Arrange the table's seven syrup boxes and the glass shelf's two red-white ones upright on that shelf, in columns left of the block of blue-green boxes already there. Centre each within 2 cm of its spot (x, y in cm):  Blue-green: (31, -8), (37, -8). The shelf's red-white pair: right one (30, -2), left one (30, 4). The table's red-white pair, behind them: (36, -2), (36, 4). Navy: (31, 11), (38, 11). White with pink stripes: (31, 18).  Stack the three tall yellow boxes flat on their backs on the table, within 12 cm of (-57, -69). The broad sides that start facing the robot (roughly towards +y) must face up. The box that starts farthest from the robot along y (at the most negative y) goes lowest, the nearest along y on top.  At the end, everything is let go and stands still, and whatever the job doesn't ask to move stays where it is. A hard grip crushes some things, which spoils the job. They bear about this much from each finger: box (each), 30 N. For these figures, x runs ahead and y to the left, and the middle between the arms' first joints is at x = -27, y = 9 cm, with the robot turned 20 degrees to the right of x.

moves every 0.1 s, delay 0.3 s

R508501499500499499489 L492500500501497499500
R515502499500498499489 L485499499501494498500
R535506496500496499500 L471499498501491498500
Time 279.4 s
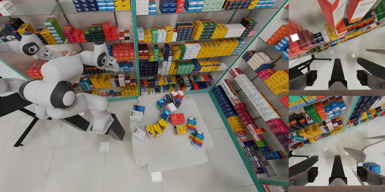C558 R420685430498600500597502477079e393600318 L273687465499600499596501473079e245600354

R549509495500494500500 L464499497500488499500
R564511491500492500500 L459499496500487500500
R568511489500491500500 L460498496500487501500
R569511485500491500500 L462498495500487501500
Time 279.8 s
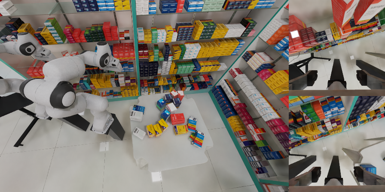C558 R426685429500600500598500480067e393600319 L267687465501600500598499482078e245601352

R568512483500491500500 L462499495500487501500
R566511480499490500500 L461499494500486500500
R565512477499490500500 L461499493500486500500
R563512472500490500500 L461499492500487500500
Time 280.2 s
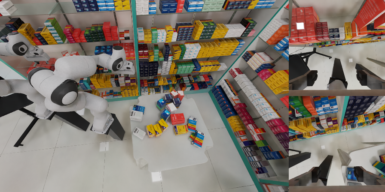C558 R453690424499600501600501492067e397597326 L250686464501600500600499502078e248603347

R563512469500490500500 L462499492500487501500
R560512464500490500500 L462499491500486501500
R558512463500490500500 L462499490500486500500
R554513458500490500500 L462500489500486500500
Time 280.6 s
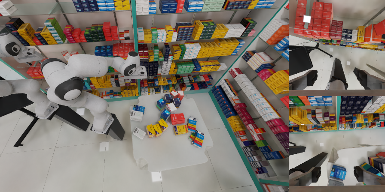C558 R483696412499600500600501509067e405595336 L232686461501600500597499525078e252604346

R552512455500490500500 L462501490499486500500
R548512451500491500500 L471500493499489501500
R546512449500491500500 L479500496500493500500
R541512446500491500500 L491500498500497500500
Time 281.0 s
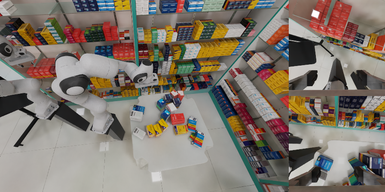C558 R504700397500600500598500522067e412594343 L218685457501600501590499543078e256604346

R540511444500491500500 L496501499
R535511442500491500500
R533511439500491500500
R528511438501491500500
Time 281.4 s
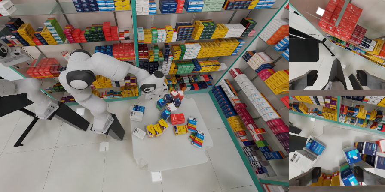C558 R524705372500600500593500537067e421596354 L209685454501600500585499553078e257603348

R526510437501492500500
R523512439500492501500
R522515441500492501500
R517525454500494500500
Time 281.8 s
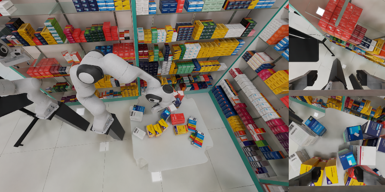C558 R537710346500600500588500548067e433601362 L209686454501600500585499553078e257602348

R513532466501496500500
R508529486
R506522495
R503508500
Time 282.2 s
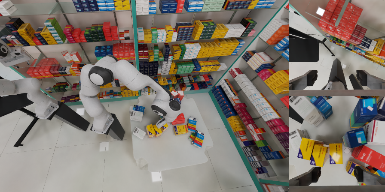C558 R543717323499600500583501556067e446608363 L209686454501600500585499553078e257602349

R501502500
hold
hold
hold
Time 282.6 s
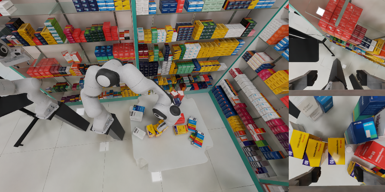C558 R545725320499600500582501557067e452613363 L209686454501600500585499553078e257602349

R500508501500500500495
R500516502500500500495
R500527501
R500530500
R501525499
R501519499
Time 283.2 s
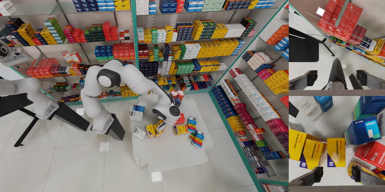C558 R545729321499600500582501557059e453614363 L209686454501600500585499553078e257602349

R502510499
R501504500
hold
hold
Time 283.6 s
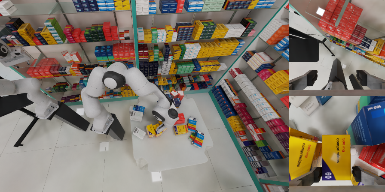C558 R545738321499600500582501557060e458618364 L209686454501600500585499553078e257602349

hold
hold
R500500500500500500487
R500500500500500500487
R500500500500500500495
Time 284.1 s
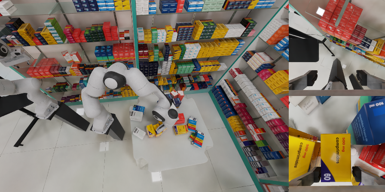C558 R545738321499600500582501557060e458619364 L209686454501600500585499553078e257602349

hold
hold
hold
R502496496
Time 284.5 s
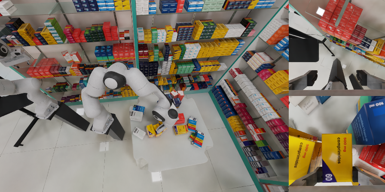C558 R545738321499600500582501557050e458619364 L209686454501600500585499553078e257602349

R503491493500501500500
R510491477499505502500
R516494464498508503500
R523499450497509505500
R526500447497510505500
R517498454496510509500
R506497461494509513500
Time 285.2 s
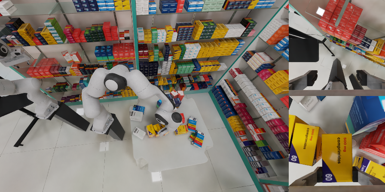C558 R548735313498600499586502552050e460620361 L209686454501600500585499553078e257602349

R486499474491507521500
R474499480489505525500
R464499485489505528500
R463497486489505528500
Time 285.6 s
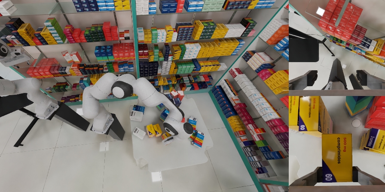C558 R552735292481598493591520537050e470632355 L209686454501600500585499553078e257602349

R469504489492504523500
R477510491494502517500
R486513494497501508500
R492511496498500503500
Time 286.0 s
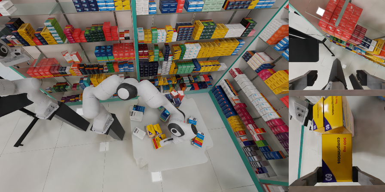C558 R537735286445582483577558526050e475641355 L209686454501600500585499553078e257602349

R499505498
hold
hold
hold
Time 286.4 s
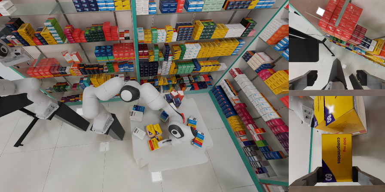C558 R532740284436574481571567522050e477646355 L209686454501600500585499553078e257602349

hold
hold
hold
R500500500500500500529
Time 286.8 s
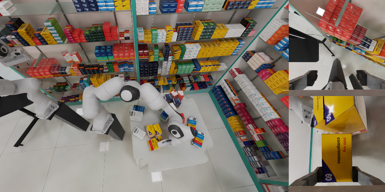C558 R532740284436574481571567522050e477646355 L209686454501600500585499553078e257602349

R501499500500500500529
R505504501500500499518
R509509503501500498500
R513519504
R514524503501501498500
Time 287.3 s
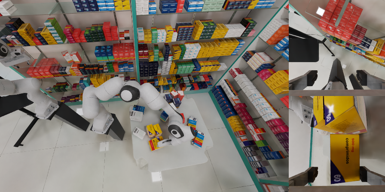C558 R532740284436574480571567522079e477647355 L209686454501600500585499553078e257602349

R512524502
R510521502
R510515503
R511513504501500499500
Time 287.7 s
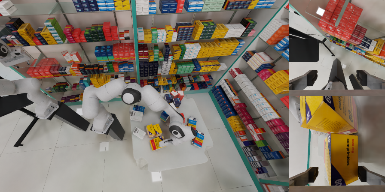C558 R537747285438576481572565522077e479652353 L209686454501600500585499553078e257602349

R513507504
R514504504
R514502504
R513503504
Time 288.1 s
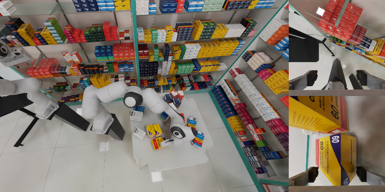C558 R541753286439577481573564523077e481657351 L209686454501600500585499553078e257602349

R508502502
R503501500
hold
hold
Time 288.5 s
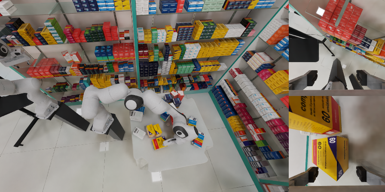C558 R546753288439577481573564523077e481661348 L209686454501600500585499553078e257602349

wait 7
R500494501501500496500
R501488501502499492500
R498472503505498483500
R494461505507498477500
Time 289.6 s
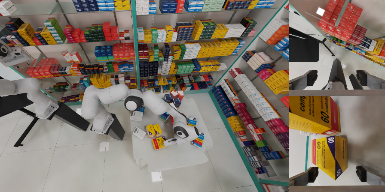C558 R546754288439577482574563523077e481660348 L209686454501600500585499553078e257602349

R480459515509498473500
R469464523509498474500
R463475531508497476500
R462478532507497478500
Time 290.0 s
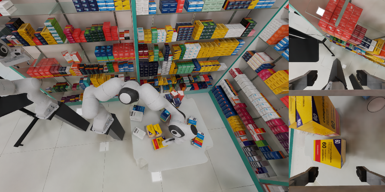C558 R547742289462592488587540529077e474640352 L209686454501600500585499553078e257602349

R473486522505499485500
R483492513503500490500
R494499504501499497500
R498500503
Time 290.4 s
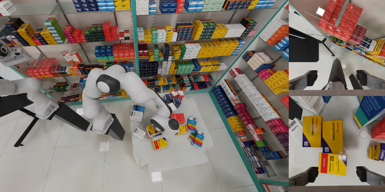C558 R536731300491600498593509534077e455614355 L209686454501600500585499553078e257602349

hold
hold
hold
hold
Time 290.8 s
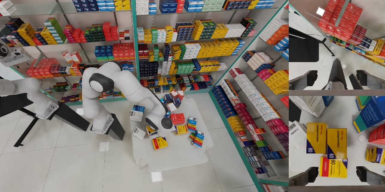C558 R531729303499600500594501535077e449609353 L209686454501600500585499553078e257602349

R499507500
R499513500499501500500
R500522499
R502526499
R502526499
R502524499
R499515505
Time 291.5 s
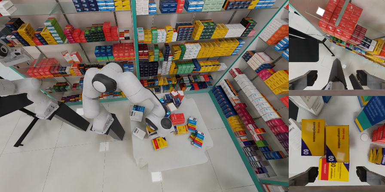C558 R531735303499600499594502534077e452612354 L209686454501600500585499553078e257602349

R497508511
R496501515
R494500516
R495497510
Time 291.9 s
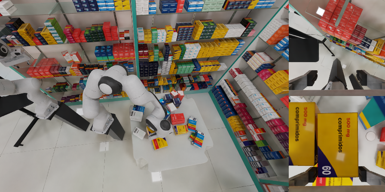C558 R531743304499600499594502535077e456615354 L209686454501600500585499553078e257602349

R497494505
R499488500
R500485498
R499490498
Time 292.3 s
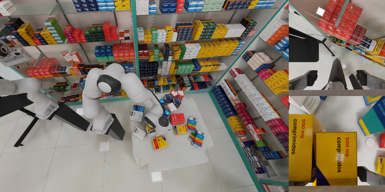C558 R529742309499600500594501535077e454614356 L209686454501600500585499553078e257602349

R499497499
R499502500
hold
hold
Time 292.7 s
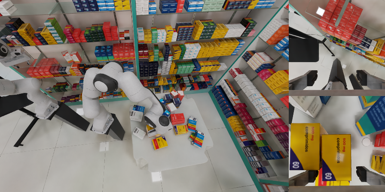C558 R529738309499600500594501535077e452611355 L209686454501600500585499553078e257602349

hold
R500501500500500500470
R500500500500500500470
R500500500500500499484
hold
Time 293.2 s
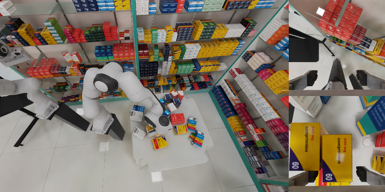C558 R529738309499600500594501535070e452612355 L209686454501600500585499553078e257602349

hold
hold
R501493501
R502486501
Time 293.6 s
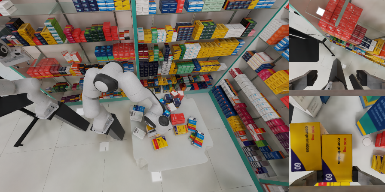C558 R529738309500600499594501534050e452611355 L209686454501600500585499553078e257602349

R505469501
R507457499
R512461491500500502500
R515472483499500503500
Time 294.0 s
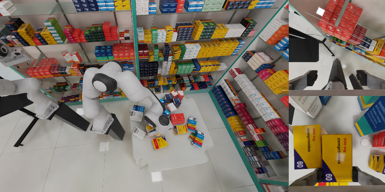C558 R530735309500600500594500535050e450610355 L209686454501600500585499553078e257602349

R520490467497501508500
R523497459495501512500
R514501460493502522500
R504501468491503527500
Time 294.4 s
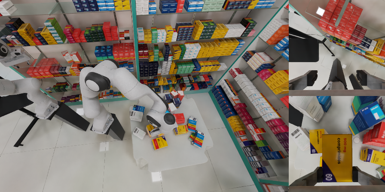C558 R535721305498600499594502535050e447608353 L209686454501600500585499553078e257602349

R495499479490503530500
R493499481489503530500
R489505483491503526500
R492510485493502521500
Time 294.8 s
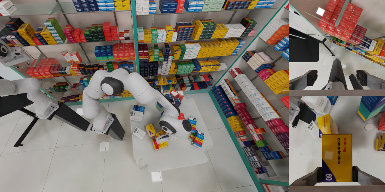C558 R538722291471595492590530531050e460619353 L209686454501600500585499553078e257602349

R493512490497501511500
R496510494498501504500
R499503498
hold
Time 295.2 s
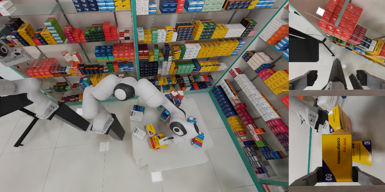C558 R533726285437575482572566522050e472636352 L209686454501600500585499553078e257602349

hold
hold
hold
hold
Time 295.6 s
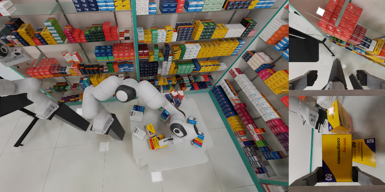C558 R532728284435574482571567521050e474638352 L209686454501600500585499553078e257602349

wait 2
R500499500500500500529
R500499500500500500529
R505505501501500499518
R509511503501500498500
R514520504
R515525503501500498500
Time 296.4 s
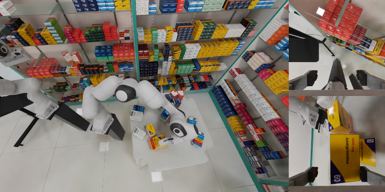C558 R532728284436574482571567521079e474638352 L209686454501600500585499553078e257602349

R514525502
R511522501
R510516502
R510514503
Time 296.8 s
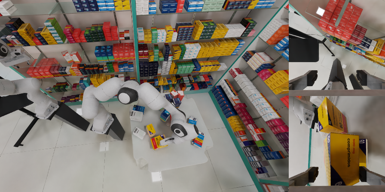C558 R537736285438576482573565522077e476643351 L209686454501600500585499553078e257602349

R512509503501501499500
R514506503
R516503504
R515502504
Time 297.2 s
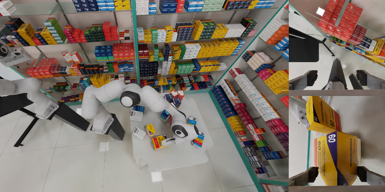C558 R540742286438576482573565522077e478649349 L209686454501600500585499553078e257602349

R509502503
R503501500
hold
hold
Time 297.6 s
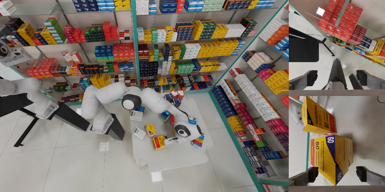C558 R546743288439577482574564522077e480654347 L209686454501600500585499553078e257602349

hold
hold
hold
hold
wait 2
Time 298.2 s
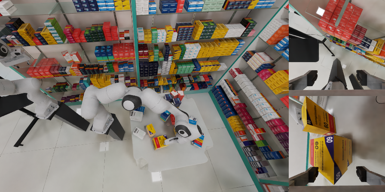C558 R546743288439577483574564522077e480655346 L209686454501600500585499553078e257602349

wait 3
R503496501501499494500
R507491502503498489500
R502482509506496480500
R496477515508495476500
R475480524507495477500
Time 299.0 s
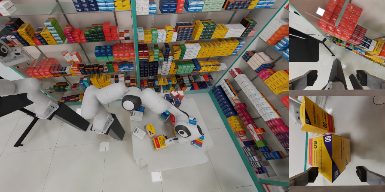C558 R547743288440579483575562522077e480654346 L209686454501600500585499553078e257602349

R474491518504497489500
R465494522504498490500
R457491529504497487500
R436483541506496483500
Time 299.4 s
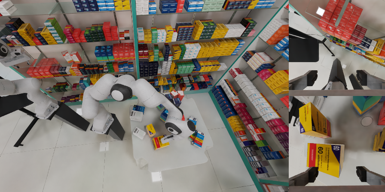C558 R547734293468594489589534532077e469630351 L209686454501600500585499553078e257602349

R435484541505497485500
R447488532505498487500
R465494520503498492500
R476495515502498495500
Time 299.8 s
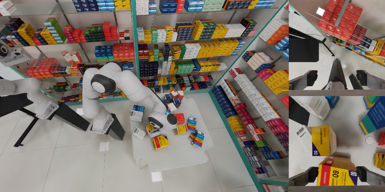C558 R527729307488599496592513538077e448609352 L209686454501600500585499553078e257602349

R491498506
R496500503
R498501501
R498501501
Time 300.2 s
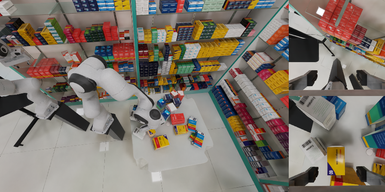C558 R514726315499600500592501540077e431599348 L209686454501600500585499553078e257602349

R499501501
R499501501
hold
hold
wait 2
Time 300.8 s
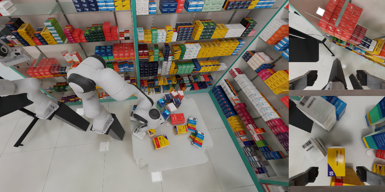C558 R514726316499600500592501540077e430599348 L209686454501600500585499553078e257602349

hold
R499507500500500500489
R498513500500500500489
R499523500
R500528501500500499506
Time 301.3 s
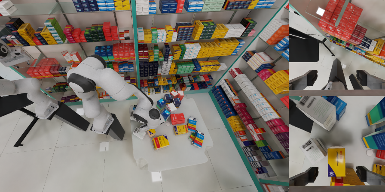C558 R513726316499600500592501540073e431599349 L209686454501600500585499553078e257602349

R501524500
R501518500
R502506501
R502501500
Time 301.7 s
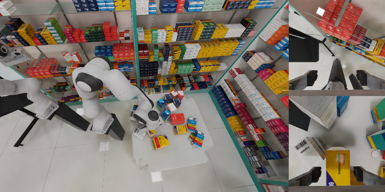C558 R512735316499600499592501540066e437602351 L209686454501600500585499553078e257602349

hold
hold
hold
hold
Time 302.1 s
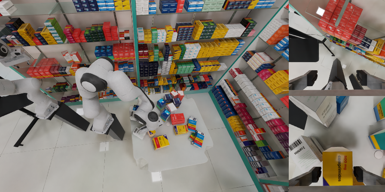C558 R513738316500600499592500540066e440604352 L209686454501600500585499553078e257602349

R500500500500500500482
R500500500500500500482
R500500501500500500494
hold
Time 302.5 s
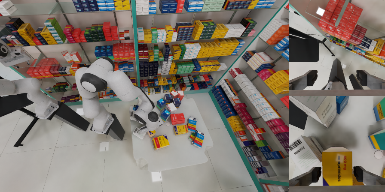C558 R513738316500600500592500540060e440604352 L209686454501600500585499553078e257602349

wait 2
R499493500
R499486500
R500468500500500501500
R502456500499500502500
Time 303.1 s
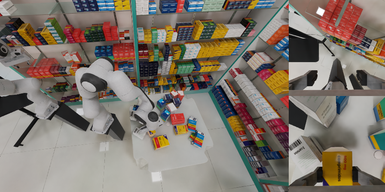C558 R513738316500600500592500540050e439603351 L209686454501600500585499553078e257602349

R511449501497502509500
R519450502494503515500
R527462494491503519500
R528473487491504520500
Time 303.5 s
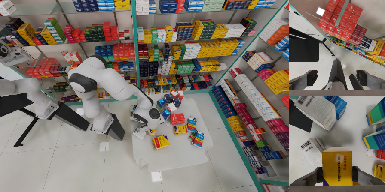C558 R514725316498600499592502540050e431599349 L209686454501600500585499553078e257602349

R525490469491505523500
R526494459492505524500
R526498456493505523500
R525500457493505523500
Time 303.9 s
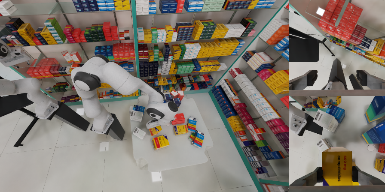C558 R523710313471595489589531533050e438603352 L209686454501600500585499553078e257602349

R517505469495504517500
R511510478497502512500
R502511490499501505500
R499509495
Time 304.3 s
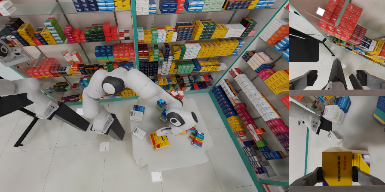C558 R531711296441579483576561522050e462621355 L209686454501600500585499553078e257602349

R499506499
R500502499
hold
hold
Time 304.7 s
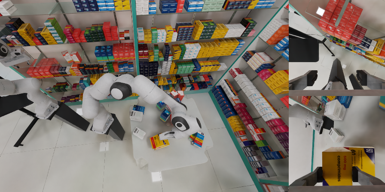C558 R532715291435574483571567520050e469630352 L209686454501600500585499553078e257602349

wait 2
R500499500500500500528
R500500500500500500528
R504505501500500499517
R509510503500500497500
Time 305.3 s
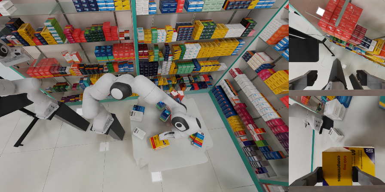C558 R532715291435574483571567520055e469630352 L209686454501600500585499553078e257602349

R514520504
R515525504501500498500
R513525502
R511522501
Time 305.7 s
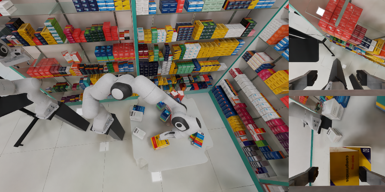C558 R534718292437575483573566520077e470631352 L209686454501600500585499553078e257602349

R509515502
R510514503500500499500
R512509504
R514507504501500498500
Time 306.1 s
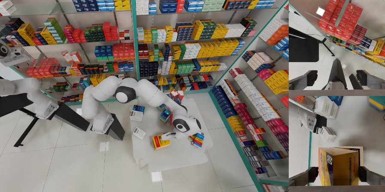C558 R539727293438576483574565520077e473638351 L209686454501600500585499553078e257602349

R515503504
R514502503
R508500502
R503501501
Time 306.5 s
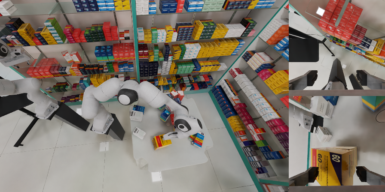C558 R544730295439578483575563521077e476642350 L209686454501600500585499553078e257602349

hold
hold
hold
hold
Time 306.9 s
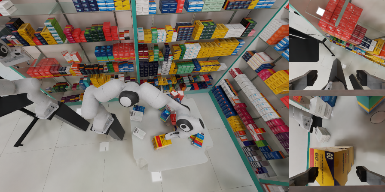C558 R547731295439578484575563521077e477645348 L209686454501600500585499553078e257602349

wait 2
R500496501503505500500
R500492502506509500500
R500485505513517498500
R501483509516522495500
R499487519517525492500
R498492527515525490500
R495500540512525487500
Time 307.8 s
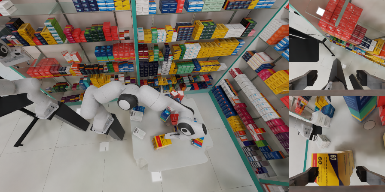C558 R546727297440580505580559514077e476644343 L209686454501600500585499553078e257602349

R493503543508525484500
R491504545504525482500
R491504545502525482500
R492504544498526482500
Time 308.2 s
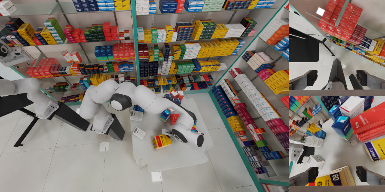C558 R546724309463583541590543493077e469632340 L209686454501600500585499553078e257602349

R492504544495526483500
R492503543491524486500
R493504541490523489500
R496503527492517493500
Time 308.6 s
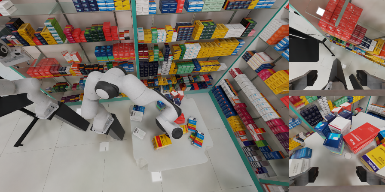C558 R544725327503587548589520459077e454613348 L209686454501600500585499553078e257602349

R497502517494510496500
R500500503498504499500
hold
hold
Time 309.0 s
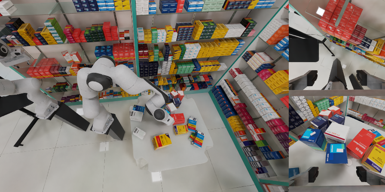C558 R541726342526590534576502435077e443605355 L209686454501600500585499553078e257602349

hold
hold
hold
R502506503500499500500
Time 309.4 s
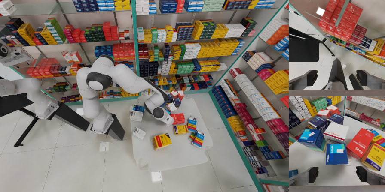C558 R541726343528591531573500432077e443605356 L209686454501600500585499553078e257602349

R504512506500498500500
R507523509
R510528509500499499500
R509525507
R508519505
R504508503
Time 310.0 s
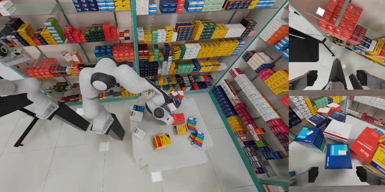C558 R542730345528591532575501433077e446607357 L209686454501600500585499553078e257602349

R502503501
hold
hold
hold
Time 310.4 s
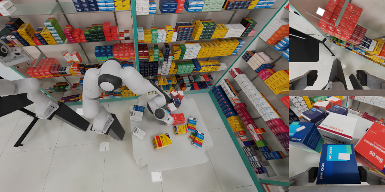C558 R545738347528590532575500434077e452612359 L209686454501600500585499553078e257602349

hold
R500500500499500500483
R500500500499500500483
R500500500500500501494
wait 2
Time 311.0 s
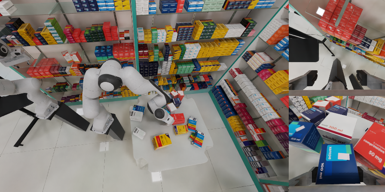C558 R545738347528590532575500434066e452612359 L209686454501600500585499553078e257602349

hold
R499493500
R499486499
R498466498
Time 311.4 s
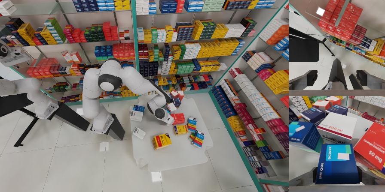C558 R545738347528591532575500434062e452612359 L209686454501600500585499553078e257602349

R497452497
R495444497
R495447497
R496465497
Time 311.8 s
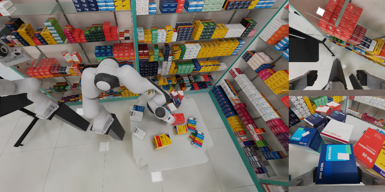C558 R545729347528591532575500434062e447608358 L209686454501600500585499553078e257602349

R498478498
R498494499
R500497500
hold
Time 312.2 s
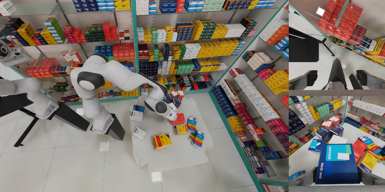C558 R543711345528590532575501434062e434601354 L209686454501600500585499553078e257602349

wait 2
R499491501
R498483502
R494472508500499500500
R490468512
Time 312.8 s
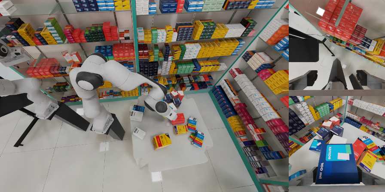C558 R543710345528591532575501434062e433600353 L209686454501600500585499553078e257602349

R484475527500497500500
R479485538500496500500
R472496553499495500500
R470498560499494499500
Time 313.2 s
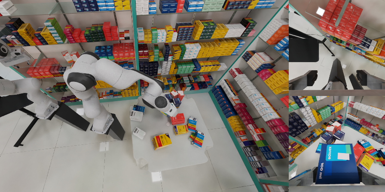C558 R541699350527591533576500435062e425597350 L209686454501600500585499553078e257602349

R466499562500494500500
R465499559500495500500
R464498557500494500500
R462498558500494499500
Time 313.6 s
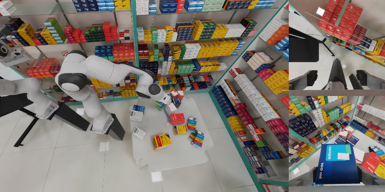C558 R529696372524591535582501442062e414595348 L209686454501600500585499553078e257602349

R460499555500494499500
R459499554499494499500
R456498553500494500500
R455497552500494500500
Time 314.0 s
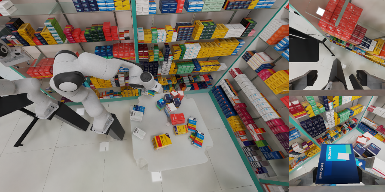C558 R516695394520591537586501449062e407594347 L209686454501600500585499553078e257602349

R453498549500494500500
R452499549500494499500
R450499547500494499500
R449499545500494499500
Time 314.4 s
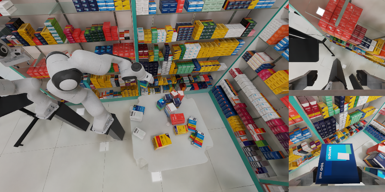C558 R495695420516591539591501459062e401593347 L209686454501600500585499553078e257602349

R446498542500493500500
R445497541500493500500
R444498539500494500500
R443498538501494500500
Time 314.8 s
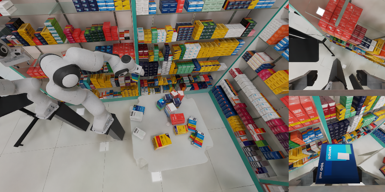C558 R474695440512591540595501469062e397594347 L209686454501600500585499553078e257602349

R441499535501494500500
R441499534500494500500
R440499532500493500500
R439499532500493500500
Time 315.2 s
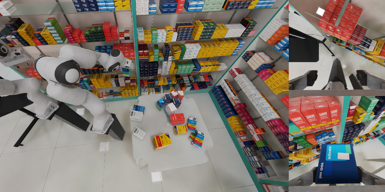C558 R449694456507591541598501479062e394594348 L209686454501600500585499553078e257602349

R437499528500494500500
R436500526500494500500
R435499524501494500500
R435499523501494500500
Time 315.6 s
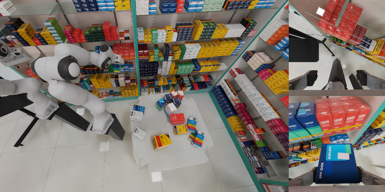C558 R423693469503591542599502490062e392594351 L209686454501600500585499553078e257602349

R434499520500494500500
R434499519500494500500
R435499517500494500500
R435500515500495500500
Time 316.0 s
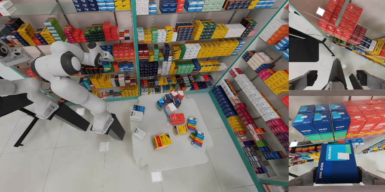C558 R395693478499591542600502499062e391594356 L209686454501600500585499553078e257602349

R441500512499495500500
R447499511500496500500
R465499509500497501500
R478500506
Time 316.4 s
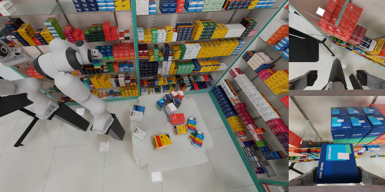C558 R367693484495591542600501508062e391595363 L209686454501600500585499553078e257602349

R493500503
R496499501
hold
hold
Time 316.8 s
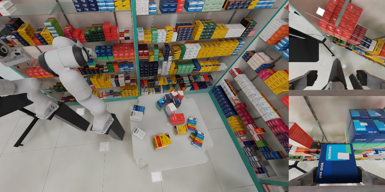C558 R354692487493591541599502512062e394596369 L209686454501600500585499553078e257602349

hold
R499500509
R499501517
R499503526
R500504528
R496502525
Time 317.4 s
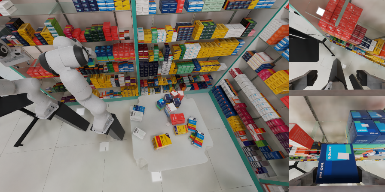C558 R353692488493591541599502512062e395597371 L209686454501600500585499553078e257602349

R495501522
R497501521
R498502522
R498504517
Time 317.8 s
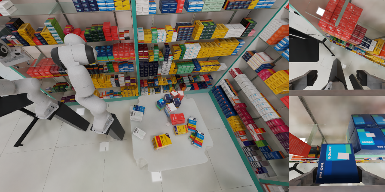C558 R353694498493591541599502512062e402600383 L209686454501600500585499553078e257602349

R498505511
R499504504
R500501502
hold
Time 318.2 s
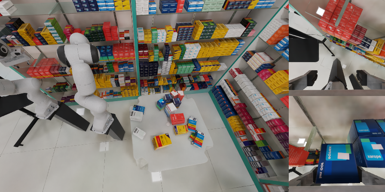C558 R352695506493591541599502512062e404604390 L209686454501600500585499553078e257602349

hold
R500501501500500500511
R500502501500500500511
R501501493500500500508
R502499485
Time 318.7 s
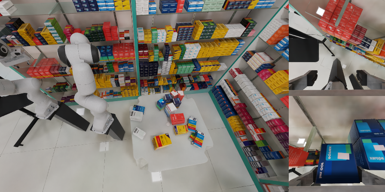C558 R352695506493591541599502512063e404604390 L209686454501600500585499553078e257602349

R506495468
R508492455
R520495460501501500500
R529499473502502500500
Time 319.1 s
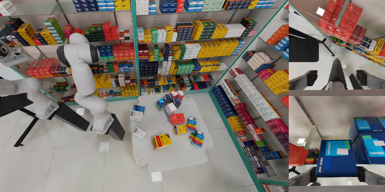C558 R352695503493591541599502512072e403603387 L209686454501600500585499553078e257602349

R548504486503504500500
R561507487503505501500
R569506484504506500500
R568506483504506500500
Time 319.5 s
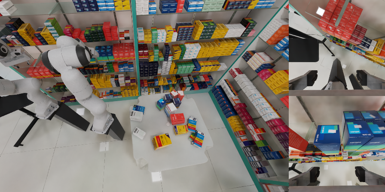C558 R362693490494590543600502509072e396596371 L209686454501600500585499553078e257602349

R567506481504507500500
R568507480504507500500
R568507477504507500500
R565507476503507499500
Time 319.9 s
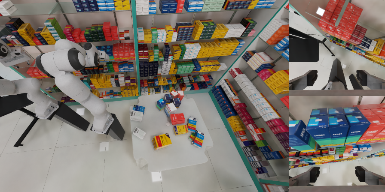C558 R390696484499588548600502500072e394595363 L209686454501600500585499553078e257602349

R564506474503507499500
R565506473503507499500
R564506469502508500500
R563507468501508500500
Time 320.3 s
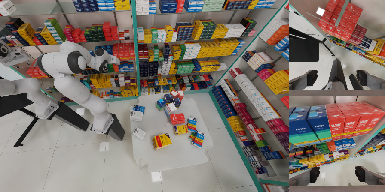C558 R415699476504586551599502490072e396594360 L209686454501600500585499553078e257602349

R561506466501508500500
R560506465501509500500
R558506462501509499500
R558506461501509499500
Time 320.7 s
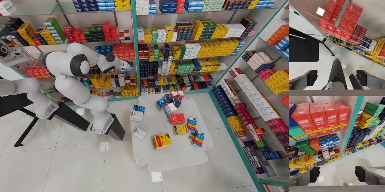C558 R446702462512584553597501476072e403594357 L209686454501600500585499553078e257602349

R556507458500510500500
R555507457499510501500
R552508454498510501500
R551508453499510500500
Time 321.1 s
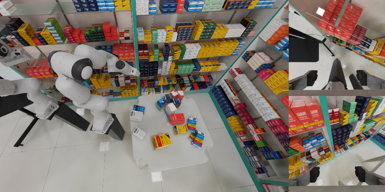C558 R471705446520584551593501462072e408594356 L209686454501600500585499553078e257602349

R549508451498510501500
R548508449498510501500
R545508445497510502500
R543507444498511502500
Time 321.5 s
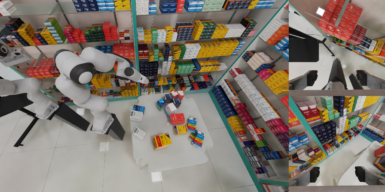C558 R493708426528585546585500448072e412594354 L209686454501600500585499553078e257602349

R540508443497511503500
R539508442497511503500
R536511444497510504500
R535514446497510503500
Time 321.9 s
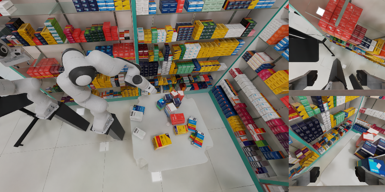C558 R512711402532587538576500435072e417595355 L209686454501600500585499553078e257602349

R530523461497508503500
R526530474498506502500
R516528492499503501500
R510521499
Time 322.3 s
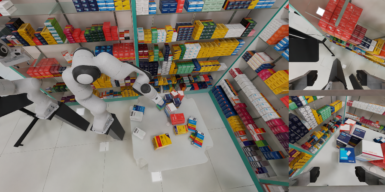C558 R527715378534590528565500424072e424598361 L209686454501600500585499553078e257602349

R502508503
R501502500
hold
hold
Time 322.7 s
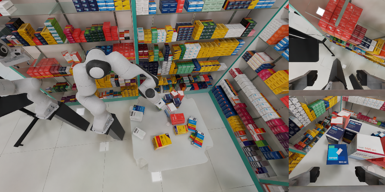C558 R533725374533591525562499421072e433603372 L209686454501600500585499553078e257602349

hold
hold
hold
hold
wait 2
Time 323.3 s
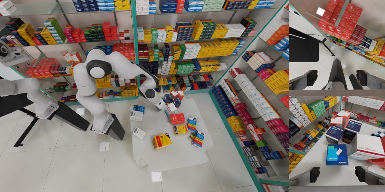C558 R533725374534591526562499421072e434604373 L209686454501600500585499553078e257602349

R502508502500500500506
R504515504500501500506
R509524506
R511526507
R511522507
R509518505
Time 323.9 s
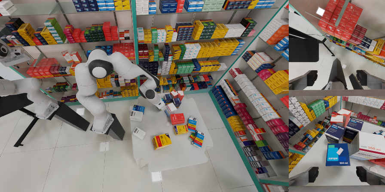C558 R533729375533591526561500421077e436606375 L209686454501600500585499553078e257602349

R506509503
R503504501
hold
hold
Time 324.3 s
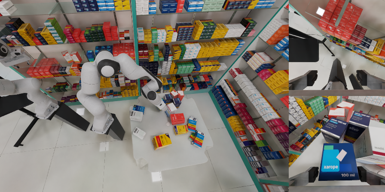C558 R537737378533591525561500421077e442611380 L209686454501600500585499553078e257602349

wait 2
R500500500500500500483
R500500500500500500483
R500500500500500500493
hold
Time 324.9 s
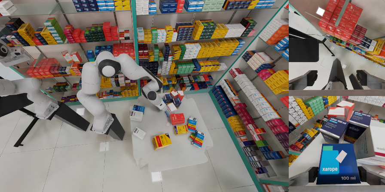C558 R537738378534591525561500421072e443612381 L209686454501600500585499553078e257602349

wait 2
R500493500
R499486501
R495472507500498500500
R489464513
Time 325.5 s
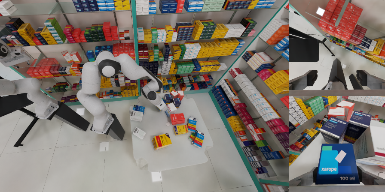C558 R537738378534591526561500421062e443612381 L209686454501600500585499553078e257602349

R483468522500497501500
R479478527500496501500
R483490522
R489493514499499500500
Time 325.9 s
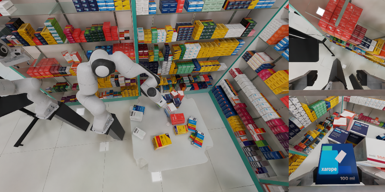C558 R535727382533590527563500422062e436606376 L209686454501600500585499553078e257602349

R496497505
R499498500
hold
hold
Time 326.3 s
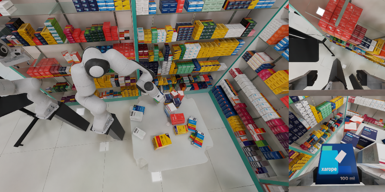C558 R529722390531591528566501425062e429602373 L209686454501600500585499553078e257602349

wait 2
R495498507500499499500
R490497513500498499500
R477494530500495500500
R468493541500494500500
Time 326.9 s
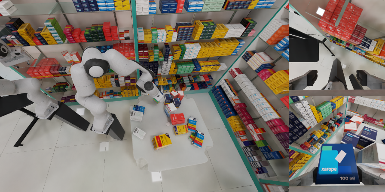C558 R529722390531591528566500425062e429602373 L209686454501600500585499553078e257602349

R458490551500492500500
R454490553499492500500
R451490551500492500500
R451489550500492500500
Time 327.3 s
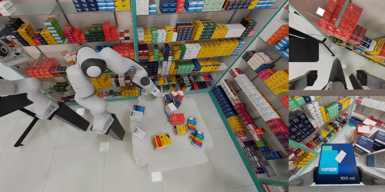C558 R519720404529591531572501431062e424599370 L209686454501600500585499553078e257602349

R449490547500491500500
R448490546499491500500
R446489543500491500500
R444490542500491500500
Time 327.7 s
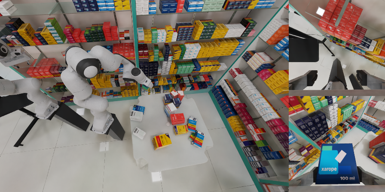C558 R498716426524591535581501441062e416596365 L209686454501600500585499553078e257602349

R443489540500491500500
R441490538500492500500
R440490535500492500500
R440489534500491500500
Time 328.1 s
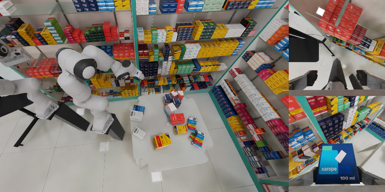C558 R475711445519591538589501454062e411595361 L209686454501600500585499553078e257602349

R438489532500491500500
R438489530499491500500
R436489527499491501500
R435489526500491501500
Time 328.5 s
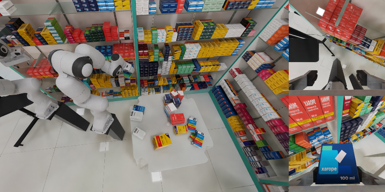C558 R453708459514591540594501465062e407594359 L209686454501600500585499553078e257602349

R434489524500491500500
R433491522500492500500
R433491521499492500500
R433491520499491501500
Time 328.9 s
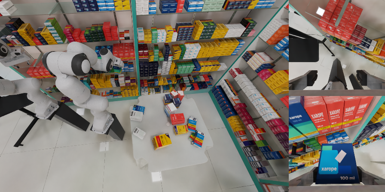C558 R422702472507591541598501480062e402594359 L209686454501600500585499553078e257602349

R432491518499492501500
R431490516500492500500
R431492513500492500500
R431492512499492500500
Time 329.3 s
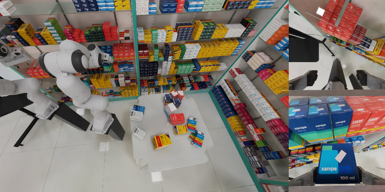C558 R393698480501591541600502494062e398594362 L209686454501600500585499553078e257602349

R438492511499493500500
R444492509499494500500
R463496506500496500500
R476498504500497500500
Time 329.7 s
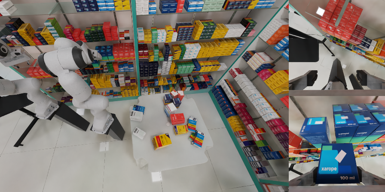C558 R364694485496591541600502506062e395595366 L209686454501600500585499553078e257602349

R492500503
R497500502
hold
hold
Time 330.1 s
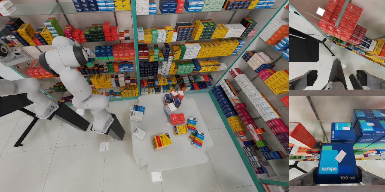C558 R350692486494591541599501513062e394596371 L209686454501600500585499553078e257602349

R500501507
R500501514
R502502520
R503502520
R503502519
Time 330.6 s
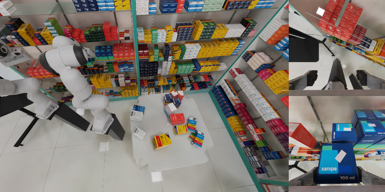C558 R349692488493591541599502513062e394597372 L209686454501600500585499553078e257602349

R502501519
R503502520
R503502520
R503502520
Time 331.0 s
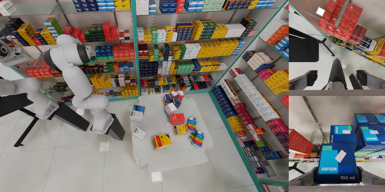C558 R350693496493591541599502512062e395599379 L209686454501600500585499553078e257602349

R503501519
R502503513
R501505508
R500504502
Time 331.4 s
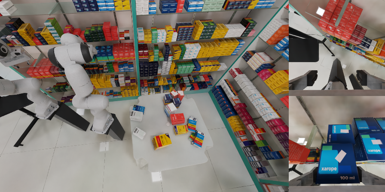C558 R352694502493591541599502512062e395601384 L209686454501600500585499553078e257602349

R499501502
hold
hold
R499501501500500501509
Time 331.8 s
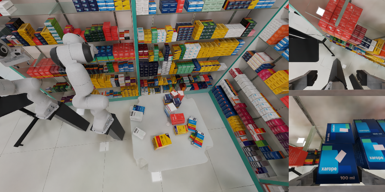C558 R352695506494591541599501512062e396603387 L209686454501600500585499553078e257602349

R499501500500500501509
R501500493500500500507
R503499485
R506495468
R507492457
R517495461500503501500
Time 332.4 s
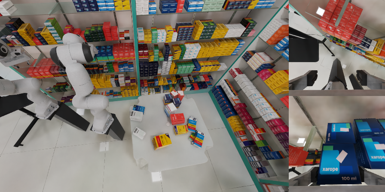C558 R352695505493591541599502513069e395602386 L209686454501600500585499553078e257602349

R526499474500505501500
R545505487500509500500
R556507490500511500500
R565506488500513500500
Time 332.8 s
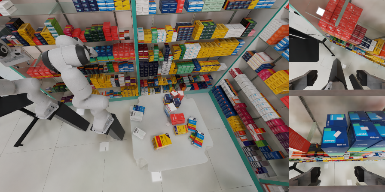C558 R357693491494591541600502510069e395597373 L209686454501600500585499553078e257602349

R566506487500514500500
R567507485501514499500
R567507485501514499500
R567507484501514500500
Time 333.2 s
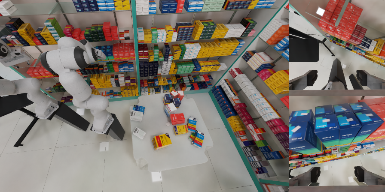C558 R381696487501591541600502492069e397595367 L209686454501600500585499553078e257602349

R567506484500514500500
R566506482500514499500
R565507481500513499500
R565507480501513500500
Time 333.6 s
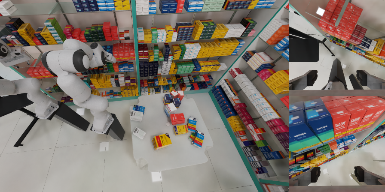C558 R409699481510591540596502471069e400595363 L209686454501600500585499553078e257602349

R566507480500513500500
R565507480500513499500
R565507480500513499500
R564508479500514500500
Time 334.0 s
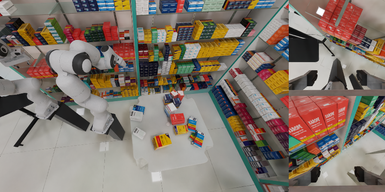C558 R438701473519591537588501452069e404594363 L209686454501600500585499553078e257602349

R564508478500514500500
R564507478500513499500
R564507477500513499500
R564507475500513500500
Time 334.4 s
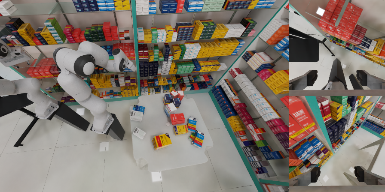C558 R465704464526591532576501435069e410595365 L209686454501600500585499553078e257602349

R562507476500512500500
R562506474500512500500
R563507474500513500500
R563507472500513500500
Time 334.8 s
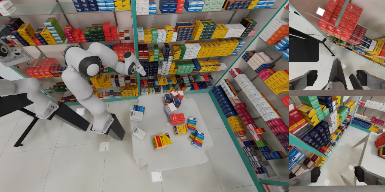C558 R492707453533591526561500421069e417597369 L209686454501600500585499553078e257602349

R562507472500512500500
R561506471500512500500
R561506470500512500500
R560507470500512500500
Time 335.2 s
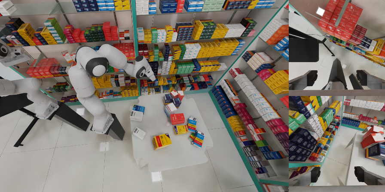C558 R519710441537591519545500411069e427601373 L209686454501600500585499553078e257602349

R561506469500512500500
R560506468500512500500
R560506468500512500500
R557511470500511500500
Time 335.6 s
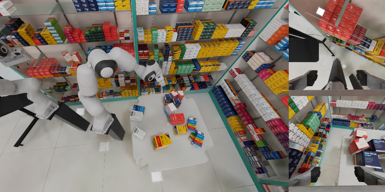C558 R541712429540591513530500405069e437607376 L209686454501600500585499553078e257602349

R556514472500510501500
R548522478500508501500
R542527483500506500500
R524525493501503500500
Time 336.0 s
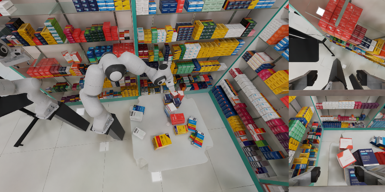C558 R568716413542590504511500401069e451618378 L209686454501600500585499553078e257602349

R513519499
R503506501
hold
hold
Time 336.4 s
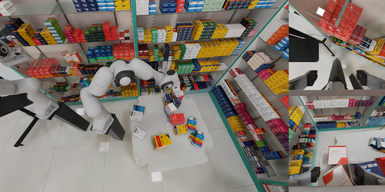C558 R583727407542591501503499400069e462630380 L209686454501600500585499553078e257602349

hold
hold
R503505500
R505510500
R510520500
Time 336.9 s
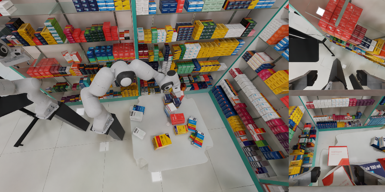C558 R583728407542591501503500400069e463631380 L209686454501600500585499553078e257602349

R512525500
R512521501
R509515501
R504505501
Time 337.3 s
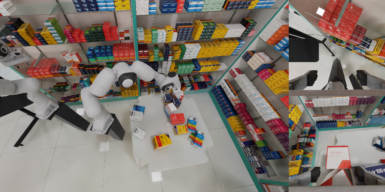C558 R585733407542591501503500400069e465635380 L209686454501600500585499553078e257602349

R501502500
hold
hold
hold
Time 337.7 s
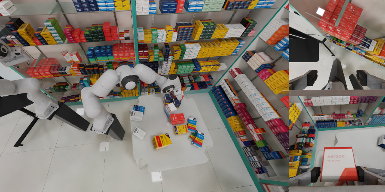C558 R588738407542591502503500400069e468640380 L209686454501600500585499553078e257602349

R500500501500499500487
R500500501500499500487
hold
hold
hold
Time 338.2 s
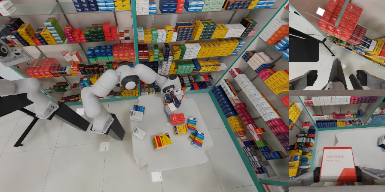C558 R588738407542591502504500400061e468640380 L209686454501600500585499553078e257602349

hold
R501493500
R503487500
R504468499
R503455499
R501447499
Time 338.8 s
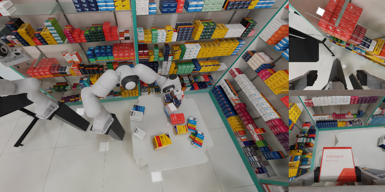C558 R589737407542591502504500400059e468639380 L209686454501600500585499553078e257602349

R499450499
R499468499
R499481499
R499495499
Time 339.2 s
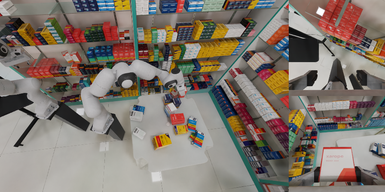C558 R590719407542591503504501400059e464632378 L209686454501600500585499553078e257602349

hold
hold
hold
hold
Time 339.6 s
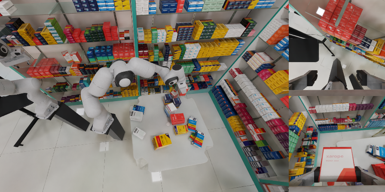C558 R590712407542591503504501400059e462628377 L209686454501600500585499553078e257602349

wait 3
R499492500
R498484501
R492471504499499500500
R487465507499498500500
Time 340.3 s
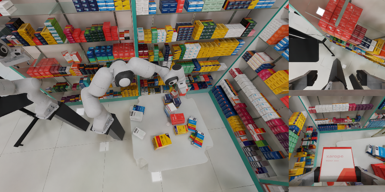C558 R590711407542591502504500400059e461628377 L209686454501600500585499553078e257602349

R471473517500495500500
R460484523501492501500
R445497530501490500500
R440499533500489500500
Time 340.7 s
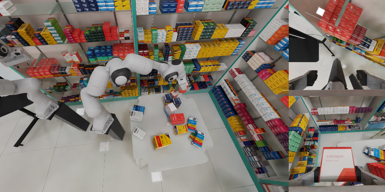C558 R586699410542591502507499400059e456621377 L209686454501600500585499553078e257602349

R435500534500488500500
R436499534501488500500
R438498531501488499500
R436499531500488499500
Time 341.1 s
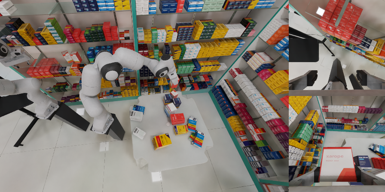C558 R563697423540591509522500402059e443610375 L209686454501600500585499553078e257602349

R435499531500488500500
R435498531501488500500
R437498528501488500500
R436498528501488500500
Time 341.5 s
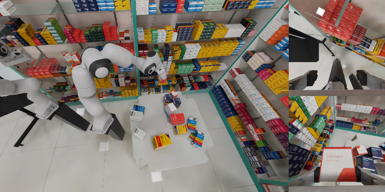C558 R536696437538591516539500408059e430602372 L209686454501600500585499553078e257602349

R434499527500488500500
R435498527501488500500
R434498525501488500500
R434498525501487500500
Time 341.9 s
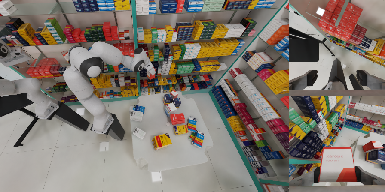C558 R509696450534591523555500417059e419597367 L209686454501600500585499553078e257602349

R433498524500487500500
R434498523500487500500
R433498522500487500500
R433498521500487500500
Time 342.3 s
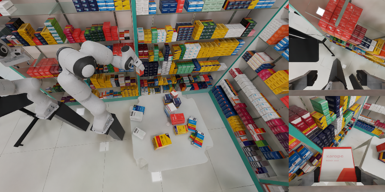C558 R481695461529591530570501429059e410595363 L209686454501600500585499553078e257602349

R432498520501487500500
R432498519501487501500
R432498518500487501500
R432497517500487500500
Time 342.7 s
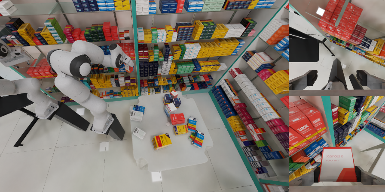C558 R452695470523591535583500445059e404594360 L209686454501600500585499553078e257602349

R432497516500487500500
R431497516500487501500
R431498515500487501500
R430498515500486501500
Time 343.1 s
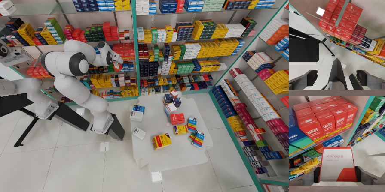C558 R423694477515591539593501462059e400594359 L209686454501600500585499553078e257602349

R430499514500486500500
R430499513500486500500
R431498512500487501500
R431499511500487501500
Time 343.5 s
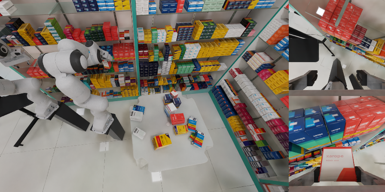C558 R393694483506591541598501482059e397594361 L209686454501600500585499553078e257602349

R438498509499488500500
R445499508499489500500
R464499507500493501500
R477499505500496501500
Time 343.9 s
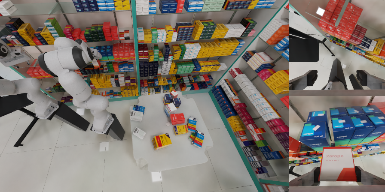C558 R368693486498591541600502500059e395595366 L209686454501600500585499553078e257602349

R492500503
R496499502
R499499502
R500499502
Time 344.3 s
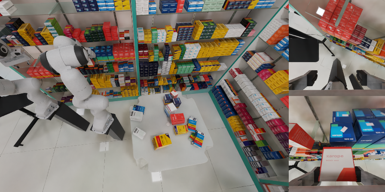C558 R351693488493591540599502512059e394597372 L209686454501600500585499553078e257602349

R500500502
hold
hold
hold
hold
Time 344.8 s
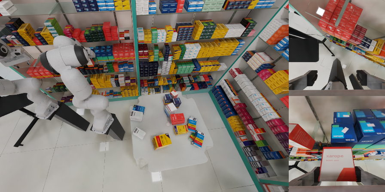C558 R350693488493591540599502512059e394597372 L209686454501600500585499553078e257602349

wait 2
R500500506
R501501512
R506501518
R511502518
R513500517
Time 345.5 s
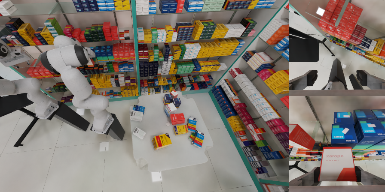C558 R350693490493591540599502512059e394597373 L209686454501600500585499553078e257602349

R512500516
R507500513
R502500509
R485499502
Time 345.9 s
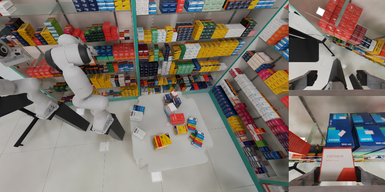C558 R354693496493591540599502512059e396599379 L209686454501600500585499553078e257602349

R472499496
R461499493
R462499493
R472499497
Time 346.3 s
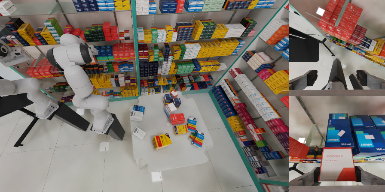C558 R352693499493591540599502512059e396600381 L209686454501600500585499553078e257602349

R479500499
R494500509
R502501517
R505502522
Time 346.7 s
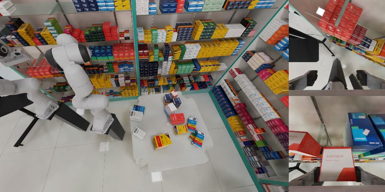C558 R339693496493591540599503512059e393601383 L209686454501600500585499553078e257602349

R502503521
R498504513
R499505508
R500504502
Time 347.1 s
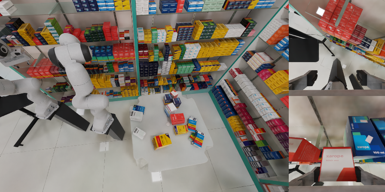C558 R338694503493591540599503512059e393603388 L209686454501600500585499553078e257602349

hold
hold
hold
R499499500501500499519
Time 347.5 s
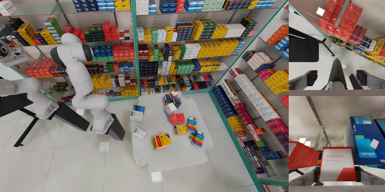C558 R338695506493591540599502512059e393605391 L209686454501600500585499553078e257602349

R500499500501500499519
R501498492500500500512
R503497484
R503495472
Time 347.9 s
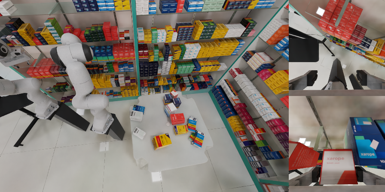C558 R338695506493591541599502512073e393605391 L209686454501600500585499553078e257602349

R501493466
R489496474502501500500
R478498487503502500500
R459502498505504500500
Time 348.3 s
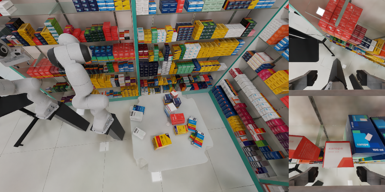C558 R338694500493591540599502512078e393602386 L209686454501600500585499553078e257602349

R449503501506505500500
R444502501507506499500
R448502501506506498500
R465500503505504498500
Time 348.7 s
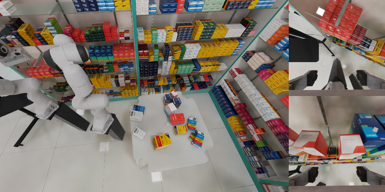C558 R327693493494589545600502508078e390601383 L209686454501600500585499553078e257602349

R477501503503502499500
R493501503
R498501502
hold
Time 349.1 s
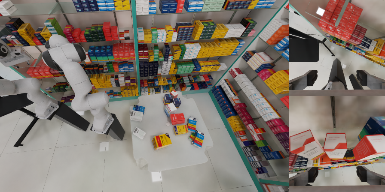C558 R308693493499586552600500502078e383605388 L209686454501600500585499553078e257602349

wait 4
R500502505
R500503511500501500500
R501506519
R500506522500501500500
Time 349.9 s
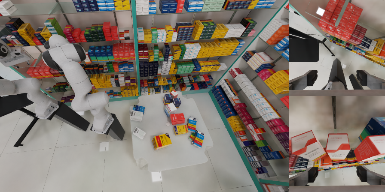C558 R307693494499585553600500501078e382606390 L209686454501600500585499553078e257602349

R500505521
R499503519
R499503515
R500503513
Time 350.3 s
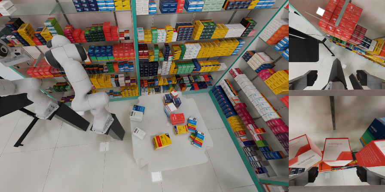C558 R307696501500585553600500500078e381610394 L209686454501600500585499553078e257602349

R500502507
R500499502
hold
hold
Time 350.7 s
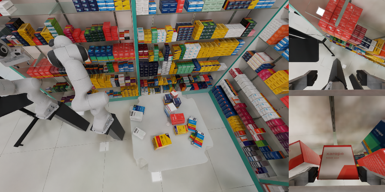C558 R307697506500585553600500500078e380613399 L209686454501600500585499553078e257602349

hold
hold
hold
hold
hold
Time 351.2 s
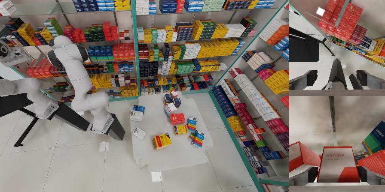C558 R307697507500585553600500500078e379613399 L209686454501600500585499553078e257602349

hold
hold
R500500500500500500482
R500500500500500500482
R500500500500500500494
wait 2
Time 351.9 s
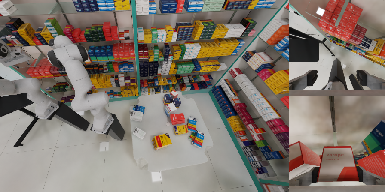C558 R307697507500585553600500500063e380613399 L209686454501600500585499553078e257602349

hold
R501495495
R501490489
R503491472
R504496459
R513501454
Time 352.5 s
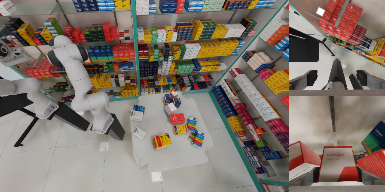C558 R307696506500585553600500500061e380612397 L209686454501600500585499553078e257602349

R519499460501499500500
R536499478501496501500
R547500492501494502500
R557500503500493502500
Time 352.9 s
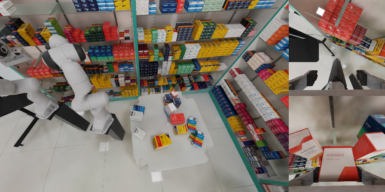C558 R310694490500585552600500500061e383605387 L209686454501600500585499553078e257602349

R555500504500493502500
R537499501500495501500
R524499500500497501500
R507499500
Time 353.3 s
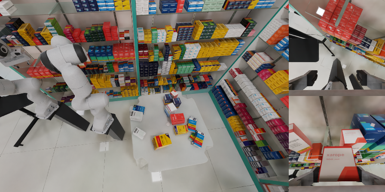C558 R330694487495585553600501508061e390599378 L209686454501600500585499553078e257602349

R501498500
R499498501
hold
hold
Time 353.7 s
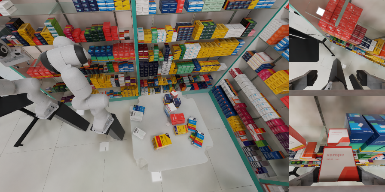C558 R339694487492585552599502512061e392598375 L209686454501600500585499553078e257602349

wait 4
R498501507
R496502515
R496503524
R496503527
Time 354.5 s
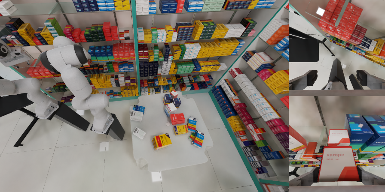C558 R339694487492585552599502512061e392598376 L209686454501600500585499553078e257602349

R498501526
R498501525
R499503523
R501505523
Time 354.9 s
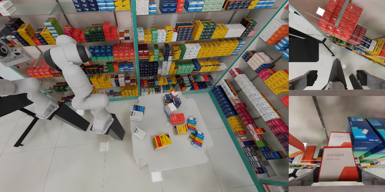C558 R338695496492585552599502512061e392601382 L209686454501600500585499553078e257602349

R501506517
R501506511
R500504504
R500502502
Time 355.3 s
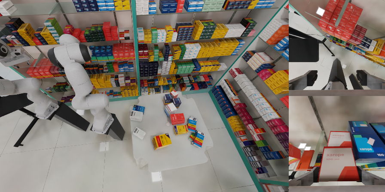C558 R338696505492585552599502512062e391604388 L209686454501600500585499553078e257602349

hold
hold
hold
hold
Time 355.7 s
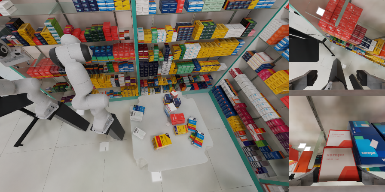C558 R338697506492585552599502512062e391605391 L209686454501600500585499553078e257602349

hold
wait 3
R500500500501500500514
R500501500500500500514
R501500492500500500510
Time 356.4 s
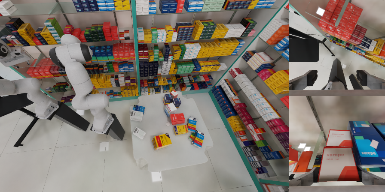C558 R338697507492585552599502512061e391605391 L209686454501600500585499553078e257602349

R502498484
R505495466
R507493453
R516495459500501500500
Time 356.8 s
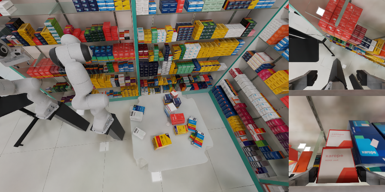C558 R338697506492585552599502512076e391604389 L209686454501600500585499553078e257602349

R524497473500503500500
R543502492499505500500
R555505498499506500500
R567505500499508500500
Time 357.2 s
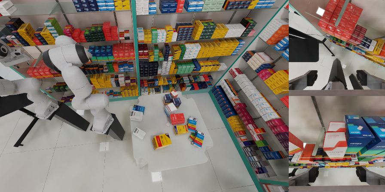C558 R342695491493585553599502511076e393599378 L209686454501600500585499553078e257602349

R569506498500509500500
R570506496499509500500
R570506495499508500500
R570505493499508500500
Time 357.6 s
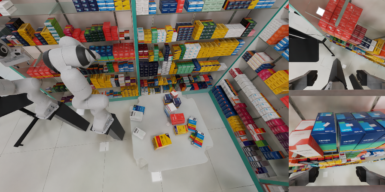C558 R366697491499586552600502500076e397597373 L209686454501600500585499553078e257602349

R569505491500509500500
R569506489499509500500
R568506488499509500500
R568506486499509500500
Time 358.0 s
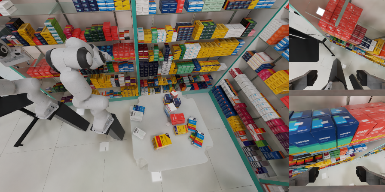C558 R393699490505586550599501488076e401596371 L209686454501600500585499553078e257602349

R568506484499509500500
R567507482499509500500
R566506482499508501500
R566507479499508501500
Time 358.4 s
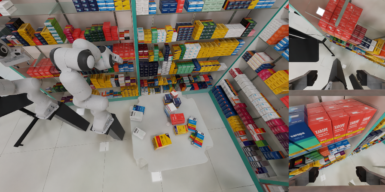C558 R427702484513587548596501472076e405596370 L209686454501600500585499553078e257602349

R566507478499509500500
R564507476499509500500
R564507475499509500500
R563506472500509501500
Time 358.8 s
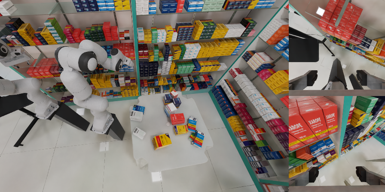C558 R455704476519588544591501459076e410597370 L209686454501600500585499553078e257602349

R563506471499509501500
R561507468499508501500
R560507467499508501500
R558507464499509501500
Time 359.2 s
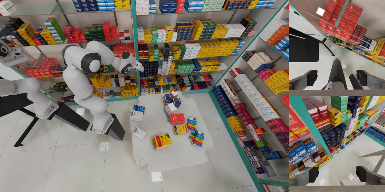C558 R483707464525588540584501446076e415598373 L209686454501600500585499553078e257602349

R558507464499509501500
R557506462499508501500
R556506460499508501500
R554506457500508501500
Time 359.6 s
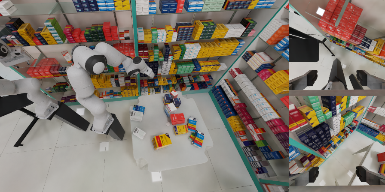C558 R509710449529589535576500435076e423601375 L209686454501600500585499553078e257602349

R553506457500508501500
R552507455500508501500
R551506455499508501500
R549510456499508501500
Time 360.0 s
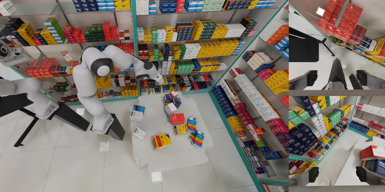C558 R533712430533590530567500426076e432604375 L209686454501600500585499553078e257602349

R548513458500507501500
R542522469500505501500
R537528478500504501500
R522526494
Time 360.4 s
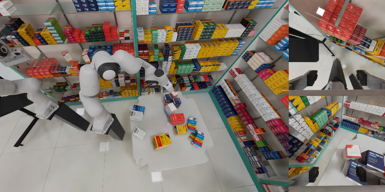C558 R554716410536590524557500418076e443610375 L209686454501600500585499553078e257602349

R512520501
R502507503
hold
hold
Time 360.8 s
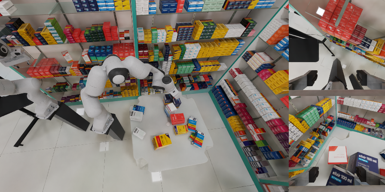C558 R567726402536591522553499415076e454619376 L209686454501600500585499553078e257602349

hold
hold
hold
hold
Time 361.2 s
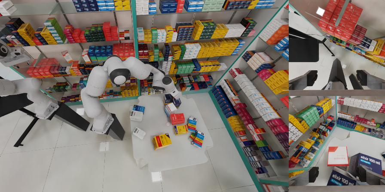C558 R568728402536591522553500415076e455620376 L209686454501600500585499553078e257602349

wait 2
R501500500500495500500
R503501499500488500500
R508500498501479500500
R511500497501472500500
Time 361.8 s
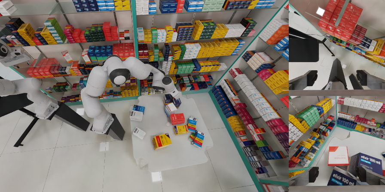C558 R567727403536591523554500416076e456620375 L209686454501600500585499553078e257602349

R513501498501470501500
R512503498500470501500
R512503500500470500500
R511502499501470500500
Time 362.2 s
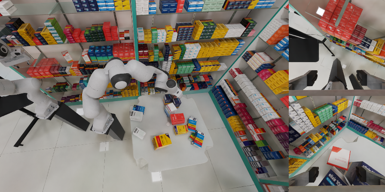C558 R570727402526591533579500439076e459621368 L209686454501600500585499553078e257602349

R511502498500470500500
R512502497500470501500
R512502498500470501500
R512502498500470501500
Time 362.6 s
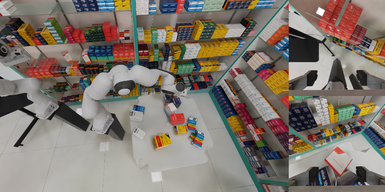C558 R573728401509590542598500480076e465627362 L209686454501600500585499553078e257602349

R512502497499471500500
R512502498499471500500
R510502498499477500500
R508502497500484501500
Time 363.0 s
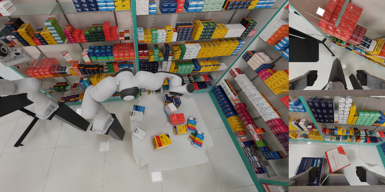C558 R577728400490590542597500525076e472636359 L209686454501600500585499553078e257602349

R504501498500492500500
R502501500
R501502501
R500502500
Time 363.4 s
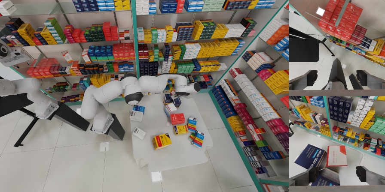C558 R580728399478590537585499553076e477647359 L209686454501600500585499553078e257602349

R500502500
R500503500
R500502500
hold
hold
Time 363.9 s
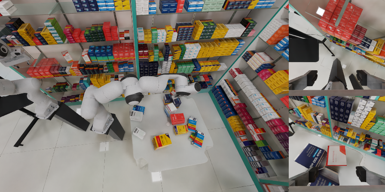C558 R581728399477590537584499554076e478649359 L209686454501600500585499553078e257602349

hold
R500503501499500500490
R499506502499500500490
R499508503
R498507503
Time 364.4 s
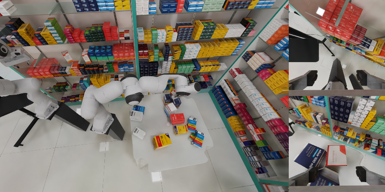C558 R581728399478590536585500553071e478649359 L209686454501600500585499553078e257602349

R499505501
R498505502
R498506502
R498508503
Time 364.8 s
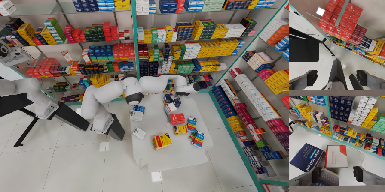C558 R580731400477591536585500553065e478650360 L209686454501600500585499553078e257602349

R499507503
R499507502
R498506502
R498507503
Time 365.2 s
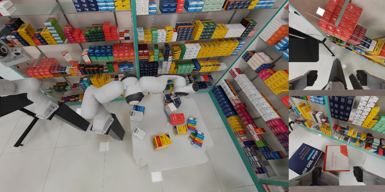C558 R579734401477591535585500553065e478650360 L209686454501600500585499553078e257602349

R498507503
R499507503
R499506503
R498506503
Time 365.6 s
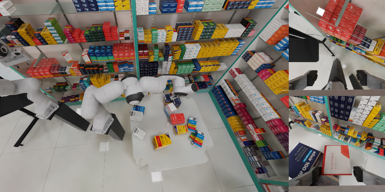C558 R579736402477591535585500553065e478651361 L209686454501600500585499553078e257602349

R498505503
R499503501
hold
hold
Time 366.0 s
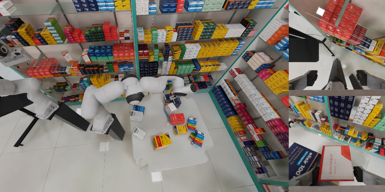C558 R578739403478591535585500553065e478651361 L209686454501600500585499553078e257602349

hold
R500500500501500501489
R500500500501500501489
hold
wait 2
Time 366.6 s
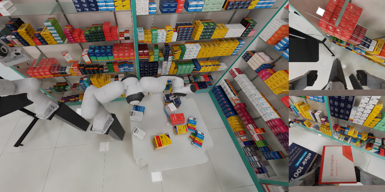C558 R578739404477591536585500553056e478651361 L209686454501600500585499553078e257602349

hold
R500493500
R500486500
R499466500
R498451499
R498443499
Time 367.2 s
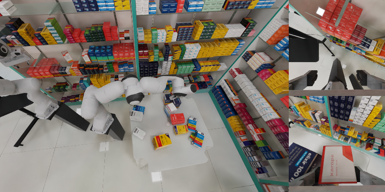C558 R578738404477590536585500553056e478651361 L209686454501600500585499553078e257602349

R498447499
R498466499
R499479499
R499493499
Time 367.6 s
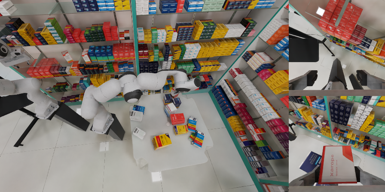C558 R579718404477590536585500553056e475643360 L209686454501600500585499553078e257602349

R499497500
hold
hold
hold
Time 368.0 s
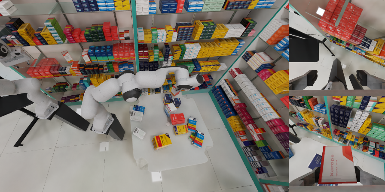C558 R578711404477590536585500553056e474640360 L209686454501600500585499553078e257602349

hold
R498492501
R497484502
R492473507499501500500
R487469512
R475476525500502500500
R466486534
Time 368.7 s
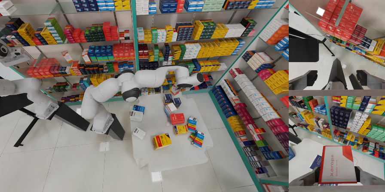C558 R578706404477590536585500553056e473638360 L209686454501600500585499553078e257602349

R455497543500503499500
R450500547499504499500
R447499547500504499500
R447499545500504500500
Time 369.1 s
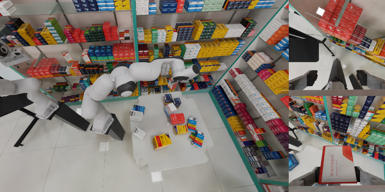C558 R567697416477590536586501551056e465626363 L209686454501600500585499553078e257602349

R447500542500504500500
R445500542500504500500
R444499540500504499500
R443498538500504499500
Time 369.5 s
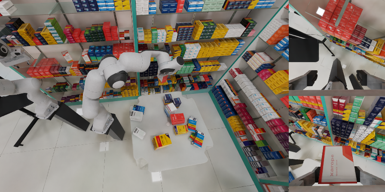C558 R545697436479591537588501547056e452614367 L209686454501600500585499553078e257602349

R442498536500504500500
R441499535501504500500
R441499532500504499500
R440499531500504499500
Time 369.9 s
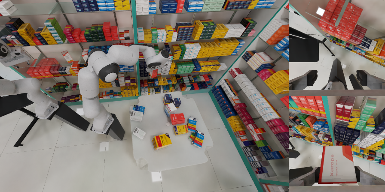C558 R524696452481591537590501543056e440606370 L209686454501600500585499553078e257602349

R437498530500504500500
R437498528501505500500
R437499524500505500500
R436499523500504499500
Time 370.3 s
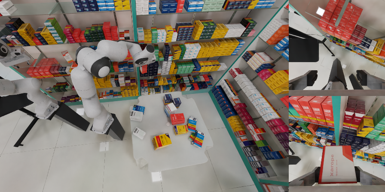C558 R495696468483591538592501538056e427601371 L209686454501600500585499553078e257602349

R435498521500504500500
R436498519500504500500
R435498516500504500500
R435498515501504499500
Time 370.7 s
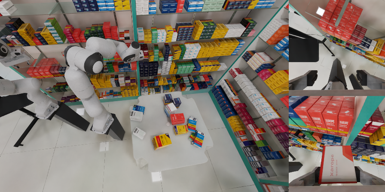C558 R468695479485591538594502533056e416598371 L209686454501600500585499553078e257602349

R433499512500504499500
R433499510500504500500
R433498508500504500500
R434498507500504499500
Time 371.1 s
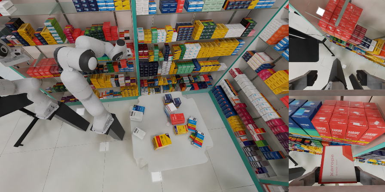C558 R443695486486591539596502529056e408596370 L209686454501600500585499553078e257602349

R433498504500504499500
R433498504500504500500
R433498501500504500500
R433498500500504499500
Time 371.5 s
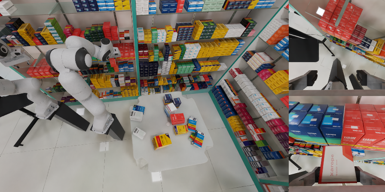C558 R413694490488591539597502525056e401596369 L209686454501600500585499553078e257602349

R432499498500504499500
R433499497500504500500
R433499497500504501500
R434498496500503500500
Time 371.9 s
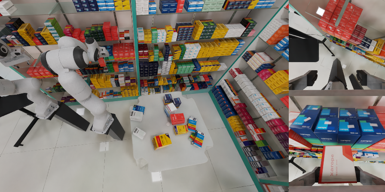C558 R380694490491592539598502519056e396596368 L209686454501600500585499553078e257602349

R440499496500503500500
R446498496500503500500
R465499499
R478500500500502500500
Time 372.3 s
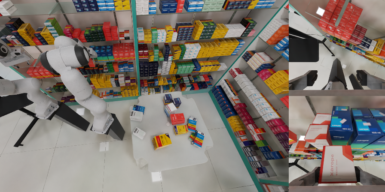C558 R355693488492592539599502516056e395596371 L209686454501600500585499553078e257602349

R494500502
R499500502
R501499502
hold
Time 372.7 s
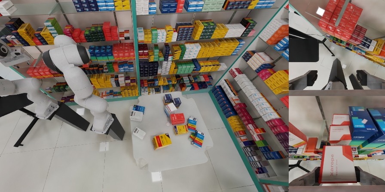C558 R338693486493592540599502512056e395598376 L209686454501600500585499553078e257602349

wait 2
R500501507
R499502514
R501502520
R504502521
R506500518
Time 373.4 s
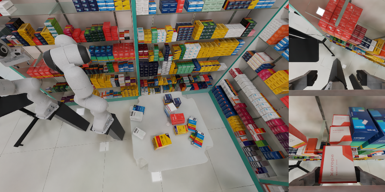C558 R338693488493592540599502512056e396598378 L209686454501600500585499553078e257602349

R505500517
R494500509
R484500502
R470499494
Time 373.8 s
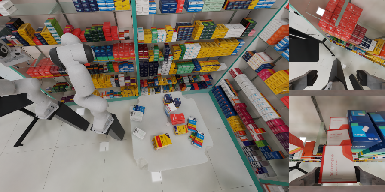C558 R339694495493592540599502512056e398601384 L209686454501600500585499553078e257602349

R465498494
R465499495
R467501495
R482500501
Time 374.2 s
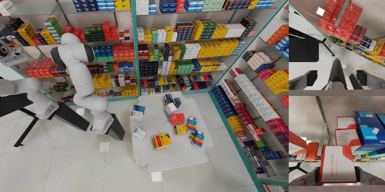C558 R331693495493592540599502512056e397603387 L209686454501600500585499553078e257602349

R492500506
R504501516
R506502519
R504503520
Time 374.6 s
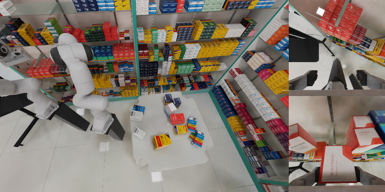C558 R320693493493592539599502512056e394605391 L209686454501600500585499553078e257602349

R502502520
R499504513
R500505508
R500504503
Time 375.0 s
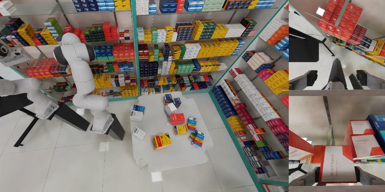C558 R322694500493592540599502512056e395607395 L209686454501600500585499553078e257602349

hold
hold
hold
hold
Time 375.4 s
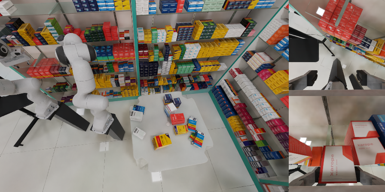C558 R322696504493592539599502512056e395609398 L209686454501600500585499553078e257602349

R499500500500500500522
R499500500500500500522
R501499492500500500513
R503498483
R503494468501499500500
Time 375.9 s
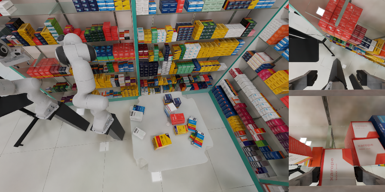C558 R322696504493592540599502512072e394609398 L209686454501600500585499553078e257602349

R502491458
R490492468505493501500
R479494483510487502500
R462496497515480504500
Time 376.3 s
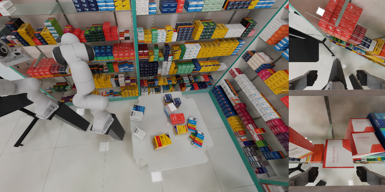C558 R322694496493591540599502513077e394606393 L209686454501600500585499553078e257602349

R454497499518476505500
R449501506515480506500
R454507514510487504500
R467508518505494502500
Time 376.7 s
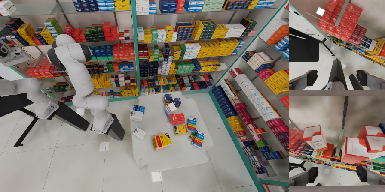C558 R310691489479583552593501536077e392604388 L209686454501600500585499553078e257602349

R478506513
R494501506
R498499501
hold
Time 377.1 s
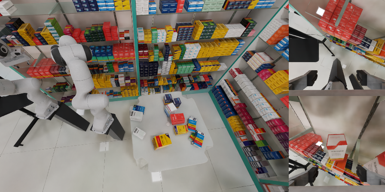C558 R293693494465574557586500551077e387611398 L209686454501600500585499553078e257602349

hold
R499497506502498500500
R497495512503495501500
R491499520502496502500
R488506524
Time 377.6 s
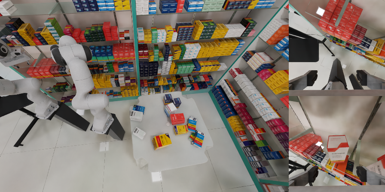C558 R292693495466574558586500552077e386612400 L209686454501600500585499553078e257602349

R485506522
R485503519
R488502515
R491503514
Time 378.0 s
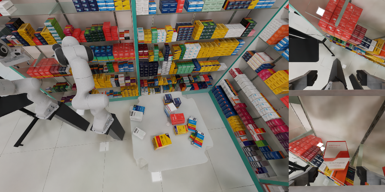C558 R289694503462572558584500555077e385617405 L209686454501600500585499553078e257602349

R495502508
R498500502
hold
hold
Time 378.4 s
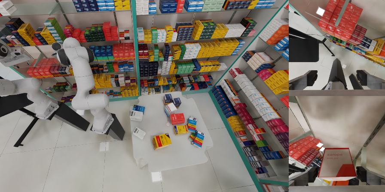C558 R285695509462572558584500555077e383622410 L209686454501600500585499553078e257602349

hold
hold
hold
hold
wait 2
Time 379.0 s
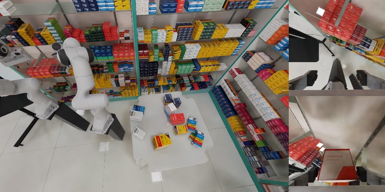C558 R284695509462572558584500555077e383623410 L209686454501600500585499553078e257602349

hold
hold
R500500500501499500482
R500499500501499500482
R500499500500500500494
R501500501
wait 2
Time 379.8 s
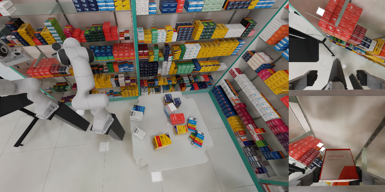C558 R284695509462572558583500555062e383623410 L209686454501600500585499553078e257602349

R503495495
R506490490
R516491476500505501500
R523496466500510501500
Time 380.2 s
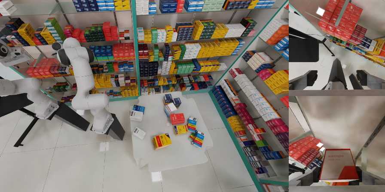C558 R285695509462572558583499555062e383622409 L209686454501600500585499553078e257602349

R530501457500512500500
R531500456500513500500
R540499465500515500500
R547500475500517501500
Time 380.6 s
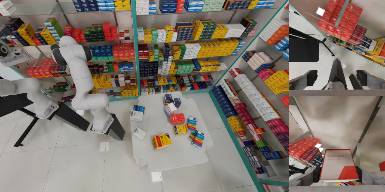C558 R292692499467572561588500547062e385613400 L209686454501600500585499553078e257602349

R553500490500516501500
R553501499500515500500
R539500503500511500500
R523499501501507500500
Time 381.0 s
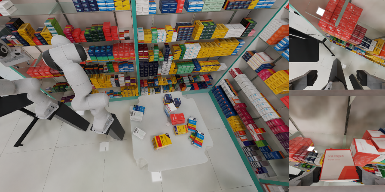C558 R309692486481572566596501526062e387602385 L209686454501600500585499553078e257602349

R507499499
R503500500
hold
hold
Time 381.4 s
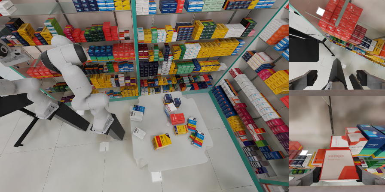C558 R323693486490572569599501513062e390599379 L209686454501600500585499553078e257602349

R496500506
R493501511
R493501519
R495502522
R497500524
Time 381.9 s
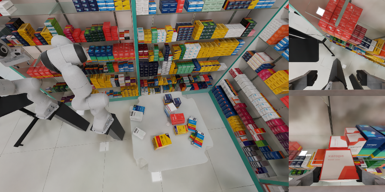C558 R323692487491572569599501512062e390600379 L209686454501600500585499553078e257602349

R497501523
R498501522
R500502520
R501502519
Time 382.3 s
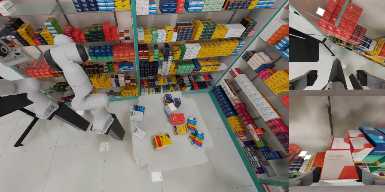C558 R321693495491572569599501512062e389603386 L209686454501600500585499553078e257602349

R501503519
R500504514
R500506509
R500504503
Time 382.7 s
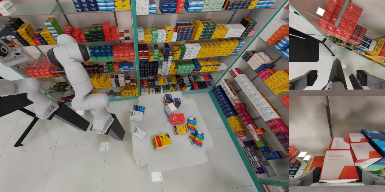C558 R321694503491572569599501512062e388605391 L209686454501600500585499553078e257602349

R500501502
hold
hold
hold
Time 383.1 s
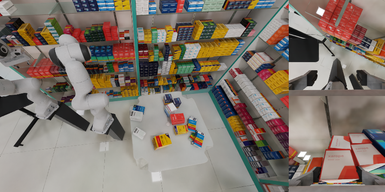C558 R321695505491572569599501512062e388607394 L209686454501600500585499553078e257602349

hold
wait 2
R500500500500500500516
R500500500499500500516
R501499493499500500511
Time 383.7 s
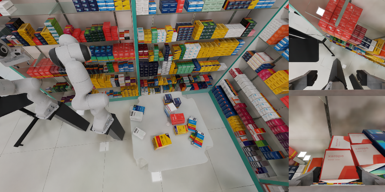C558 R322695506491572569599501512062e388607394 L209686454501600500585499553078e257602349

R502499485
R505496467
R506493455
R515494459499501500500
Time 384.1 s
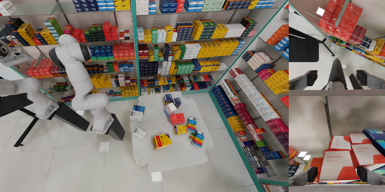C558 R322695505490572568599502512079e388606392 L209686454501600500585499553078e257602349

R522497472498502500500
R540503492495503500500
R552506500493503499500
R565505504492504499500
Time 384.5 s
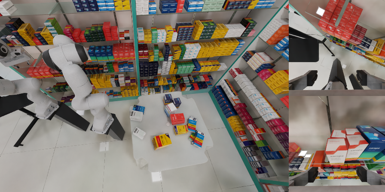C558 R325693490491573568599502511078e390601382 L209686454501600500585499553078e257602349

R568505502491505499500
R569506500491506499500
R568506499491507500500
R568506498492508501500
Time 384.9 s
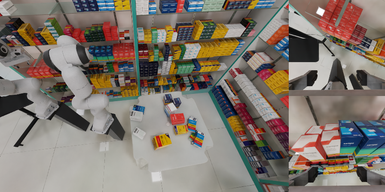C558 R348695491496579561600501505078e395598377 L209686454501600500585499553078e257602349

R569506497492509501500
R568506495493510500500
R567506494493511500500
R567506492493513501500
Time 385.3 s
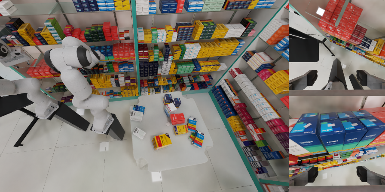C558 R378698491502586552600502493078e399597373 L209686454501600500585499553078e257602349

R568507490493514501500
R567506489494515501500
R567506488495516502500
R566507487495518502500
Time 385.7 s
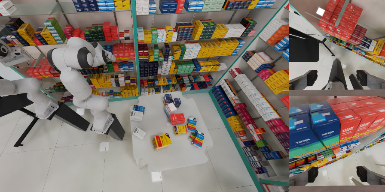C558 R407700489510590542597501474078e402596371 L209686454501600500585499553078e257602349

R566508485496519502500
R565508483496521502500
R565507481497522502500
R564507479497524502500
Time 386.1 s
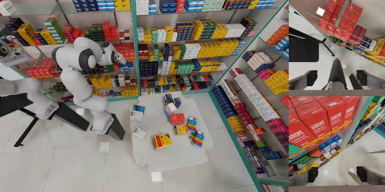C558 R436703484517593532587501450078e407597372 L209686454501600500585499553078e257602349

R563507478498525501500
R562508474498526501500
R562508473499527501500
R561508470499529501500
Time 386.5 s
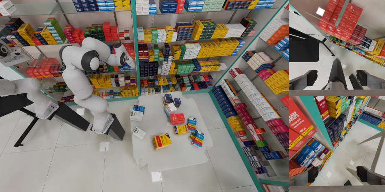C558 R464706475524595521564501423078e412598374 L209686454501600500585499553078e257602349

R559507469499530500500
R556507468499531499500
R554507468499531499500
R551507467499531499500
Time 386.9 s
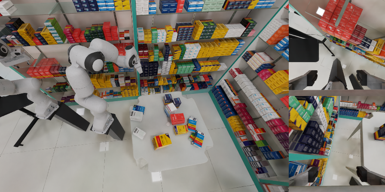C558 R490709463529595509526501403078e419600377 L209686454501600500585499553078e257602349

R549506466499531499500
R545506465499531498500
R543506465498531498500
R541506465498532498500
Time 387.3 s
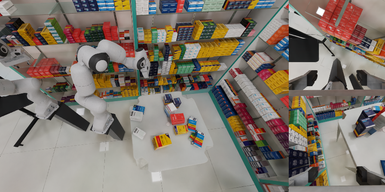C558 R513711448531595494479501402078e425604382 L209686454501600500585499553078e257602349

R540506465498532499500
R538506465498531499500
R537507465497531499500
R536510463497531499500
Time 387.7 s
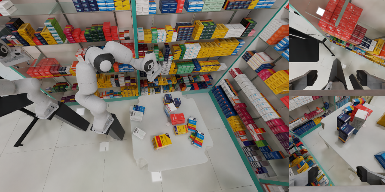C558 R530713435529594480441501419078e431608386 L209686454501600500585499553078e257602349

R537514462497531500500
R531523465498526500500
R526529470498520501500
R512526483499511501500
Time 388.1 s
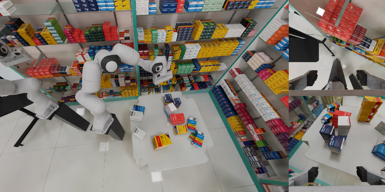C558 R548717417517591463408501460078e441618392 L209686454501600500585499553078e257602349

R504519491500504501500e504516512
R498507499e496506510
R497502500
R498501500
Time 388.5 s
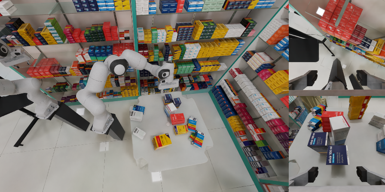C558 R557727406508590458401500483078e450628395 L209686454501600500585499553078e257602349

R499501497
R498501499
R498501500
hold
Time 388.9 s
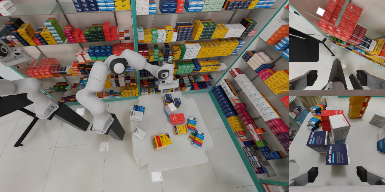C558 R557728406508590458401501483078e449630398 L209686454501600500585499553078e257602349

hold
hold
hold
hold
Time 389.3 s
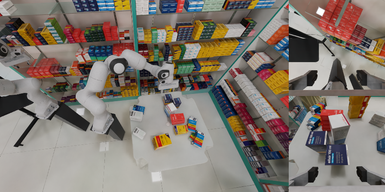C558 R557728406507591458401500483078e449630398 L209686454501600500585499553078e257602349

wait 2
R501507497
R502513493
R503522490
R503525489e504516509
R502522492e503515511
R503517493
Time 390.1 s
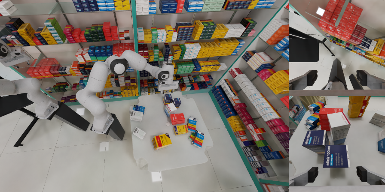C558 R557732404507591458401500484078e450631398 L209686454501600500585499553078e257602349

R502507497
R502501498
hold
hold
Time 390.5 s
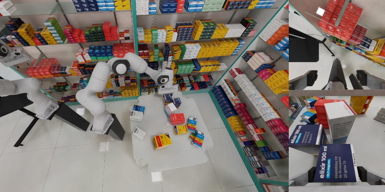C558 R557740401507591458401500484078e451635400 L209686454501600500585499553078e257602349

hold
hold
hold
R500501500499501500485
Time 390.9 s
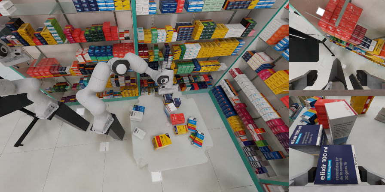C558 R558740400507591459401500483078e452635400 L209686454501600500585499553078e257602349

R500501500499501500485
hold
hold
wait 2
R499494500
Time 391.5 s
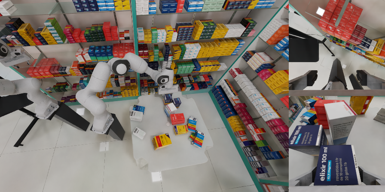C558 R557740400507590458401500484065e452636401 L209686454501600500585499553078e257602349

R498488499
R496470499
R494456499e482478499
R489451503500497501500e477474499
R485457508500495501500
R486473507500496500500
R491482502499497500500
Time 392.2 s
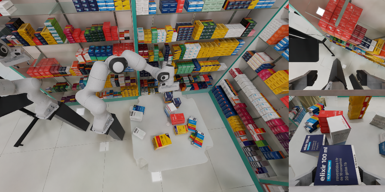C558 R557727400507590458401500483065e447630399 L209686454501600500585499553078e257602349

R497493499
R498498500
R499499499
R499499498
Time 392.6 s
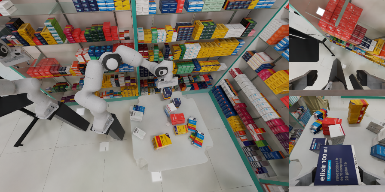C558 R553717403509591459402500478065e441623399 L209686454501600500585499553078e257602349

R499498498
R499498499
hold
hold
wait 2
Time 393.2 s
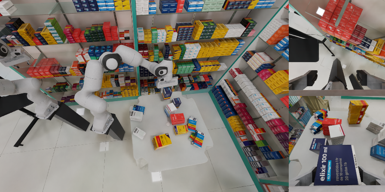C558 R552717403509590458402500478065e440623398 L209686454501600500585499553078e257602349

hold
R495498505501498500500
R489496509501495500500
R474492521500489500500
R463490528500485500500
R450491538500481499500
R446493539501478499500
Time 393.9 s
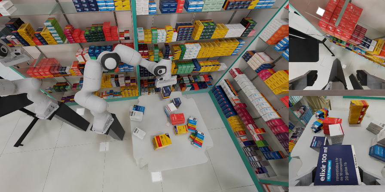C558 R550716405510591459403500475065e439621398 L209686454501600500585499553078e257602349

R444495539501477499500
R444495538501477500500
R444494536500477499500
R442494536500477499500
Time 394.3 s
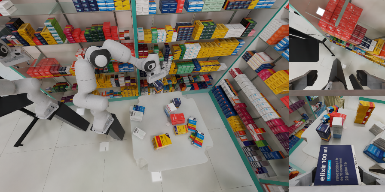C558 R528712423523591465416500445065e424609392 L209686454501600500585499553078e257602349

R442494534501477499500
R442493533501477500500
R441493532501477500500
R439494532500477500500
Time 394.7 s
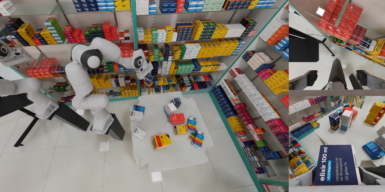C558 R504710439534591475441500420065e414601382 L209686454501600500585499553078e257602349

R438494531501476500500
R439494529501476500500
R438493526501476500500
R438493525500477500500
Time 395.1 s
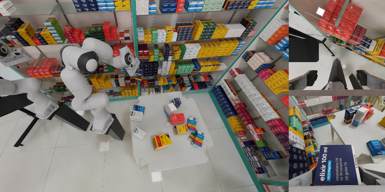C558 R478707453540591489473500404065e411597371 L209686454501600500585499553078e257602349

R436493525500477500500
R436494524500476500500
R435494521501476500500
R434494519501476501500
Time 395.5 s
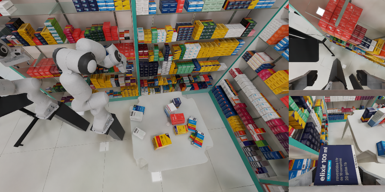C558 R454705463541591503504501400065e409595366 L209686454501600500585499553078e257602349

R434493518500476501500
R434493518500476500500
R433493516500476500500
R432494515500476501500
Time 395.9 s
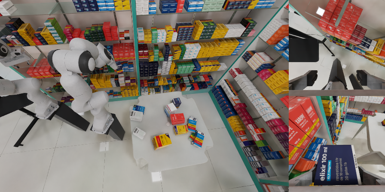C558 R423702473537591520545501410065e406595364 L209686454501600500585499553078e257602349

R432495514499477501500
R432495513500477500500
R431495511500477500500
R431495509500476501500
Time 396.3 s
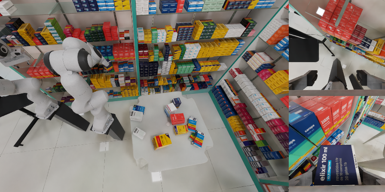C558 R394699479527591531574501433065e402595365 L209686454501600500585499553078e257602349

R431494508499477501500
R431494507499477501500
R431494505499477500500
R431495504500477501500
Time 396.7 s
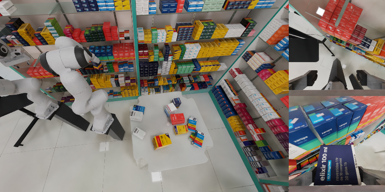C558 R364697483514591539593501463065e396596369 L209686454501600500585499553078e257602349

R439496503500480501500
R447497503500483501500
R466497503499489500500
R477498503499493501500
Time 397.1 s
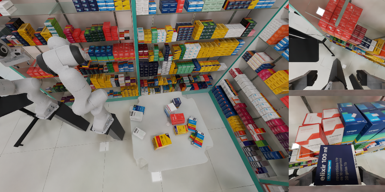C558 R335694484500591541600502497065e388598373 L209686454501600500585499553078e257602349

R492499502500497500500
R498500502
R500501502
hold
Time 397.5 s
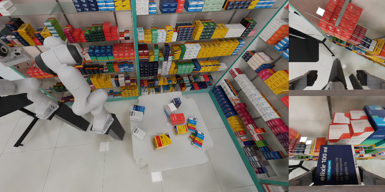C558 R322693484493591540599502512065e384599375 L209686454501600500585499553078e257602349

R500500502
hold
hold
hold
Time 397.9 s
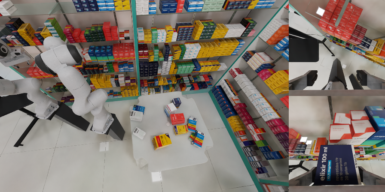C558 R322693484493591540599502512065e383600376 L209686454501600500585499553078e257602349

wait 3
R499501507
R498502515
R501503521
R503502521
R503500517
R500499515
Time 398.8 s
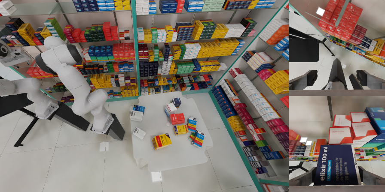C558 R321694488493591541599502512065e382601378 L209686454501600500585499553078e257602349

R485500505
R472499497
R460499491
R460499492
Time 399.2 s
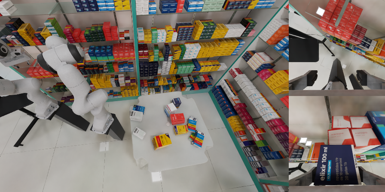C558 R322694494493591541599502512065e380603382 L209686454501600500585499553078e257602349

R471499497
R479499500
R494499510
R502501517
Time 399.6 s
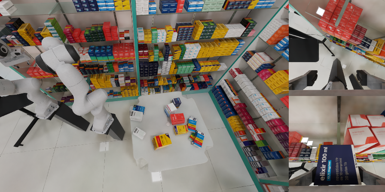C558 R307694492493591540599502513065e375605384 L209686454501600500585499553078e257602349

R506503522
R503503521
R499504513
R499505508
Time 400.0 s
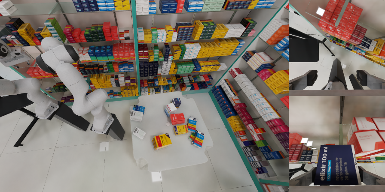C558 R304694496493591541599502512065e372608387 L209686454501600500585499553078e257602349

R500503502
hold
hold
hold
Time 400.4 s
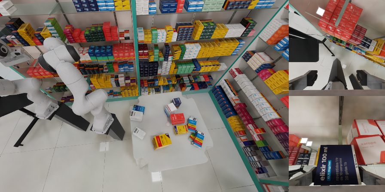C558 R305696502493591540599502512065e371611390 L209686454501600500585499553078e257602349

hold
R500500499499500500513
R500500499499500500513
R501499491500500500509
R502498483
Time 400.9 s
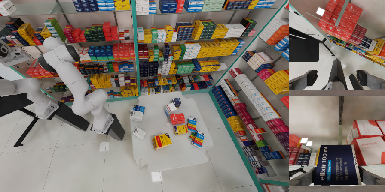C558 R305696502493591540599502512067e371611390 L209686454501600500585499553078e257602349

R506496467
R509494457
R521497464500505500500
R530500477500509500500
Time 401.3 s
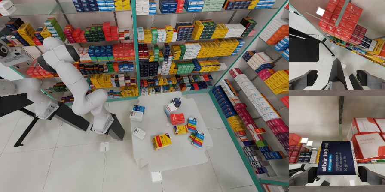C558 R305695497493591540599502512079e372608387 L209686454501600500585499553078e257602349

R550504494501514499500
R561505498501518499500
R571506498501521499500
R572506497500522500500
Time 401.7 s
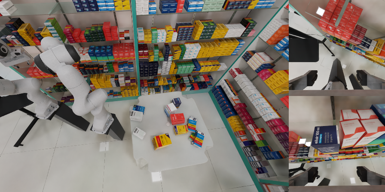C558 R315694485497592540600502503079e380601378 L209686454501600500585499553078e257602349

R572506495500522500500
R573505495500522500500
R573506493501522499500
R572507492501522499500
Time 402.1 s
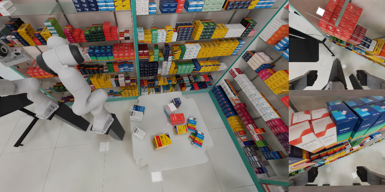C558 R344696484510592539596502472079e389598373 L209686454501600500585499553078e257602349

R571506490500522499500
R572505489500522500500
R571505488500522500500
R571506487500522499500
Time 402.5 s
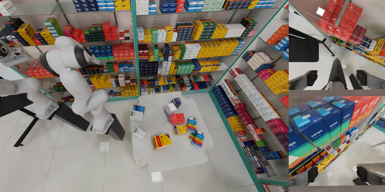C558 R371698482521591535583502445079e396596369 L209686454501600500585499553078e257602349

R570506486500522499500
R570505485500522499500
R570506482500521500500
R569506482500522499500
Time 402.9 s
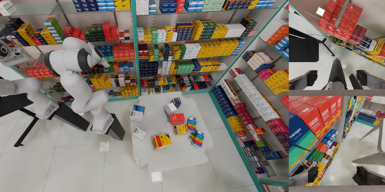C558 R405701476533591524557501418079e403595364 L209686454501600500585499553078e257602349

R568506481500522499500
R568506480500522499500
R569506480500521500500
R569507479500521500500
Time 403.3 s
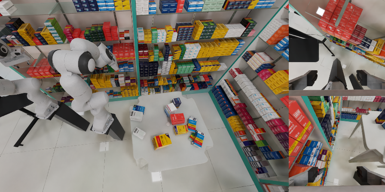C558 R435703469539591512527501404079e407595363 L209686454501600500585499553078e257602349

R567507477499522500500
R566507477499522499500
R566506475499522500500
R566506474500521500500
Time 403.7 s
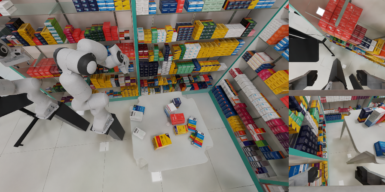C558 R464705459541591499494501400079e410596366 L209686454501600500585499553078e257602349

R566506472500521500500
R565506473500521499500
R565506471499521500500
R565506470499521500500
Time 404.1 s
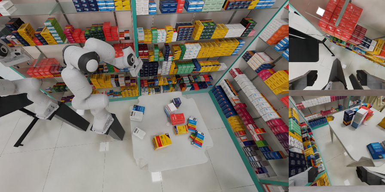C558 R492707447539591485462501407079e413598374 L209686454501600500585499553078e257602349

R565505468499521500500
R564505468499520500500
R562505467499520501500e533526522
R562505466500520501500e538529518
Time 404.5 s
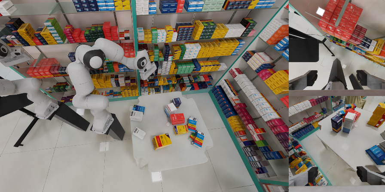C558 R515709435533591474438501422079e418603385 L209686454501600500585499553078e257602349

R562505464500521501500
R562506465500520500500
R559510468499519500500
R557512467499518500500
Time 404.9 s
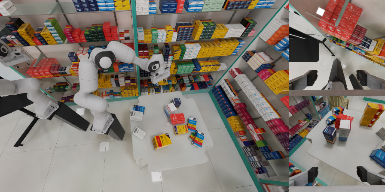C558 R542711420524591465417500444079e431613394 L209686454501600500585499553078e257602349

R547520469500515501500
R539527472500512501500
R522526484500507500500
R510520493
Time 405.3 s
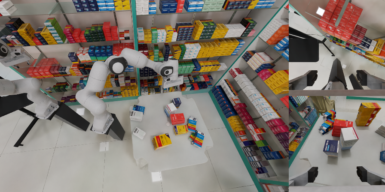C558 R566715404513590459404500471079e449629397 L209686454501600500585499553078e257602349

R500507502
hold
hold
hold
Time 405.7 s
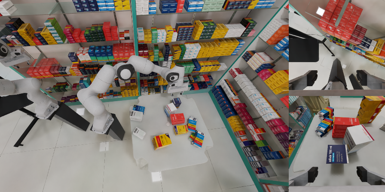C558 R577726395507591459402500482079e461642395 L209686454501600500585499553078e257602349

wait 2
R501507496
R502515492
R503526488
R504532487
R503528489
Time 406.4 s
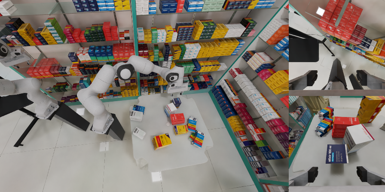C558 R576726395508591458402500482079e460642395 L209686454501600500585499553078e257602349

R503521491
R502509497
R501503500
hold
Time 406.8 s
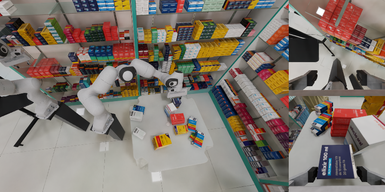C558 R577738389508590458402500482079e463647395 L209686454501600500585499553078e257602349

hold
hold
R501501501500500501484
R501501501500500501484
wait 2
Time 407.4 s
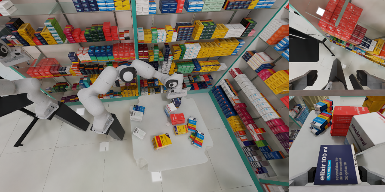C558 R577740388508591458402500482072e464648394 L209686454501600500585499553078e257602349

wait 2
R500493500
R499486501
R493472507500497500500
R486462511499495500500
R475467519499493500500
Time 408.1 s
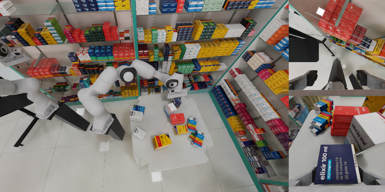C558 R578739389507591458402500482065e463647394 L209686454501600500585499553078e257602349

R470478523499491500500
R476491518500492500500
R484494511500495499500
R494495501
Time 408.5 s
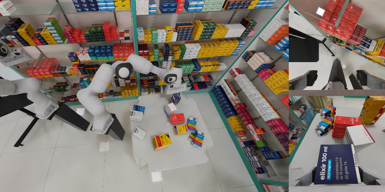C558 R574727394510591459403500475065e458639395 L209686454501600500585499553078e257602349

R497496499
R498498499
R498498499
R498498499
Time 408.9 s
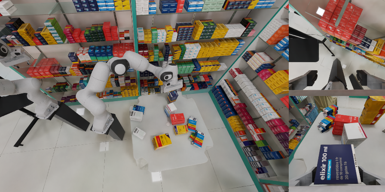C558 R567725399514591461406500467065e452632397 L209686454501600500585499553078e257602349

R498498500
R499498500
hold
hold
hold
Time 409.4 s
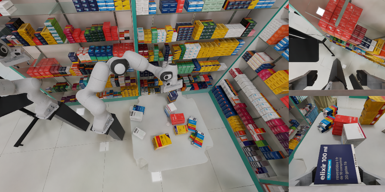C558 R567725399514591460406500467065e452632397 L209686454501600500585499553078e257602349

hold
R494499506500498500500
R489498511500496500500
R474496526500490500500
R464495534500486500500
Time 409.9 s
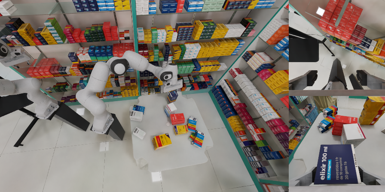C558 R566724399514591460406500467065e451631398 L209686454501600500585499553078e257602349

R452494544500483500500
R448493546500481500500
R447492546500481499500
R447492544501481499500
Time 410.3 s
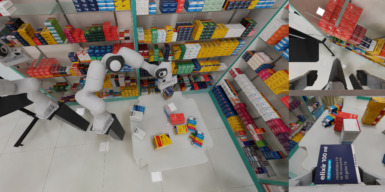C558 R558723409519591462411500455065e444626399 L209686454501600500585499553078e257602349

R447492542501481499500
R446492541501480500500
R444492540500480500500
R443492540500480500500
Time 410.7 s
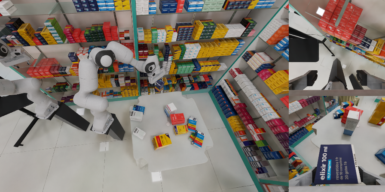C558 R532720432530591470430500429065e428615398 L209686454501600500585499553078e257602349

R442492538501480499500
R441492536501480499500
R440492533501480500500
R439491533500480500500
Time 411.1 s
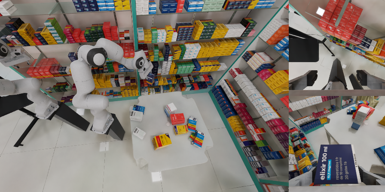C558 R508716450537591481455500411065e417607392 L209686454501600500585499553078e257602349

R438491531500479500500
R437491529501479500500
R436492526501479500500
R436491525501479500500
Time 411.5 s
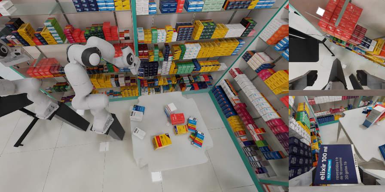C558 R482713464541591494485500401065e410602385 L209686454501600500585499553078e257602349

R434492523500479500500
R434491522500479500500
R434491518500479500500
R433491517501479501500
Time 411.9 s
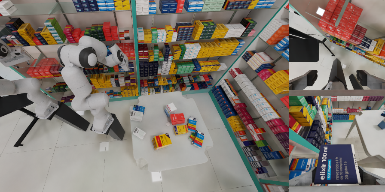C558 R454710476541591508517501401065e406599379 L209686454501600500585499553078e257602349

R432491514501479501500
R432492512500480500500
R431492510500480500500
R431491509500480500500
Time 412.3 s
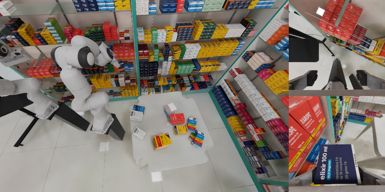C558 R426706484536591521548501412065e402597375 L209686454501600500585499553078e257602349

R431491507500480501500
R431491505500480501500
R429491503500480501500
R430491502500480501500
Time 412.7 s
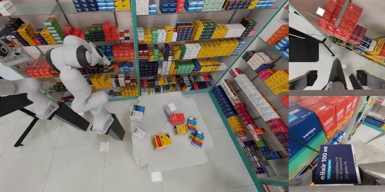C558 R396703487528591531572501431065e398597374 L209686454501600500585499553078e257602349

R430492500500480501500
R430493499500480501500
R430494496499481500500
R429493496499481500500
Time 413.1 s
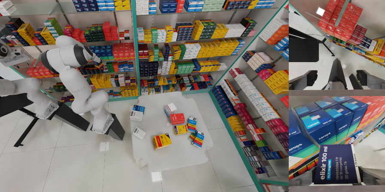C558 R366699488517591538590502457065e393597373 L209686454501600500585499553078e257602349

R429493495500482500500
R430492495500482501500
R438494496499483501500
R445494497499485501500
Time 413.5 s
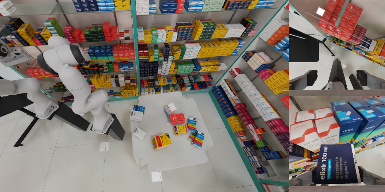C558 R336696485505591541599501485065e387599375 L209686454501600500585499553078e257602349

R464496500500490500500
R476498500500494500500
R491499501
R497500502
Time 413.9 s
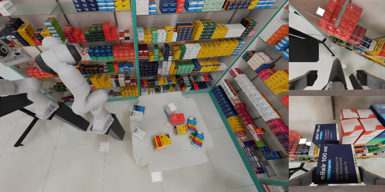C558 R313694483495591541600502507065e381601378 L209686454501600500585499553078e257602349

hold
hold
hold
hold
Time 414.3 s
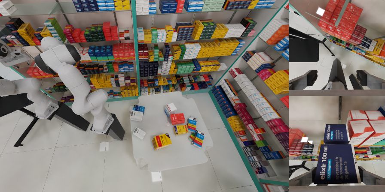C558 R307693482493591541599502512065e379602379 L209686454501600500585499553078e257602349

hold
hold
hold
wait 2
R497501507
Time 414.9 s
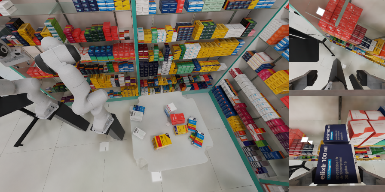C558 R307693483493591541599502512065e379602379 L209686454501600500585499553078e257602349

R495502514
R495502522
R496501524
R497500525
R498500524
R500502522
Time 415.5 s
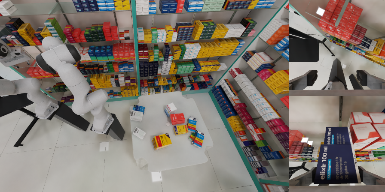C558 R305694489493591541599502512065e377605384 L209686454501600500585499553078e257602349

R501503521
R500505514
R500506509
R499503502
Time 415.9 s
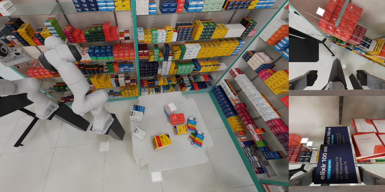C558 R305694499493591541599502512065e374609389 L209686454501600500585499553078e257602349

hold
hold
hold
hold
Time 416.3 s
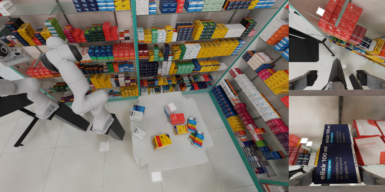C558 R305696502493591541599502512065e373611392 L209686454501600500585499553078e257602349

R501500500500500500513
R501500500500500500513
R502499492500500500509
R502498483
R505495467
R508494457
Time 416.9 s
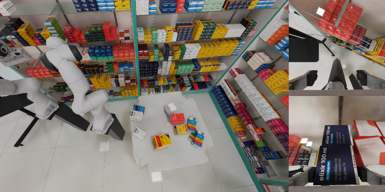C558 R305696502493591541599502512079e374610391 L209686454501600500585499553078e257602349

R519496463500504500500
R527499475500507500500
R546503492501512499500
R558505496502515500500
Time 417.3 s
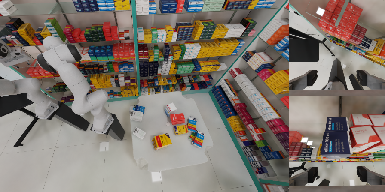C558 R307694489493591540599502511078e377605384 L209686454501600500585499553078e257602349

R569505497502517500500
R571505496502518500500
R571505494501519499500
R570505494502519499500
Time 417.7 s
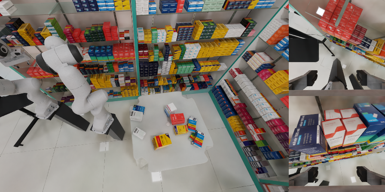C558 R323694485500591541600502496078e384600377 L209686454501600500585499553078e257602349

R570505492501520499500
R570505491501520499500
R570505489501519499500
R570505488502519499500
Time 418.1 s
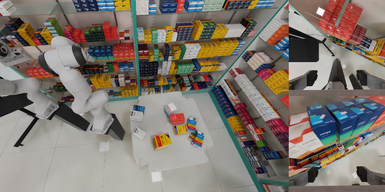C558 R357696483514590541593502464078e394596370 L209686454501600500585499553078e257602349

R569506485501520499500
R568505484501520499500
R568504483501520499500
R568505481501520499500
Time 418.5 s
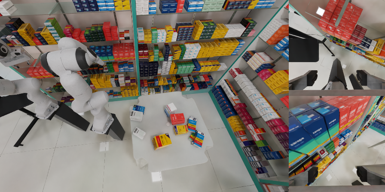C558 R387698479526590536579501438078e400595364 L209686454501600500585499553078e257602349

R567506478501520499500
R566505478501520498500
R565505475500520498500
R565505475500520499500
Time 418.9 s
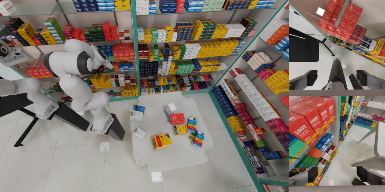C558 R416700471537589527556501417078e405594359 L209686454501600500585499553078e257602349

R564505473501520499500
R564506471501520498500
R562506469500520498500
R561507469499521499500
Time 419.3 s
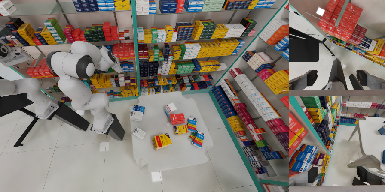C558 R440702463545588516532501405078e408594357 L209686454501600500585499553078e257602349

R562506468499521499500
R560506468500520499500
R558506465500520499500
R558506463500520499500
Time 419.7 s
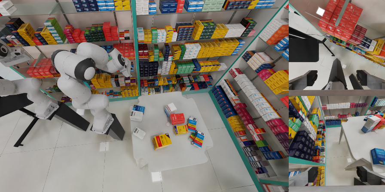C558 R471704447549587499497500400078e411594357 L209686454501600500585499553078e257602349

R558506462499520499500
R557506462499520499500
R556506460499520499500
R555506458499520499500
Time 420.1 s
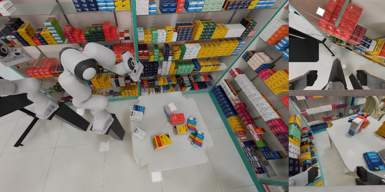C558 R496706432548586484467501406078e415596362 L209686454501600500585499553078e257602349

R554506456499520499500
R553506456499520499500
R552506455499519499500
R551505454499519500500e527518522
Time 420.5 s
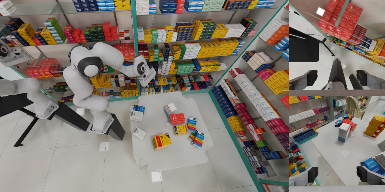C558 R519708413542585469440500420078e420599371 L209686454501600500585499553078e257602349

R548509455499518500500e531521520
R546512457499517500500
R538522464499513500500
R532528469499510500500
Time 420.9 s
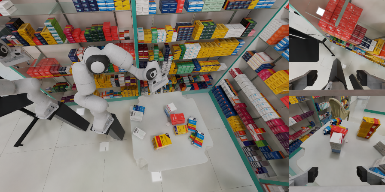C558 R540710393532584457419500441078e430605381 L209686454501600500585499553078e257602349

R518526481500506500500
R509519490
R502507499
hold
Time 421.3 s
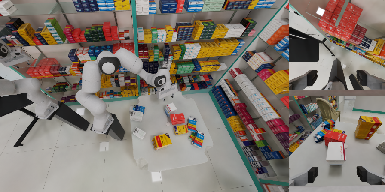C558 R555720378524584451410500457078e442615387 L209686454501600500585499553078e257602349

hold
hold
hold
hold
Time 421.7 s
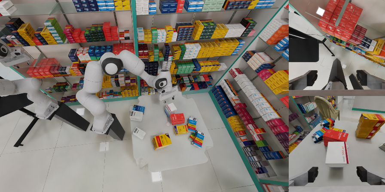C558 R556723377523584451410500457078e445618388 L209686454501600500585499553078e257602349

R502508496
R503514493
R506522488
R507523487
R507520489
R505516491
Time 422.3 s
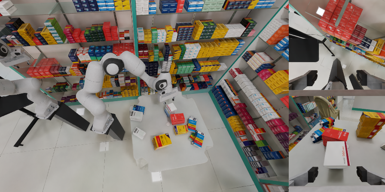C558 R557727375523584450409500458078e447620388 L209686454501600500585499553078e257602349

R502507497
hold
hold
hold
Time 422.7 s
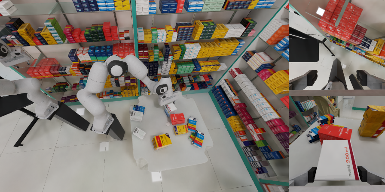C558 R559735370523584451409500457078e451624389 L209686454501600500585499553078e257602349

hold
hold
hold
hold
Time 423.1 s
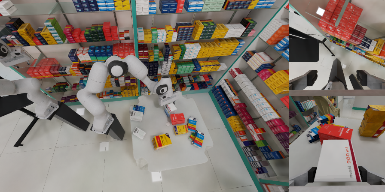C558 R559735370523584451410500457078e452625389 L209686454501600500585499553078e257602349

R500500499500500500486
R500500500500500500486
hold
hold
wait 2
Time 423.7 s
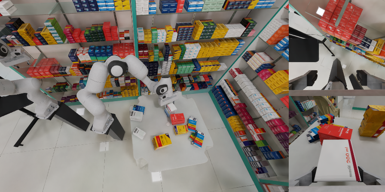C558 R559735370523584451410500457066e451624389 L209686454501600500585499553078e257602349

R499493502
R498486504
R492472514499498500500
R488463521499495500500
R481469530500493500500
R479479532500491500500
R484491523499492499500
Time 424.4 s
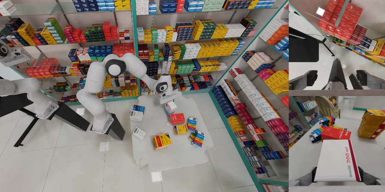C558 R558730372523584451410500456066e449621388 L209686454501600500585499553078e257602349

R490494516499495499500
R497496503
R500497499
R501498498
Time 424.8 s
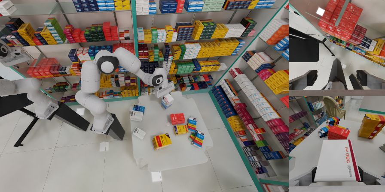C558 R550720386529584454416499446066e439613387 L209686454501600500585499553078e257602349

hold
R501498500
hold
hold
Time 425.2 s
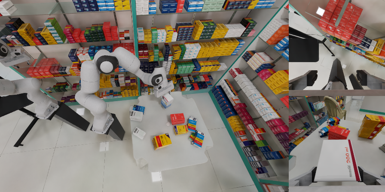C558 R549720387529584454417499445066e438613387 L209686454501600500585499553078e257602349

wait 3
R496499507500498500500
R492499513500496500500
R481497530501491500500
R473495541501487500500
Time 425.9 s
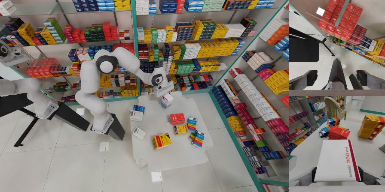C558 R549719387530584454417499445066e438612387 L209686454501600500585499553078e257602349

R464493553501483500500
R460493556500482500500
R458493556501481499500
R457493555501481500500
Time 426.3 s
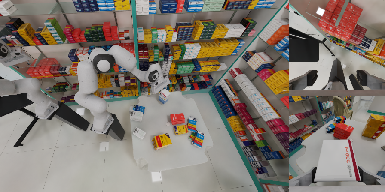C558 R541717401537584460427499432066e432609386 L209686454501600500585499553078e257602349

R455492553501481500500
R454492551500481500500
R452492549500480500500
R450492548501480500500
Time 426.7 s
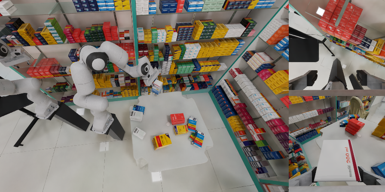C558 R524714425547584472449500414066e423604383 L209686454501600500585499553078e257602349

R448492545501480500500
R446492544500480501500
R443492541500480501500
R443491540501479500500
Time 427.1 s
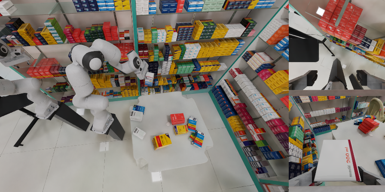C558 R503710447553584488477500403066e416601380 L209686454501600500585499553078e257602349

R440492535501479500500
R439492532500480501500
R437491530500480501500
R436491529500480500500
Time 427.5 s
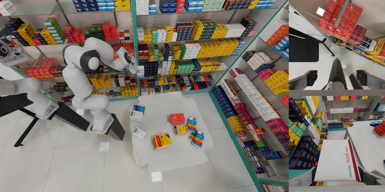C558 R479707465554584505508501400066e411598376 L209686454501600500585499553078e257602349

R434492523500480500500
R433492521500480501500
R432491518501480501500
R433492515500480501500
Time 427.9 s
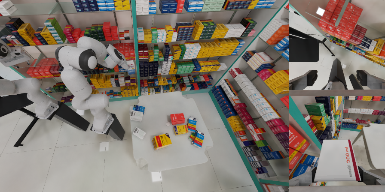C558 R452703478550584520537500407066e407597373 L209686454501600500585499553078e257602349

R431493511500481501500
R430492510500481501500
R430492506500481501500
R430492504500482501500
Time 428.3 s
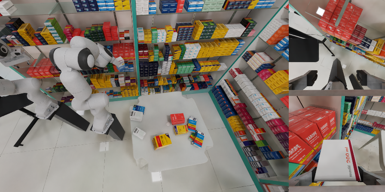C558 R424700485541584535563501423066e404596370 L209686454501600500585499553078e257602349

R430492501500483501500
R429492499500483500500
R429493497500483500500
R430493495500484501500
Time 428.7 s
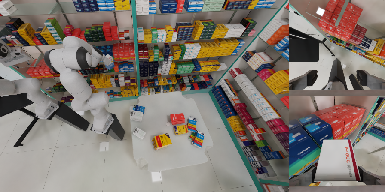C558 R394697488530584545582501443066e400596369 L209686454501600500585499553078e257602349

R430493494499484501500
R430494493499484501500
R430494492499484501500
R430494491500484500500
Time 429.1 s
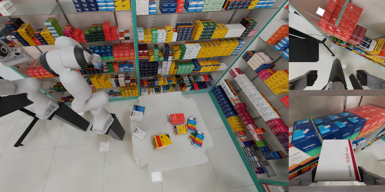C558 R364693486517584551594501466066e396596368 L209686454501600500585499553078e257602349

R430494492500484500500
R430494493500484501500
R438495494499486501500
R445495494499488501500
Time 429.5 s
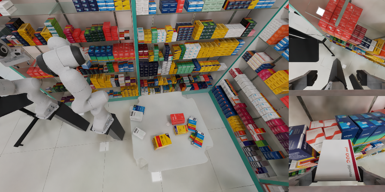C558 R334690482504584553599501490066e390597370 L209686454501600500585499553078e257602349

R463497496499492500500
R475498498500495500500
R491499501
R497500501
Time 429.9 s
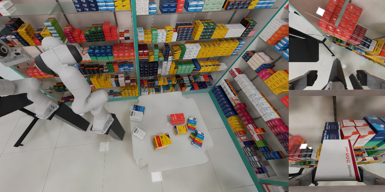C558 R309688479494585553600502509066e384599374 L209686454501600500585499553078e257602349

hold
hold
R498502508
R497503515
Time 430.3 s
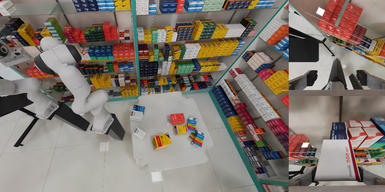C558 R305688479492585553599501512066e382600376 L209686454501600500585499553078e257602349

R498502522
R500501522
R503500521
R504501521
R498501514
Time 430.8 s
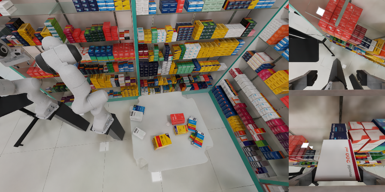C558 R305689484492585553599501512066e381601379 L209686454501600500585499553078e257602349

R490500508
R475499498
R464499495
R460499493
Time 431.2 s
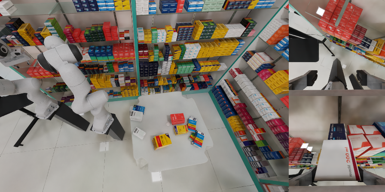C558 R307689491492584553599501512066e380603383 L209686454501600500585499553078e257602349

R462499495
R477500501
R487500506
R499501515
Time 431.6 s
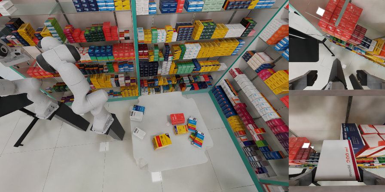C558 R292689489492585553599502513066e375606385 L209686454501600500585499553078e257602349

R502501520
R501502521
R499502520
R498502519
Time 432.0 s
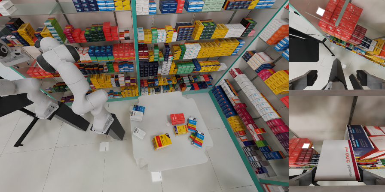C558 R288689492492584553599501512066e372609388 L209686454501600500585499553078e257602349

R499502520
R499504515
R498505509
R498504502
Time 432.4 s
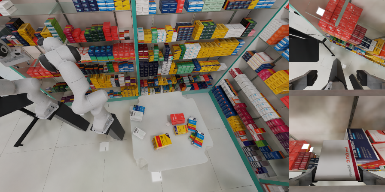C558 R288690500492584553599501512066e370613393 L209686454501600500585499553078e257602349

R498502500
R499502500
R499502500
R499502500
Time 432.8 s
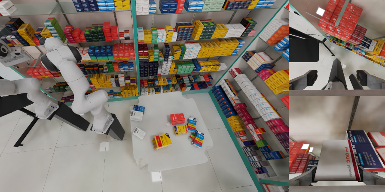C558 R288691503492584553599501512066e369615395 L209686454501600500585499553078e257602349

R499502500
R499502500
R499502500
R499502500499500500507
R499502500499500500507
R500500494499500500505
R502498489
R504496474
R505493464
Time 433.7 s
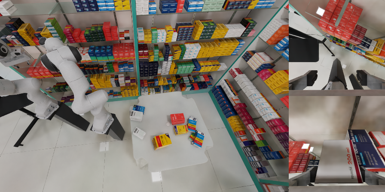C558 R288691503492585552599502512072e369615396 L209686454501600500585499553078e257602349

R507493458
R507493460
R506496472
R504497482
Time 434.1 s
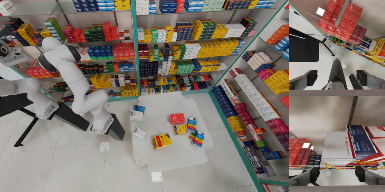C558 R289690493492585552599502512072e372610390 L209686454501600500585499553078e257602349

R502499493
R501499498
R501499499
R501498499
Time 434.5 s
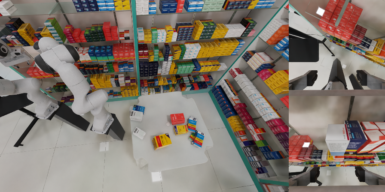C558 R290688482492585552599502512072e375605383 L209686454501600500585499553078e257602349

R501498499
R501498499
hold
hold
hold
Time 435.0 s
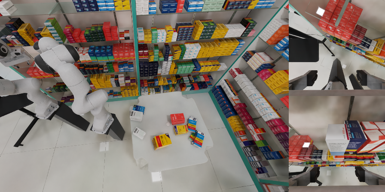C558 R290688482492585552599502512072e375605382 L209686454501600500585499553078e257602349

hold
hold
hold
hold
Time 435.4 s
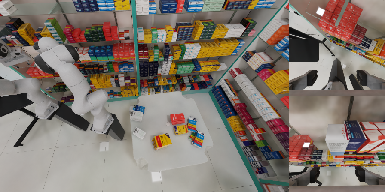C558 R290688482492585552599502512072e375605382 L209686454501600500585499553078e257602349

hold
hold
hold
hold
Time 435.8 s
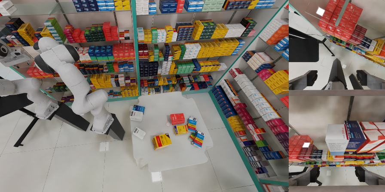C558 R290688482492585552599502512072e375605382 L209686454501600500585499553078e257602349

hold
hold
hold
hold
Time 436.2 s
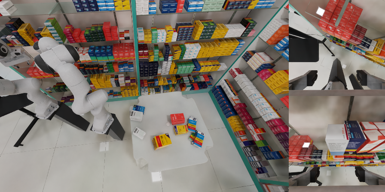C558 R290688482492585552599502512072e375605382 L209686454501600500585499553078e257602349

done
